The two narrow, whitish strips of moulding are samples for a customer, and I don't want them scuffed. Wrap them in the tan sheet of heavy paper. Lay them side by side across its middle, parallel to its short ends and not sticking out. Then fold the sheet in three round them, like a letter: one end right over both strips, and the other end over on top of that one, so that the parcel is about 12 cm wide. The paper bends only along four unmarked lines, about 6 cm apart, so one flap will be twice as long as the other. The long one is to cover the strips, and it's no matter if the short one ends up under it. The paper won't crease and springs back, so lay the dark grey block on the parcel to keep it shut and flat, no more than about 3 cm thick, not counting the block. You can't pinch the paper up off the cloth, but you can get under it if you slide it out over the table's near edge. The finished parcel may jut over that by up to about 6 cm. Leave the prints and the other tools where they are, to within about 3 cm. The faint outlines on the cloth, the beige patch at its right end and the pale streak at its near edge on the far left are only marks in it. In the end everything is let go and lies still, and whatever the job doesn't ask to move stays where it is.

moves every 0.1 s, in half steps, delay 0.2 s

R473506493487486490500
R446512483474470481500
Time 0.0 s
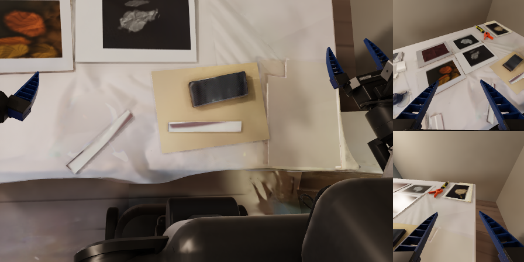C577 R625678331472526592596502529102e629671203 L445654301530560575593500463102e439646195

R430506481467460472500
R426508479465456470500
R422506480465454470500
R422508480465456470500
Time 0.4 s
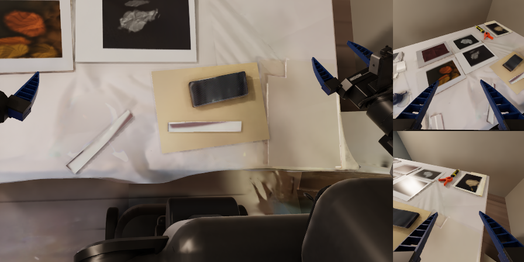C577 R615682327459548578588497548102e639667211 L445654301530560575593500463102e439646195

R420510480468456468500e566426619
R418512478470454466500e551416627
R423518475472452462500
R418516478476450463500
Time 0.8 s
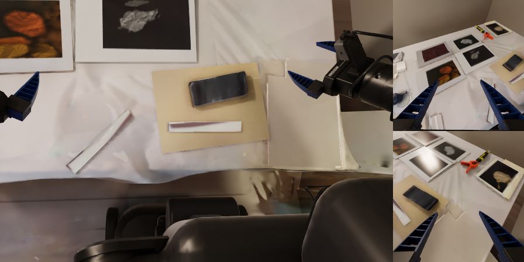C577 R598685322452574548568497574102e651656233 L445654301530560575593500463102e439646195

R414518479480450463500e474414632
R416520478484450462500e462400628
R420524478491448459500
R418524480495448459500
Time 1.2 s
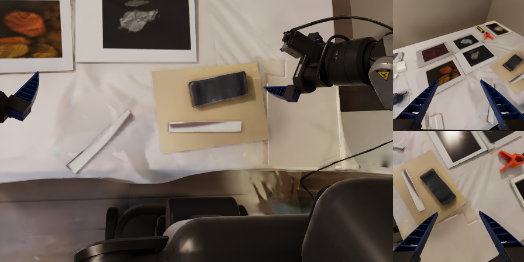C577 R581689316462591518537498593102e648641258 L445654301530560575593500463102e439646195

R412524475497446461500e390424595
R414524478497446461500
R426520483498452466500
R433518484499460472500
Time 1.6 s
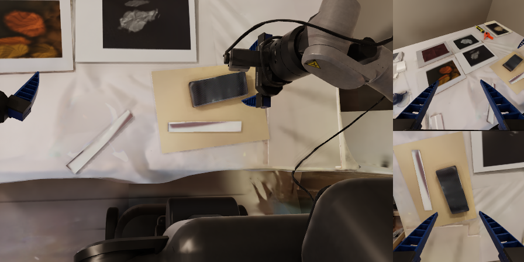C577 R566694311481598504505497600102e634628277 L445654301530560575593500463102e439646195

R466508494500478484500
R490502499501494494500e475482507
R503500504
hold
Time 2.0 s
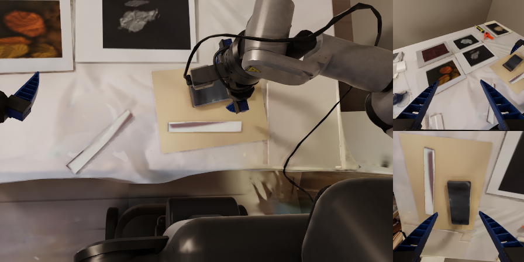C577 R554698307499600500477500597102e612620285 L445654301530560575593500463102e439646195

hold
hold
R500522504500496500500
R499546506500492500500
R500560500
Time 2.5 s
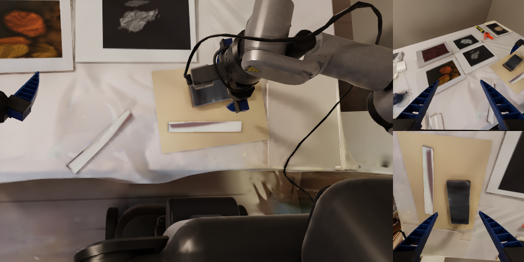C577 R554698308500600500477500597102e612619285 L445654301530560575593500463102e439646195

R500558496e488502501
R500534496e492490503
R506510503
hold
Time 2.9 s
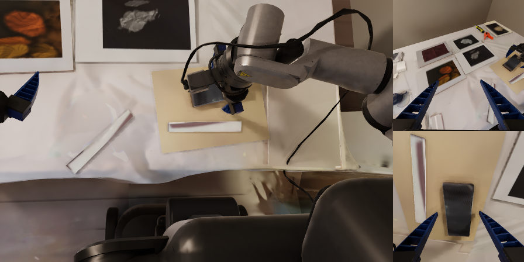C577 R554708308499600500474500597102e611622285 L445654301530560575593500463102e439646195

hold
hold
R500500500500500500460
R500500500500500500460
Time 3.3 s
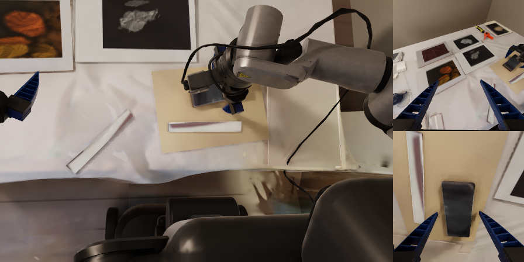C577 R554709309500600500474500597102e610621285 L445654301530560575593500463102e439646195

R500500500500500500463
R500500500500500500482
R500500500500500500489
R500500500500500500490
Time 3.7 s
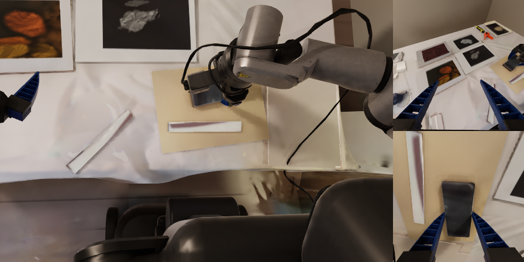C577 R554709309500600500474500597064e610621285 L445654301530560575593500463102e439646195

R500500500500500500490
R502474498 L527516507498516502460
R502448498 L553532514498530502460
R536448498 L584550524496546502460e474472533
R573466495e573448495 L601562530494556503460e466462550
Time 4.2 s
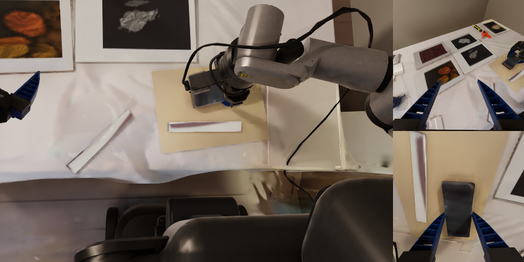C577 R555706308500600499474501597064e612619285 L449657301534560572590501456079e438646197

R610488489e597448483 L605572529491560505460
R620496488 L607568531493562505460
R623500483 L607568531495560505475
R621504480 L605566531496560503492e500484617
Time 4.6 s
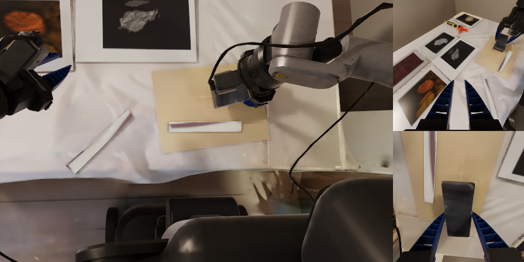C577 R570701307500600500474500597064e626611283 L468669307557564551566502425017e434642209

R621504482 L603566531496558503500e513486622
R623504483 L595566530497554506500
R619502482 L599566528498554504500
R615502482 L599566530498554504500
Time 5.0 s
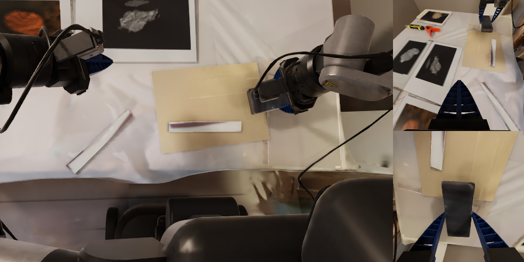C577 R591701304500600500474500596064e643607275 L486681312570567526534501406000e434640229

R578520487 L597564532500554504500e591496630
R543540491 L597564530500554504500e611482630
R515542494 L576552525500542504500
R507536495 L562538520498532504500
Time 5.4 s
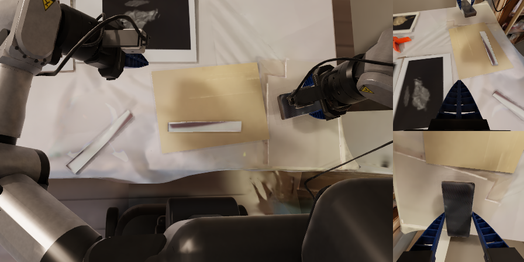C577 R612702301500600500474500597064e656604263 L506696317572569497495501400000e449644255

R498520498 L531518512498516502500
R498508498 L509504505
hold
hold
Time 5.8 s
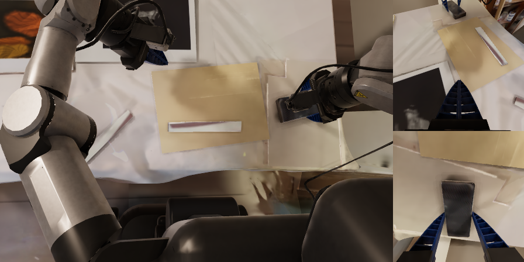C577 R614709300500600500474500597064e657607263 L518704321568570480471500404000e468639272

hold
hold
R500500502500500500518
R500500502500500500518
R500500500500500500513
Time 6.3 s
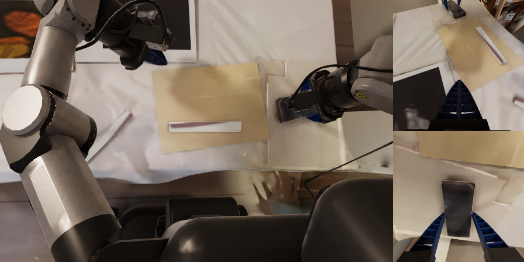C577 R614709300500600500474500597064e657607263 L518704321568570479471500404000e468639273

hold
hold
hold
hold
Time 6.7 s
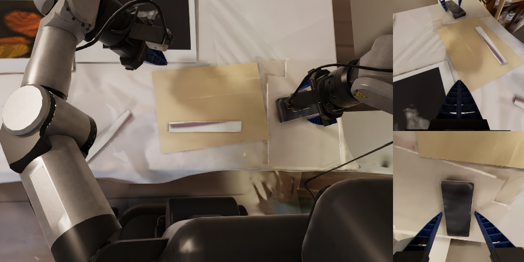C577 R614709301500600500474500597080e657606263 L518704321568570479471500404000e468639273

R500470498
R500440500
R467442526498498516460
R434462546492498529460
R412488564489500539460
R397506572489498545460
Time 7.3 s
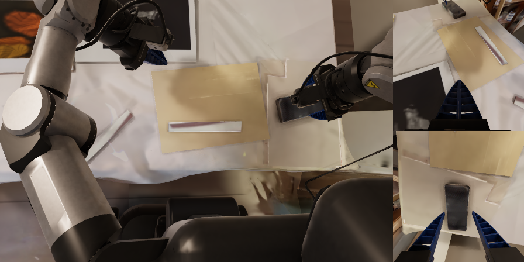C577 R609701302493600496473502596058e656604263 L518704321568570479471500404000e468639273

R395516572486498547464
R393518570486500549480
R395518570486500549500e408588547
R395518568484500546500
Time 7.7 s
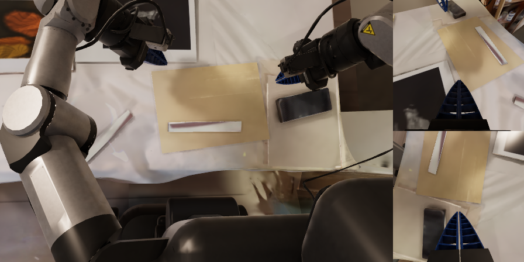C577 R588701315462591487469501595001e646614272 L518704321568570479471500404000e468639273

R411514556485500539500
R426512547488500533500e310540539
R454504531494502519500e368518522
R470500513495502511500e426506509
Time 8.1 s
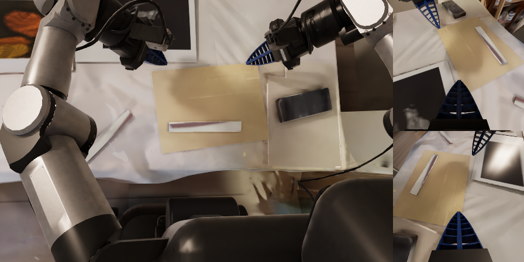C577 R571704326439576478466500594000e625627280 L518704321568570479471500404000e468639273

R489500505495502505500
R501498506
R500498504
hold
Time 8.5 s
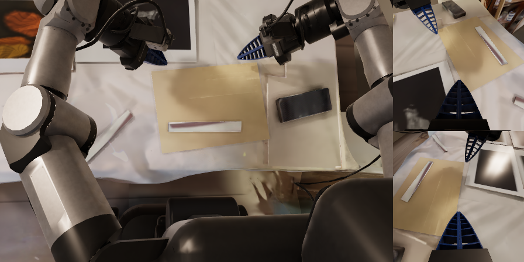C577 R566705328434572478468499595000e610630283 L518704321568570479471500404000e468639273

hold
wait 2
R498510498503500488500 L500514500
R498522498509500477500 L498528498
R496526500508502481500e594500485 L498530498
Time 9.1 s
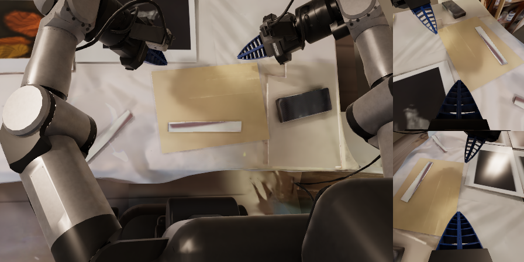C577 R566704329433571479468499595000e610629283 L518704321568570479471500404000e468639273

R493526505507508489500e631508484 L500524500
R499530510509508493500e659516483 L502516500
R482514502505506505500e657522483 L502514500e503494504
R482502500503506506500e657530481 L500508502
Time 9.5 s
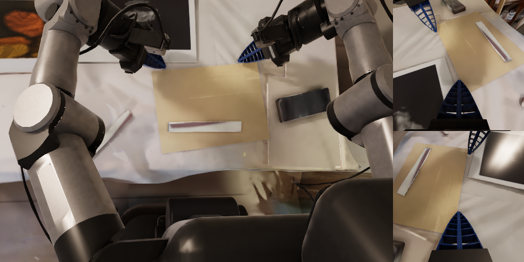C577 R568709328444580478466501594000e599627283 L517710321568570479471500404000e472640273

R482502500503506506500e650540478 L492506501
R482502500503506506500e642550475 L494504501
R484502500503506506500e630558471 L496502500
R497504496e624558473 L496502500
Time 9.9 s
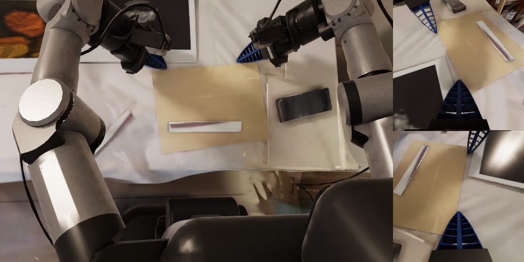C577 R567711329443580480467500594000e602623285 L518711321568570479471500404000e473639274

R502504498e624556473 L496504500
R502504498e626556473 L498502500
Re626556473
Re626556473
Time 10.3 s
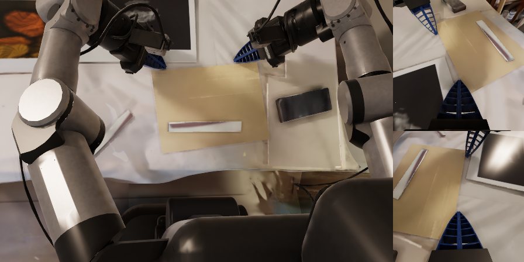C577 R565711329442579480468500595000e603623285 L518711321568570479471500404000e473639274

Re624556473
Re624556473
R505500507502502498500e502502500
R513494524504504498500e508506499
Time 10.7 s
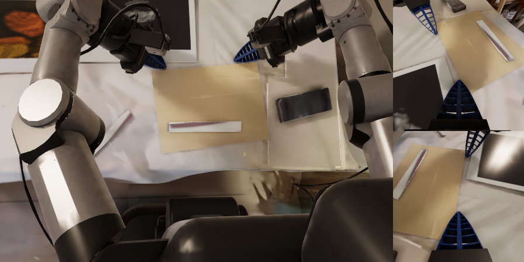C577 R565711329442579480468500595000e603623285 L518711321568570479471500404000e473639274

R525486545511508495500e516512498
R530480554513508495500e521510496
R522474551513508495500e527518495
R512476536510502497500e533526490
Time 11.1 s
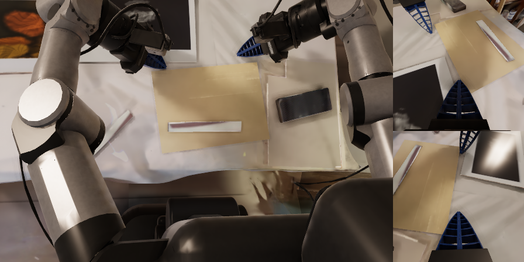C577 R568710333442580484471498596000e605625284 L518711321568570479471500404000e473639274

R497482512e540534487
R477484489500496502500e551548482
R451488458491492509500e562570473
R439494440489488511500e567594466
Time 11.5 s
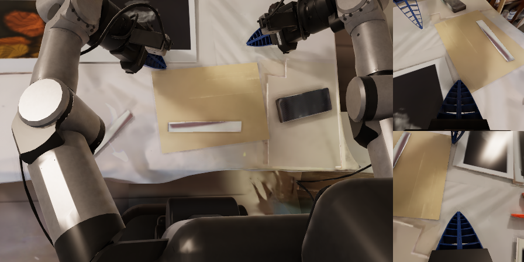C577 R574708340447585491473493596000e608623285 L518711321568570479471500404000e473639274

R438498432487488510500e565604462
R450494450491494511500e563604461
R480494481e565598462
R497496496e567594462
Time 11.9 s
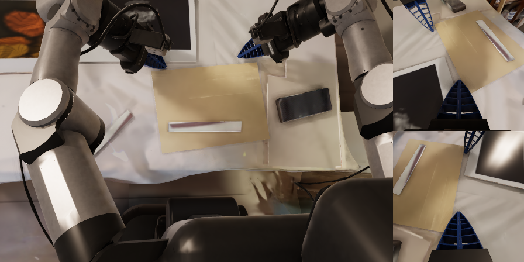C577 R567709330445581480467501594000e609622285 L518711321568570479471500404000e473639274

R498496498e567594462
R498496498e567594462
Re567594462
Re567594462
Re567594462
Re567594462
Re567594462
R503498504500502500500e500500500
R514498516502506498500e502500500
R530500532505512495500e506500499
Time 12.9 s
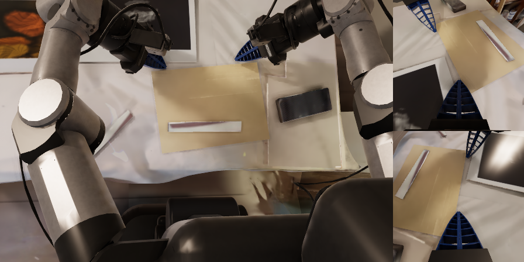C577 R566708329444580479467502594000e609622285 L518711321568570479471500404000e473639274

R551498548507518491500e510502499
R563492562509524491500e512500499
R572484571513526490500e514498500
R579478576516526488500e516498500
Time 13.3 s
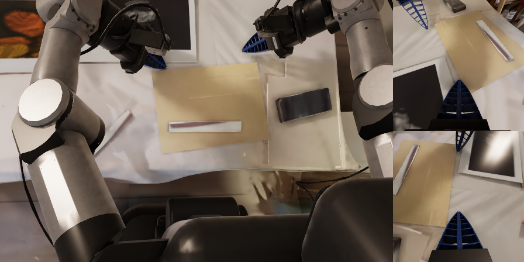C577 R571707335445582485474500596000e610623285 L518711321568570479471500404000e473639274

R577466582518526488500e516502498
R567456583521522490500e513510495
R551446577521518492500e513520493
R534442567521514494500e515530492
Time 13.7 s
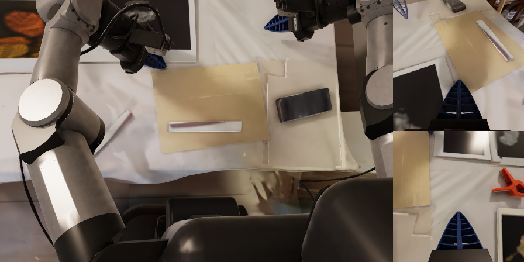C577 R586702352451587506493490599000e613622285 L518711321568570479471500404000e473639274

R524456549519506490500e522532489
R513470528514500486500e529526489
R491478511512494487500e529520489
R471496488505488491500e523518491
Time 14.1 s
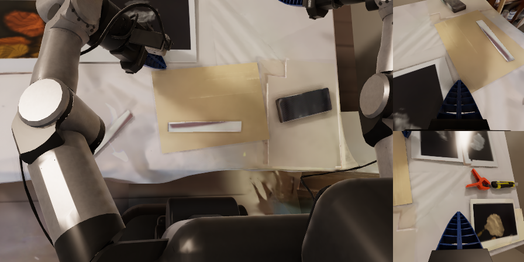C577 R590690364453585522503476597000e615625284 L518711321568570479471500404000e473639274

R458512465499484494500e521516490
R446522447492482497500e519516490
R444538429486482496500e519516490
R448548415482484498500e520516488
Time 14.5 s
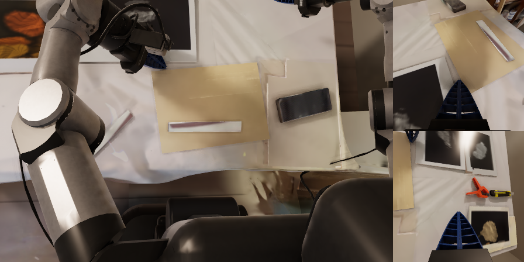C577 R583687362453586522496473596000e620628282 L518711321568570479471500404000e473639274

R455554406480484498500e520516488
R465556405478486497500e517514490
R475550410478488497500e513510492
R483542421480490498500e511508493
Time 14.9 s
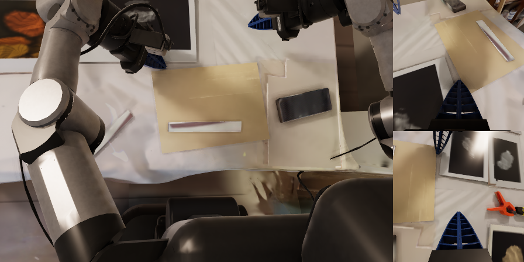C577 R569695344451587504484487598000e624631280 L518711321568570479471500404000e473639274

R489532438484494498500e509508495
R496520463492496497500e506506497
R502510486e504502498
R502504498
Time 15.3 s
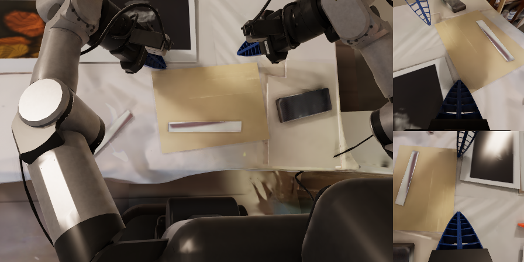C577 R565702329452587490478499597000e626633278 L518711321568570479471500404000e473639274

hold
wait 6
R502516500497494512500
R502532498493490521500
R502538496492496515500
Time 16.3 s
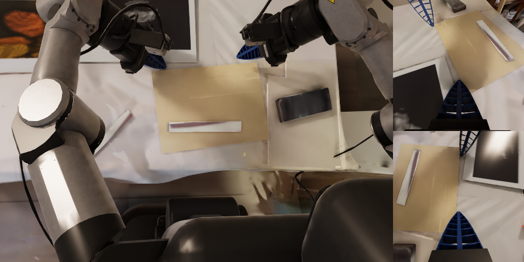C577 R565703329452587489475499597000e626633278 L518711321568570479471500404000e473639274

R498534496495500505500
R496522498
R496518498e495494505
R498512498e500492504
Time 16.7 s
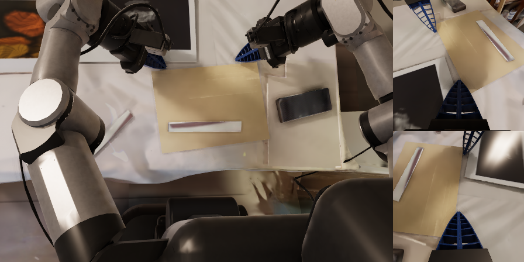C577 R566710329445582484472500596000e622635279 L518711321568570479471500404000e473639274

R506508499
R506504499
R504504498
R504504498
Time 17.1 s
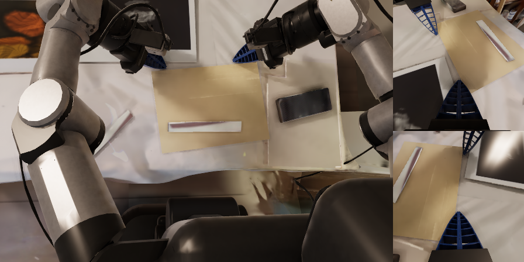C577 R565711329445582484472500596000e621634279 L518711321568570479471500404000e473639274

R502504498
R502504498
R502504498
R503504488 L499504492
R505504476 L498504484
R505504462 L497504471
R504504454 L498504464
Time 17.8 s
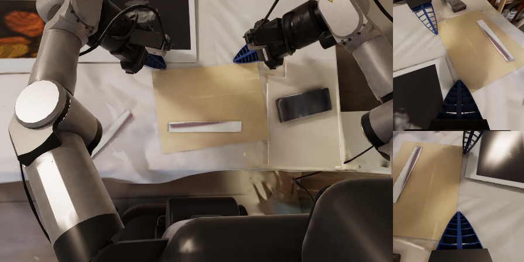C577 R565711328445582485473500596000e623635278 L518711320568570480471500404000e470640273

R502504450 L499504460
R502504450e549494480 L497504459e449492472
R502504448e547490479 L497504459e453486474
R508504449 L495504457
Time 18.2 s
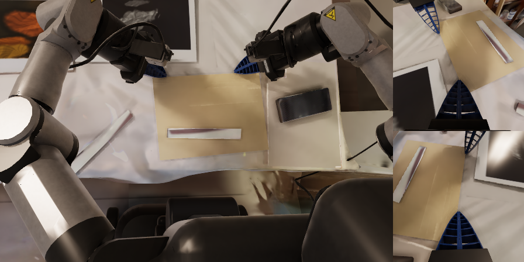C577 R566711320445582485473499596000e633637274 L518711314569570480472501404000e461642267

R504504448 L497504457
R504504448 L497504457
R502504448 L497504457
R504504448 L497504457
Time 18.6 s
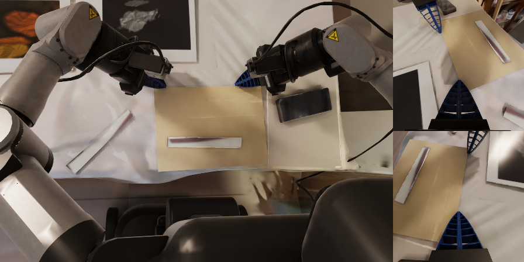C577 R566711312445582485473499596000e640635270 L518711308568570480472501404000e454640263

R505504446 L497504459
R505504446 L497504459
R504504448 L497504459
R504504450 L497504459
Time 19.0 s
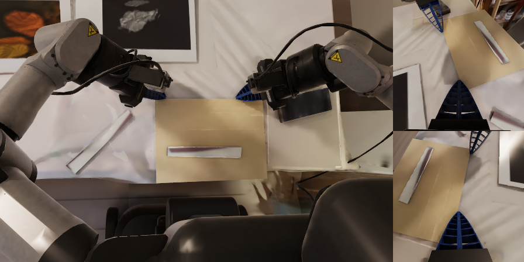C577 R567711303445582485473499596000e646635266 L517711301568570480472501404000e448639257

R502504466 L497504473
R502504482 L497504488
R501504492 L499504494
R503504494 L499504494
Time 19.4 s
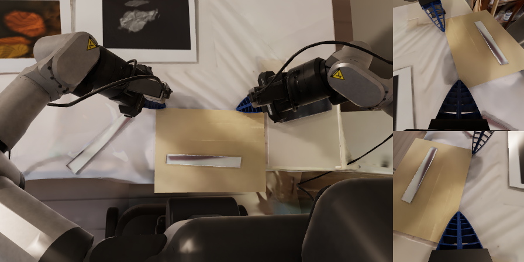C577 R567711296445582485473499596000e651634262 L517711295568570480471501404000e444638253

R503504494 L499504494
R503504494 L499504494
R503504494 L499504494
R503504494 L499504494
R502490498 L500478498500500504500
R502476502 L504450502
R499466508 L531452476505496523540
R495474509 L532476472505494523540
R497476508 L543486445507498525536
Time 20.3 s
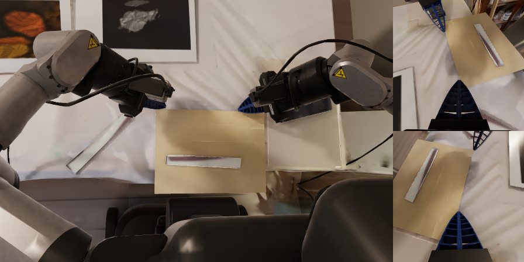C577 R568710295446582484472501596000e651634262 L517707295567572479472499404000e443636253

R498482504 L527494463505494523516
R498488504 L545488445507500527500
R496494500 L534494456507492529500
R496494500 L561488427509492539500e554512557
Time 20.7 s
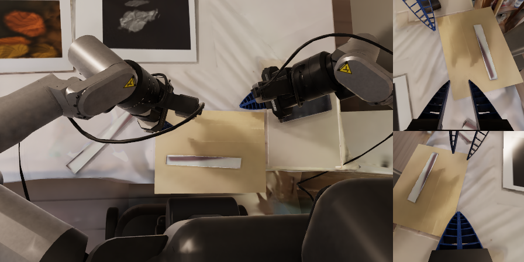C577 R567705297445582484472500596000e651632263 L525705286551585487480497402045e442629255

R498496502 L570494408510486554500e613528596
L590490390513486562500e690532630
L580488405515490556500e711498622
L568488422516492548500e717454601
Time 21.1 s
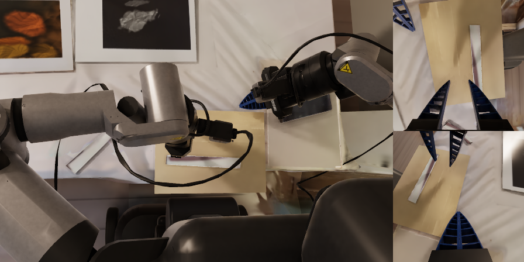C577 R567705297445582484472500596000e651632263 L532705275530595492490495401045e449630264

L535490460513500528500e634454555
L505496495507506509500
L496500503
hold
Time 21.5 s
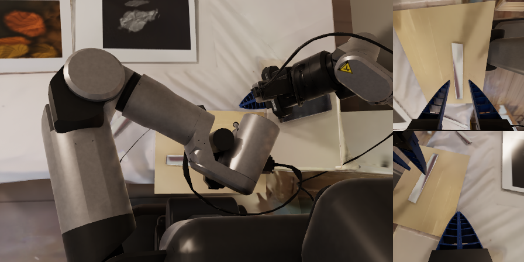C577 R567705297445582484472500596000e651632263 L544703260501600500497500400045e484626282

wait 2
L498516500
L496534500500502500500
L496538498e508492503
L498532496e513480508
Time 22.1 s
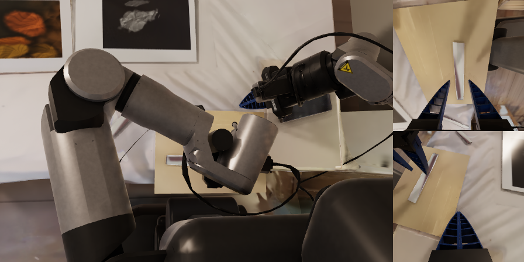C577 R567705297445582484472500596000e651632263 L544705261501600501497501400045e484626282

L498514504
L498504502
hold
hold
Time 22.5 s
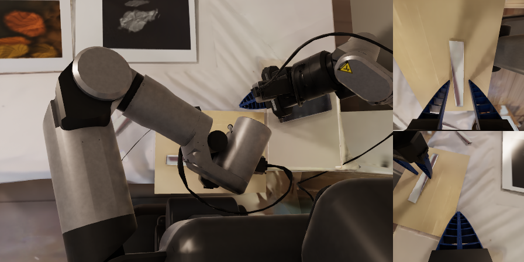C577 R567705297445582484472500596000e651632263 L543710260500600500496500400045e485625282

hold
L502502500500500500466
L502504500500500500466
L500476500500502500479e511454509
L500446502500504500489e511426511
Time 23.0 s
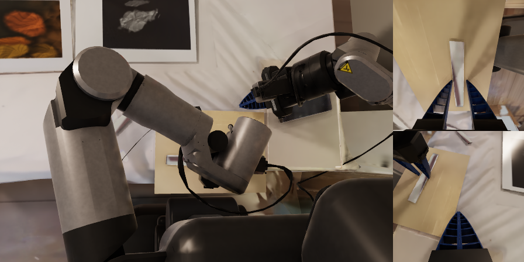C577 R567705297445582484472500596000e651632263 L544710260500600500496500400034e485625282

L503450512502524500489
L508468513502544500489
L509486511500550500490e514458502
L511496511500552498490e516460502
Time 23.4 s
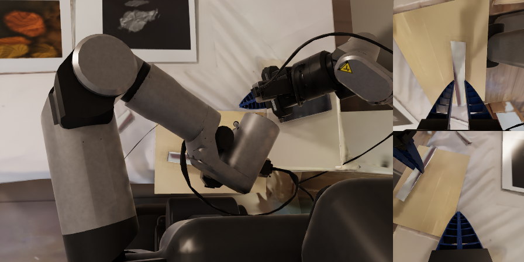C577 R567705297445582484472500596000e651632263 L544703261500600500483500401024e487614284

L504502515502554500490
L505502513502554502490
L507500511500552502490
L507500509500552500490
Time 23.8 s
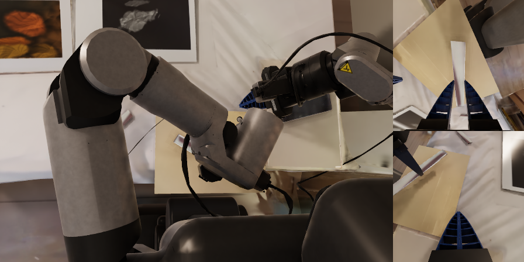C577 R567705297445582484472500596000e651632263 L545702263501600500451500413024e489609284

L507502509500552500490
L507502511500554500490
L509502511500554500490
L509502509500552500490
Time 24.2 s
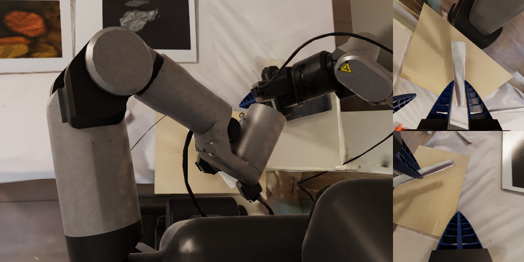C577 R567705297445582484472500596000e651632263 L547702265500600500418500443024e490607284

L507502509500552500490
L507502511500554500490
L505518509500542500490
L505534505500530500490
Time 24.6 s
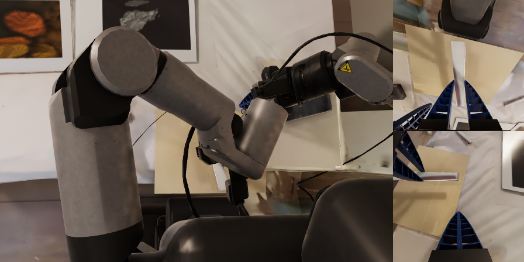C577 R567705297445582484472500596000e651632263 L548703267500600500403500475024e491606284

L500540500500516502490
L498536498
L498522498
L500508498
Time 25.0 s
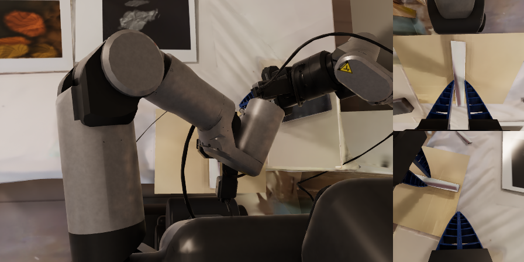C577 R567705297445582484472500596000e651632263 L549708268500600501400500498024e493609284

hold
hold
hold
L500500498498500500514
L500500498498500500508
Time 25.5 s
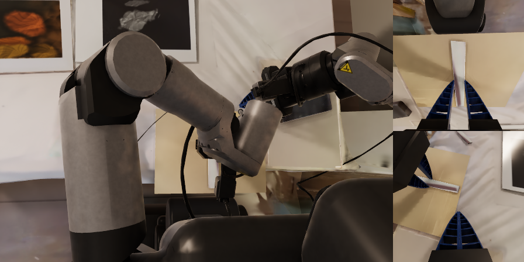C577 R567705297445582484472500596000e651632263 L549710268500600500400500498024e494610284

hold
hold
hold
hold
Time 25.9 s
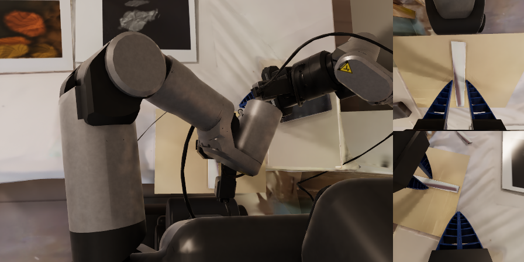C577 R567705297445582484472500596000e651632263 L549710268500600500400500498032e493610284

hold
L498474502
L496448502500502500500
L457454505502516498514
L419476506502528498515
L384494506502534502509
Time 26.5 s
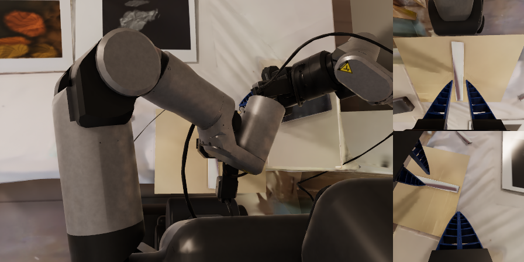C577 R567705297445582484472500596000e651632263 L548704268500600499400500501034e489607284

L375500503500538502500e370498460
L369504502498538502500e360504443
L371504501498536500500
L371504501500536500500
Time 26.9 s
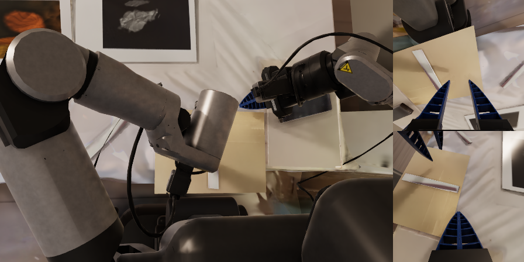C577 R567705297445582484472500596000e651632263 L526702270500600500404500528046e468602278

L371502501500536500500
L373502501500536502500e399494389
L375502503500534502500e413498385
L401504500498524500500
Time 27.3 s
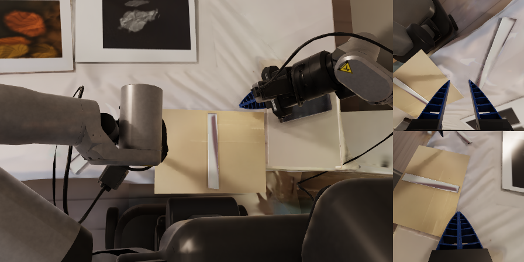C577 R567705297445582484472500596000e651632263 L503703271501600500415500552046e446599263

L425502501498516500500
L462502499500508500500
L486502498
hold
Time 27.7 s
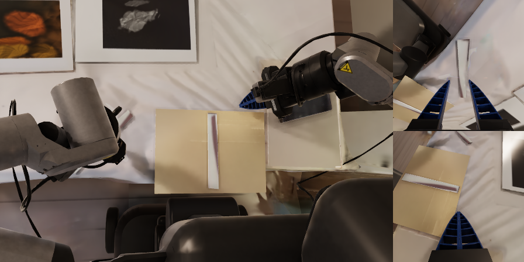C577 R567705297445582484472500596000e651632263 L482703271500600500428500569046e433598244

hold
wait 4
L497518506500502500500
L497536510500504500500
L497540506
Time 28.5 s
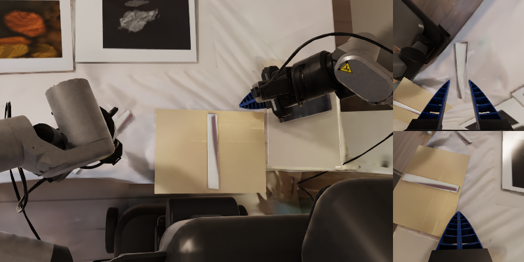C577 R567705297445582484472500596000e651632263 L481704271500600500428500569046e433598243

L500534500
L500520500
L500506500e498514500
Le496510498
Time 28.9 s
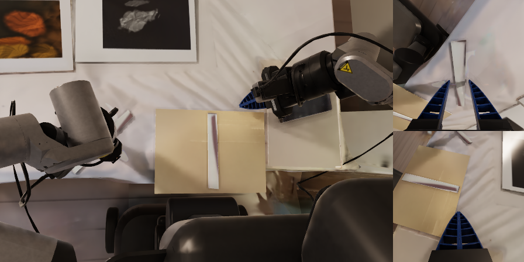C577 R567705297445582484472500596000e651632263 L481710273500600501429500570046e434601246

hold
hold
hold
L500502502500500500466
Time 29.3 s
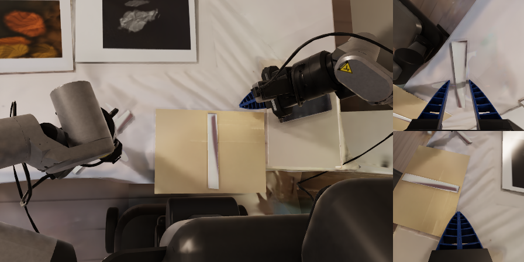C577 R567705297445582484472500596000e651632263 L481711272500600500429500570046e434602246

L500502502500500500466
L502476500500500500479
L504450500500500500493
L540450501502488500493
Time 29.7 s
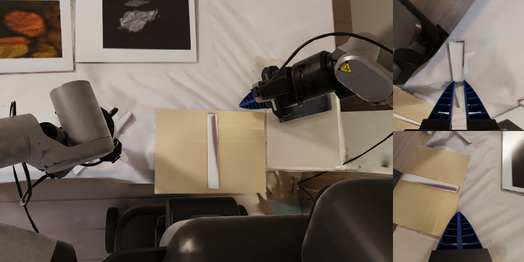C577 R567705297445582484472500596000e651632263 L480711273500600500429500570019e434602246

L575466499502478500493
L612484493500474498490
L624494493500468498490e561554596
L632498490500468498504e581562600
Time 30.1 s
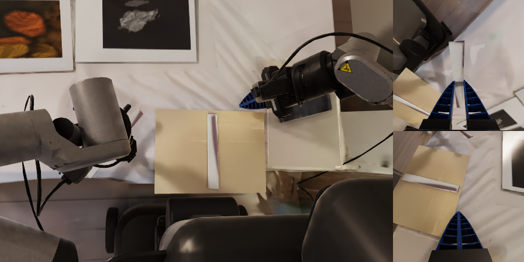C577 R567705297445582484472500596000e651632263 L490703272499600500420500560019e437602251

L632502488500466498500
L632500490500466500490
L632498492500468500490
L632498492500466498504
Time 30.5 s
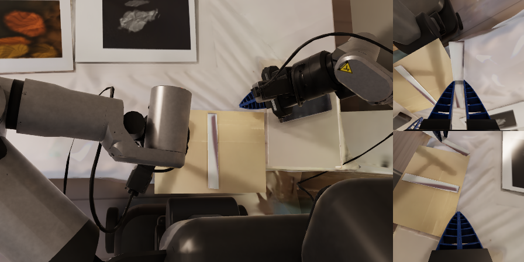C577 R567705297445582484472500596000e651632263 L516702270499600500407500536019e454612270

L630500492500466498500e635508549
L624500491500466500490e635496534
L618500492502468502490
L579518493500478500504
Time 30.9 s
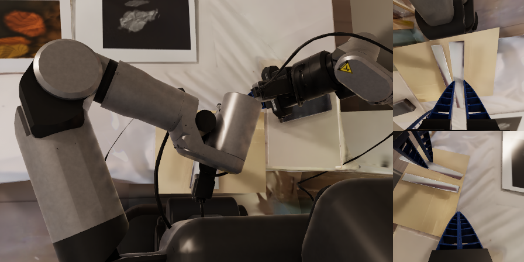C577 R567705297445582484472500596000e651632263 L539702268501600499401501513019e477617282

L547532496500490498500
L514540498e530492502
L503536494500498502490e524482501
L494518503
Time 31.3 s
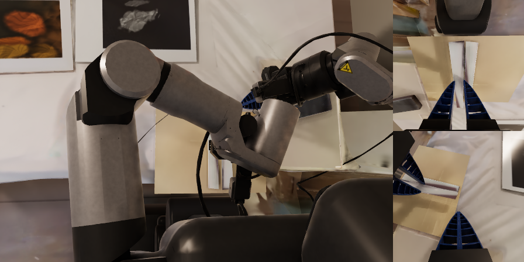C577 R567705297445582484472500596000e651632263 L557706267501600500400501497019e495619284

L498506502500500502504
hold
L500500498500500500490
hold
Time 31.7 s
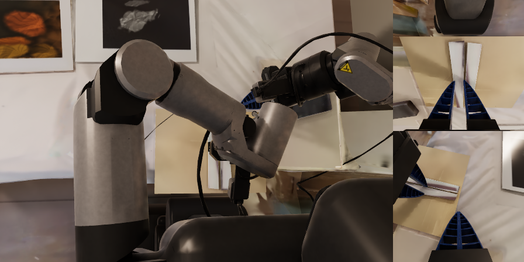C577 R567705297445582484472500596000e651632263 L556710267500600500400500496019e498618284

L500500498500500500504
hold
L500502500500500500490
L500502500500500500514
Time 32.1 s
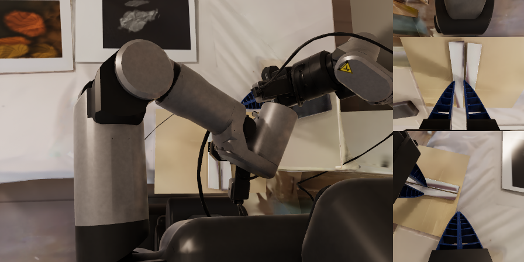C577 R567705297445582484472500596000e651632263 L556710267500600500400500496019e498617284

L500500500500500500508
L500500500500500500505
hold
hold
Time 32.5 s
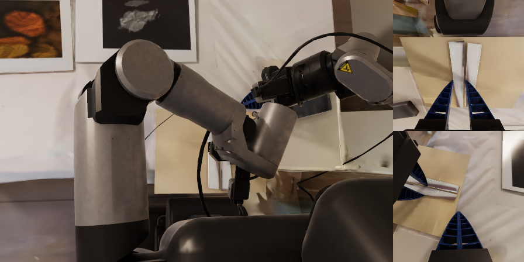C577 R567705297445582484472500596000e651632263 L556710267500600500400500496028e498617284

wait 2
L500474500498498498500
L500448502497496496500
L503454510488476486473
L504476515479460477473e424496497
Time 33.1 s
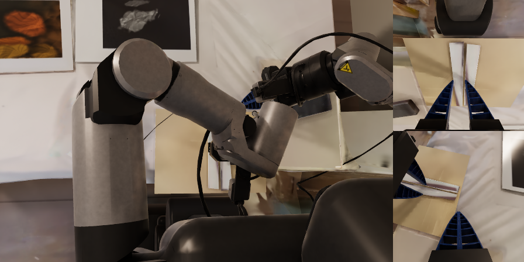C577 R567705297445582484472500596000e651632263 L556709266500600499400500496027e497617284

R510494483500504504500 L500496516473448473486e405518488
R520486466499506508500 L500500518471444470500
R541496430497512510500 L498504514469444470500
R550504405496514514500 L498504516469444470500
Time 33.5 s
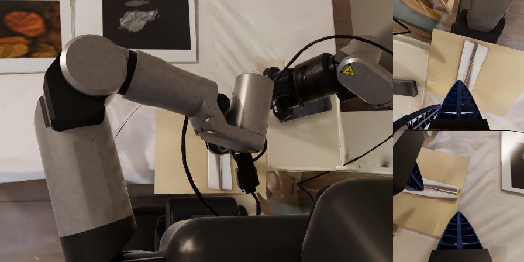C577 R568704295443581485473499596000e654631260 L557702269519597487407514466000e482616282

R558512384494514515500 L498504516470444468500
R556512386496516516500 L498506518469444470500
R556512386494516513500 L496506516469446470500
R556512384494516513500 L498504518469446470500e433552437
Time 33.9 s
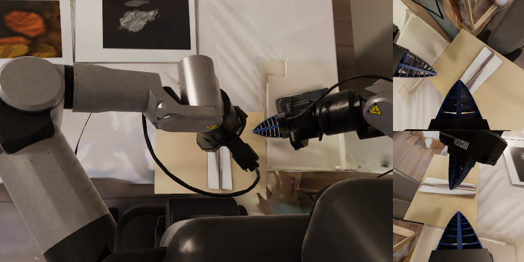C577 R576703278433574490483497598000e667624243 L558703273547586480432521430000e463624275

R556512386494516513500 L496504518469444470500e440554432
R559514382490518513500 L498504518469444470500
R542528404491516509500 L496506516469446470500
R527544425493512505500 L498506516469446470500
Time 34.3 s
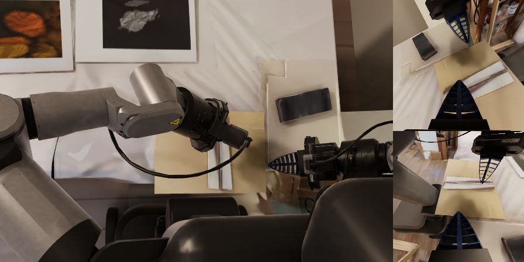C577 R586704256424565497493497600000e674613225 L558703277571569487468515406000e451633263

R494548463498506504500 L495524511480464481500
R475552487 L496538503489484493500
R457534503 L500532502496494498500
R453518502 L500522500e506526485
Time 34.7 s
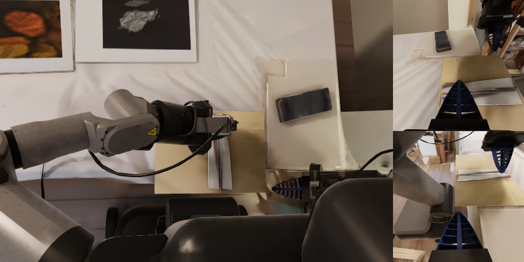C577 R589713244421562499499500600000e674614216 L558706279583555500499501400000e445640253

R468504500 L500512500e503516488
R486500498 L500506500
L498504500
L496504500
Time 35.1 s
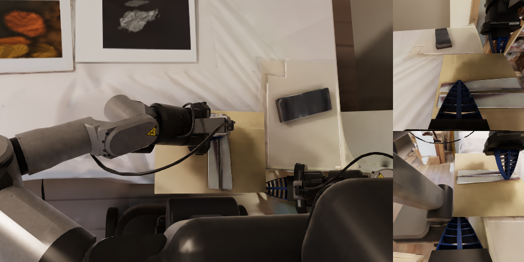C577 R582716244421562500499500600000e673621217 L558709280584554501500501400000e446644251

L496504498
L496504498
L496504500
L498504500
L498504498
R500484500 L498504498
R500470500 L498504500
R498462502
R496464503
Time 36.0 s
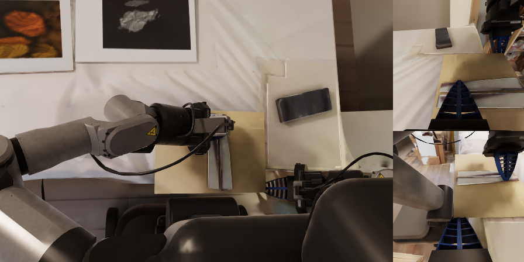C577 R582714244421561500499500600000e673620218 L558709280584554501501500400000e446644251

R489466521500500500540
R485466539500500500540
R480470550502498502540
R478472550502498502540
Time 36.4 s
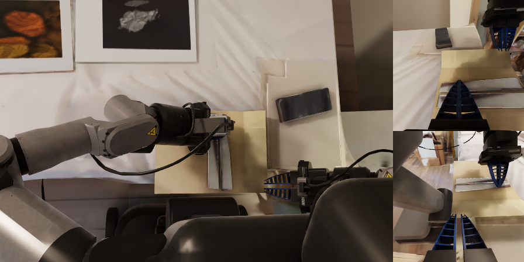C577 R580708247421561500500501600019e674615220 L558709280584554501501500400000e446644251

R473480553501500506540
R471484553501498510540
R471492557501500510530
R473496559501500506516
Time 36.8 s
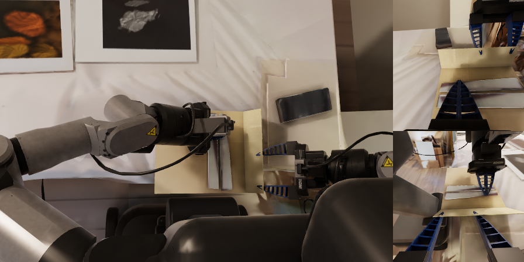C577 R576703257419559499499501600080e673617225 L558709280584554501501500400000e446644251

R472500551502500502505
R470502545
R473508527
R476512511
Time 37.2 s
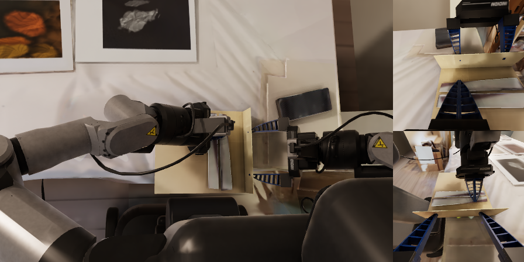C577 R570703267417556500500500600102e671625230 L558709280584554501501500400000e446644251

R482516502
R486516500
R492512499 L496498498
R496508500 L496494500
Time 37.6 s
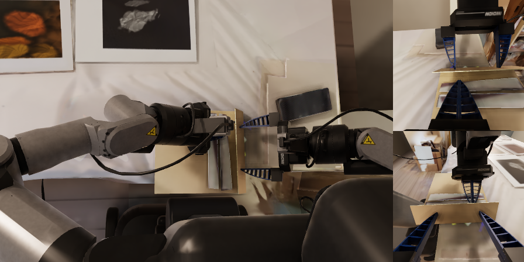C577 R566705270417556500499500600102e669629234 L558709280584554501501500400000e446644251

R498508500 L472486499
R498510500 L450476500
R498514500 L441474491500500502500
R496516500 L442476477500502504500
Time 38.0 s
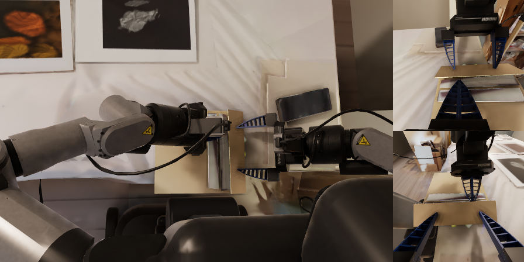C577 R565707270417556500500500600102e668631234 L554708279583555500500500400000e443642249

R494504499512490501500 L428476461501504506500
R492492499524480501500 L413474453501504508500
R486492496518470502500 L410482441499502508500
R482496496508460501500 L413488435499502506500
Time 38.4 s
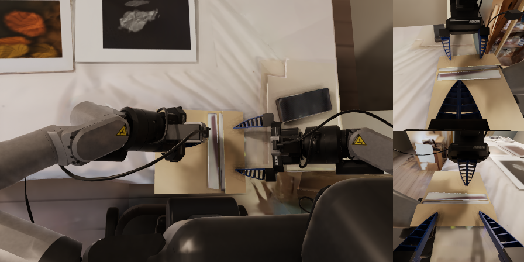C577 R564709269417556499497496600102e667633234 L542705275582558499498500400000e436635243

R480500500502456500500 L418500426e469446420
R480500502502456500500 L423506422e477448421
R482502502498462498500 L426510416
R484504502495468495500 L425512418
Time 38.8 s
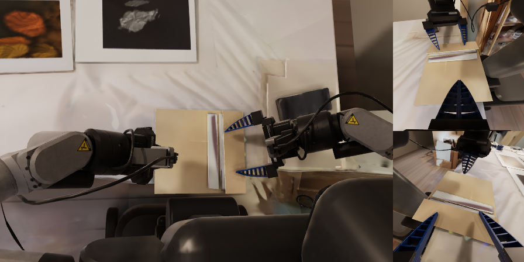C577 R560708268419555478467489594102e661638243 L522703260579561497496501400000e428620227

R488506503489476493500 L446526433
R491508505485482490500 L462540447
R495506505491490495500 L497544473
R497502506 L523548495
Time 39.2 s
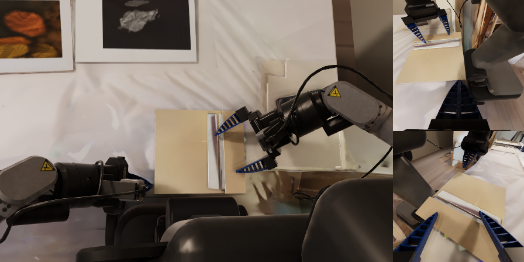C577 R558709267428556458448496585102e653642254 L509707245579562497496500400000e426613217

L544532505
L547518508
L534504506
L515498506
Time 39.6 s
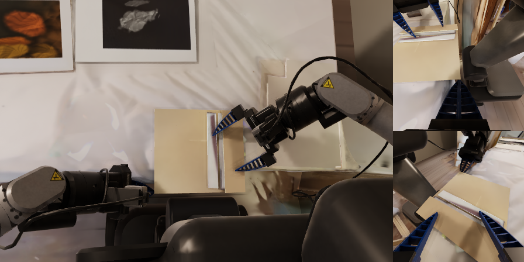C577 R557709267430555455445499584102e649643257 L513716242578562497497499400000e426621216

L505496505
L505496505
L503496504
L503496504
L504496502
L504498502
hold
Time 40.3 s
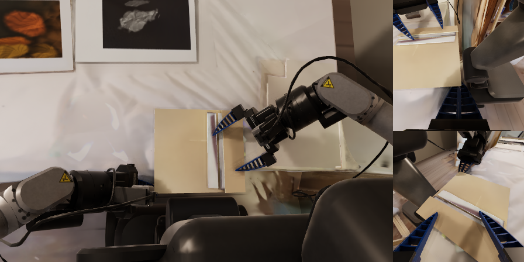C577 R557709267430556455445499584102e649643257 L515717242579562497497499400000e427623216

hold
hold
hold
L502484500500498500500
L502468500500496500500
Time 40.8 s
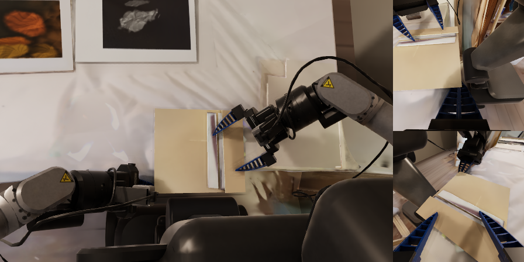C577 R557709267430556455445499584102e649643257 L516716243579561497497500400000e427623217

L504456500
L506456501500502500500
L514450514500508500500
L523444527500514500500
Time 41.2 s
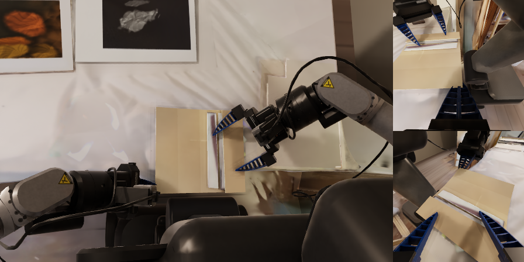C577 R557709267430556455445499584102e649643257 L516710243579561498498500400000e426618218

L536448535502518500500
L546456536502518500500
L552464537504514500500
L552468535504508498500
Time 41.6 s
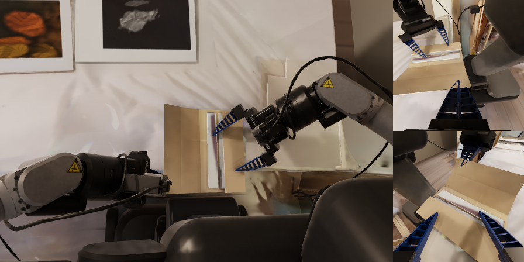C577 R557709267430556455445499584102e649643257 L522700248578562491490498401000e426615224

L552476533502510500500
L550480532502514502500
L550486538504520502500e529560558
L550492538503522504500e540564565
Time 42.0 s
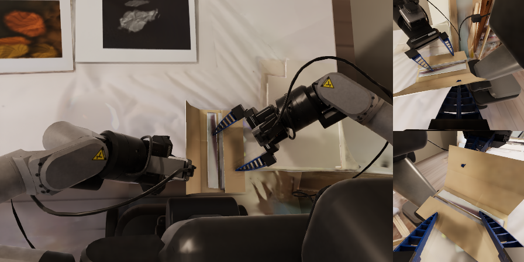C577 R557709267430556455445499584102e649643257 L531695254577562487484499401000e428620231

L552496538504514502500
L550498532502506500500
R504496500511510505500 L538506517
R508490503521518513500 L529508508
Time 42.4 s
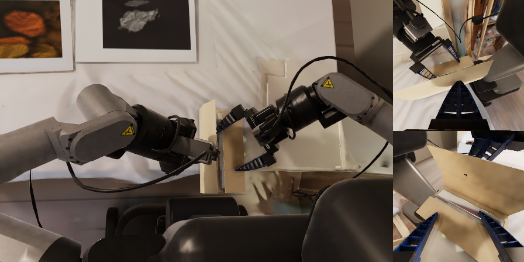C577 R557709267430556455445499584102e650643256 L542693263574564479472500404000e436632244

R518494500511532507500 L522510503
R522502499498544500500 L522510501
R525504497492548497500 L522512503
R525504497490546499500 L520514504
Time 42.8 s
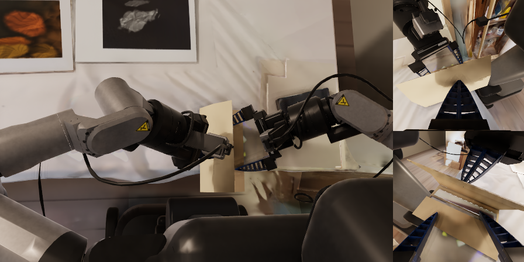C577 R558708269422555470457489589102e657641249 L548694264574564478471500404000e440636249

R523504495492542499500 L517514508
R521506494492540499500 L517514508
R511502493494522499500 L515516522
R503502492496506500500 L512518536
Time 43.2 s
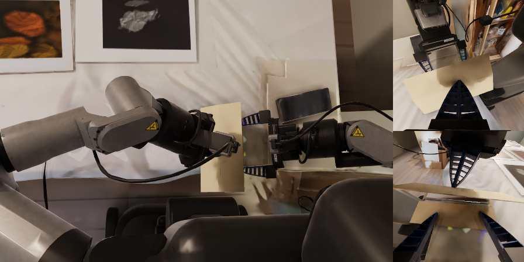C577 R563709271417556497492494599102e666635236 L552697266574564478471500404000e443639252

R499500494 L508518547500502500500
R498500496 L506516549
R498500496 L506514553500510502500
R498502496 L504512553502516504500
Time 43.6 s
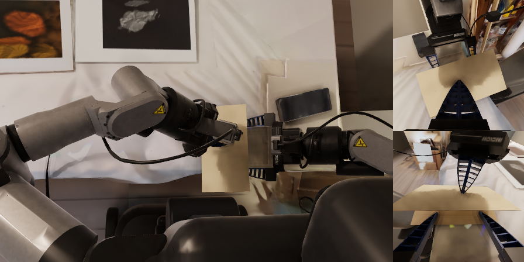C577 R564709270417556501498495600102e667633233 L554700273573564477470500405000e449642256

R498500496 L505510557502518504500e558514539
L503510555502520502500e564514540
L504510547502518502500
L502514536502514502500
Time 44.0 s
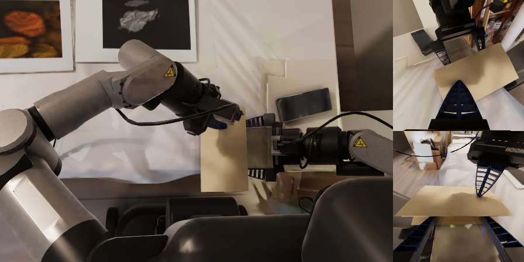C577 R564709270417556501498496600102e667633233 L555703283568566469459500409000e458645263

L500518518500506502500
L497520506
L496514498
L496508498
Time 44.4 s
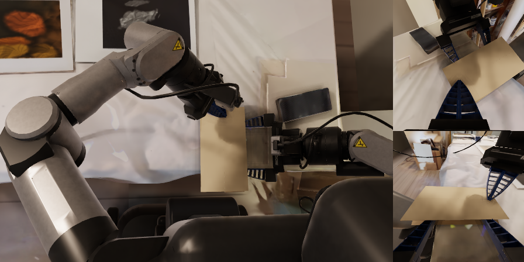C577 R564709270417556501498496600102e667633233 L555705289565567465452500412000e466645268

L496506498
L496504498
L498504496
L498504496
L498504498
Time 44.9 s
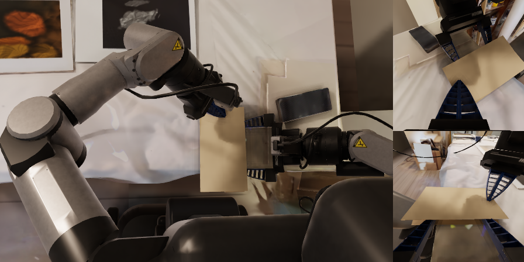C577 R564709270417556501498496600102e667633233 L555706290565567465452500412000e466646267

hold
hold
hold
hold
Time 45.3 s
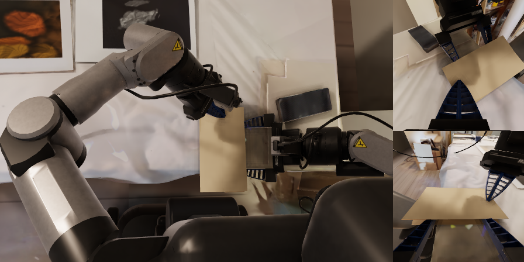C577 R564709270417556501498496600102e667633233 L555707290565567464452500412000e466646267

R500496500
R500490500
R514492502
R526496505
R537500507
R543498507
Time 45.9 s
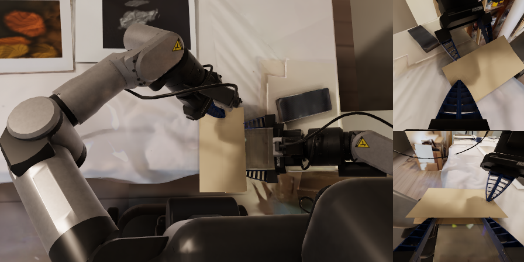C577 R565708269417556500498496600102e668632233 L555707289565567464452500412000e466646267

R553476508
R558456507
R570452523504498484500
R578458536506494470500
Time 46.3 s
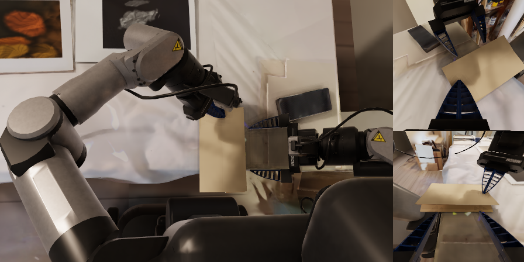C577 R574705269417555500498497600102e670626229 L555707289565567464452500412000e466646267

R579472562510490453500
R574486573509486441500
R567486583511484439500
R562486584511484439500
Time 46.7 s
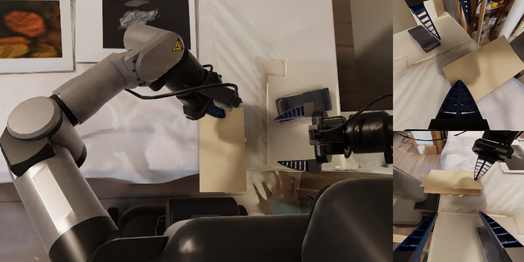C577 R591700276434575497493497600102e672612234 L555707289565567464452500412000e466646267

R560488584511484439500
R558488584511484441500
R548490572508486449500
R539490561507488457500
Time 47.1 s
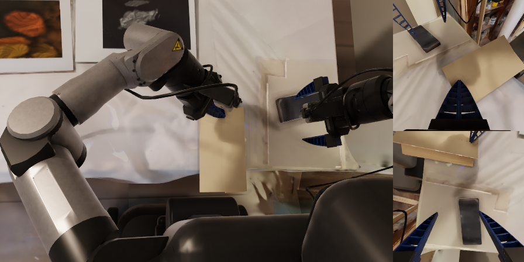C577 R607700291476597497481498598102e667612247 L555707289565567464452500412000e466646267

R516492536505494478500e473492541
R498494514e490486517
R499496506
R500496504
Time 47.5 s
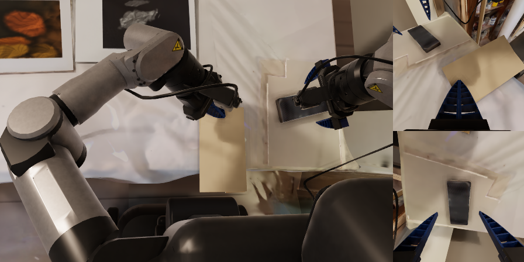C577 R613699300500600499474500597102e660614259 L555707289565567464452500412000e466646267

R498496504
R498496504
R498498504
hold
hold
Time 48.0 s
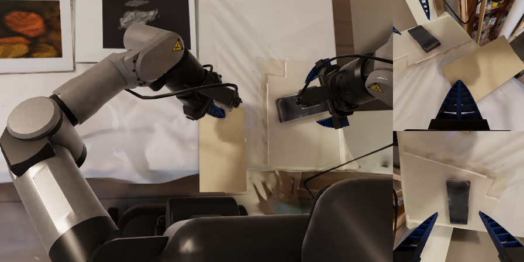C577 R614698300500600500475500597102e660613259 L555707289565567464452500412000e466646267

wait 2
R502518500
R504534498
R505546493
R503546494e493502509
R501544494e493496511
R502536496
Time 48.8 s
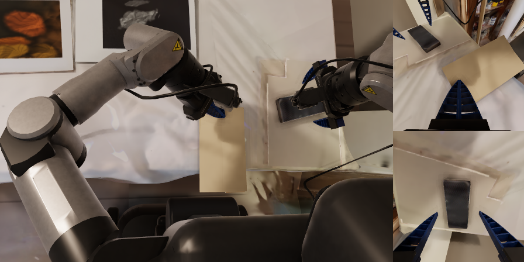C577 R614704301499600501475499597102e660615259 L555707289565567464452500412000e466646267

R502522498
R498510498
R500504498
R500502496
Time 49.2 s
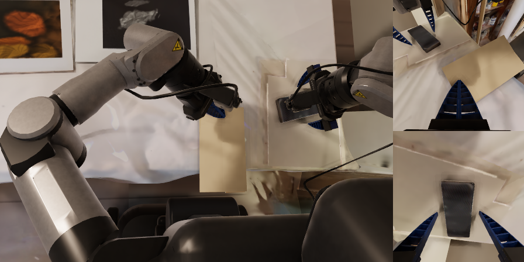C577 R614710300500600500474500597102e659615260 L555707289565567464452500412000e466646267

R500502496
R500502498
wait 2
R500502498500500500460
R500502498500500500460
R500500498500500500463
R500500500500500500482
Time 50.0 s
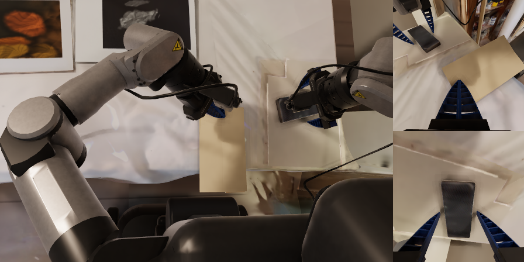C577 R614710300500600500475500597090e659616260 L555707289565567464452500412000e466646267

R500500500500500500489
R500500500500500500490
R500500500500500500490
R500472500
R498446500
R475438493504480502490
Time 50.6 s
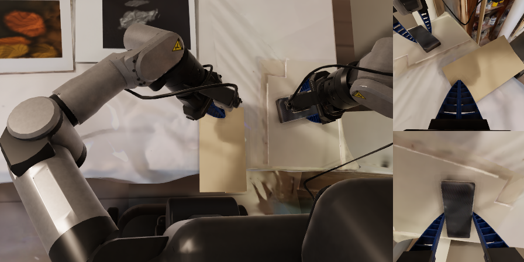C577 R614710300500600500475500597064e659616260 L555707289565567464452500412000e466646267

R453450476505462505490
R433470456505450507490e497472506
R427482453507444507490e493476511
R424488448507440507490
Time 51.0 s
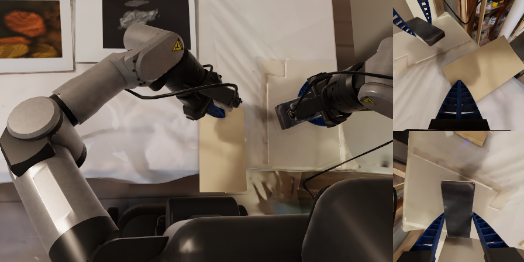C577 R608701295498600500458499591064e659611260 L555707289565567464452500412000e466646267

R420488448507440507490
R416490446507440509490
R418490446505440509490
R418490444505440509490e463500538
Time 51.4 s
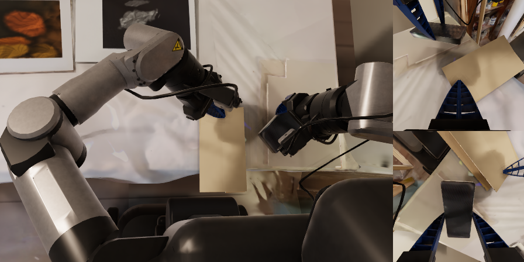C577 R594699286493600503429493570064e657609262 L555707289565567464452500412000e466646267

R416492446507440507490e452500545
R417496452507446507490
R419500456505452507490
R422506460503460504490
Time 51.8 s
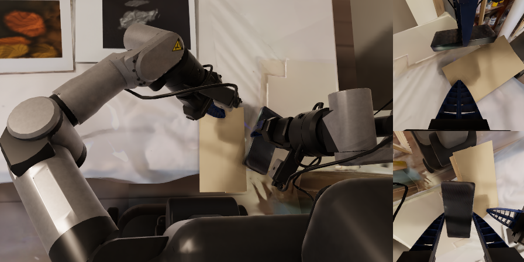C577 R576697274486599502406486530064e649611270 L555707289565567464452500412000e466646267

R422510462503464504490e422508545
R441518475504474502490e437502535
R463524486502482502490
R483530494500492500490
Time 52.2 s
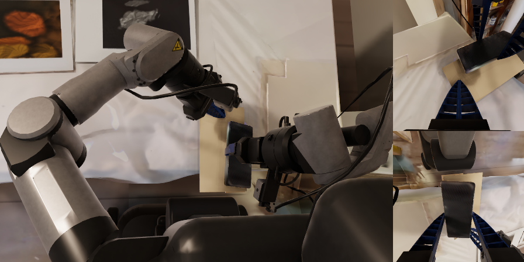C577 R561699265482598500402482504064e637615278 L555707289565567464452500412000e466646267

R494532499
R498526500
R498520498e496498502
R498510498e496492503
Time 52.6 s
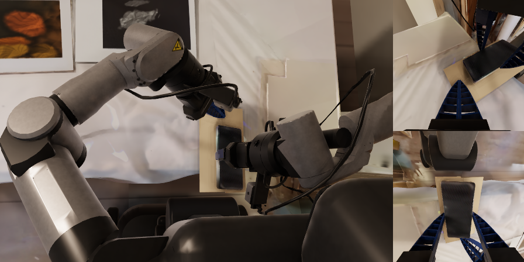C577 R558705264482598500402482498064e632618280 L555707289565567464452500412000e466646267

hold
R498498504
R498498504
R498498504
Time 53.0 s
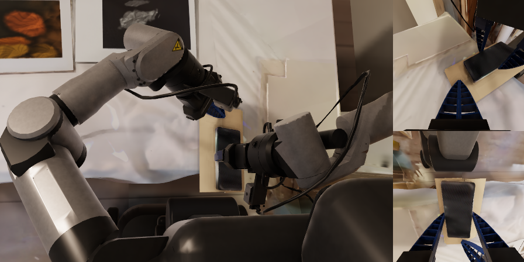C577 R558707264482598499402482498064e631618281 L555707289565567464452500412000e466646267

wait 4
R500500500500500502526
R500500500500500502525
R502502500500500500518
R502502498
hold
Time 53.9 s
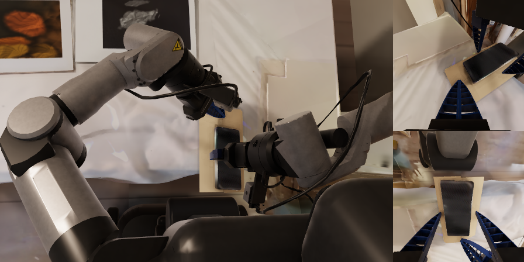C577 R557706264481598500402481498086e631617280 L555707289565567464452500412000e466646267

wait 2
R502478500
R502454500
R510440515 L496484502
R521440525 L492470503
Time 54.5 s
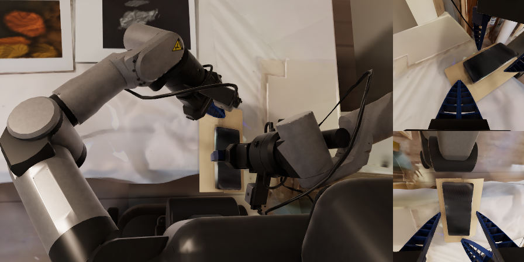C577 R558704263481598498402481499088e633616280 L555707289565567464452500412000e466646267

R545450542 L480462516
R562458552 L469464524
R574464557 L451468536
R571464559 L440468543
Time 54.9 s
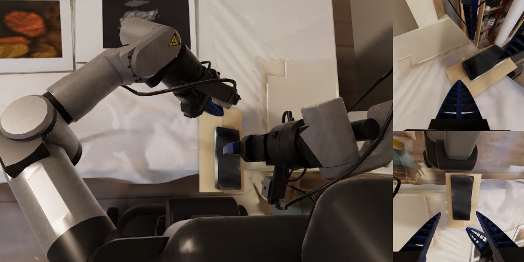C577 R565694268481598498402481497088e640606276 L552702290565567464452499412000e464643268

R558470551 L447472542e484462512
R545476542 L458476533e488462513
R523486523 L476488519
R507494511 L491496507
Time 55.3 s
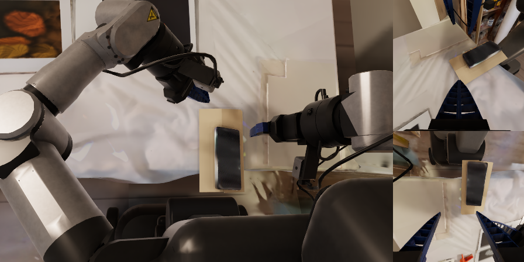C577 R578688278481598499402481497088e653599266 L542697297565567464452500412000e461638269

hold
hold
hold
hold
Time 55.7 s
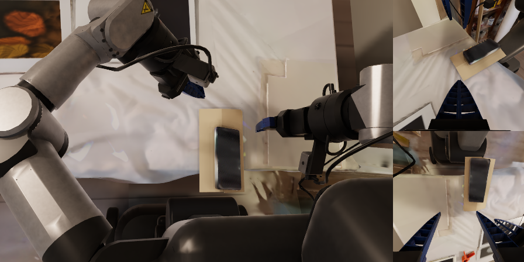C577 R580687279481598499402481498088e655597264 L539696299565567464452500412000e460636270

hold
hold
hold
hold
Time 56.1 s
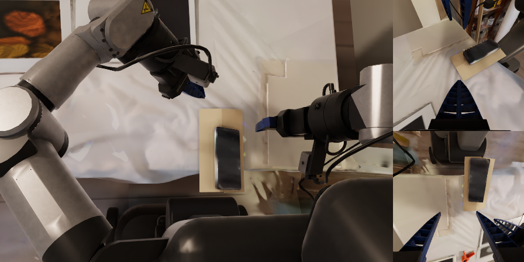C577 R580687279481598499402481498088e655597264 L540696299565567464452500412000e460636270

hold
hold
hold
hold
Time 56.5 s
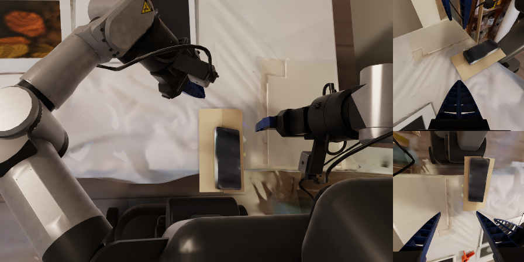C577 R580687280481598499402481498088e655597264 L540696299565567464452500412000e460636270

hold
hold
hold
hold
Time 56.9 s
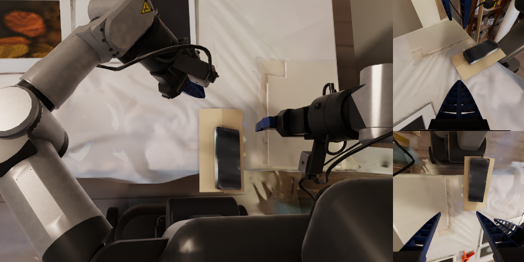C577 R580687280481598499402481498088e655597264 L540696299565567464452500412000e460636270

done
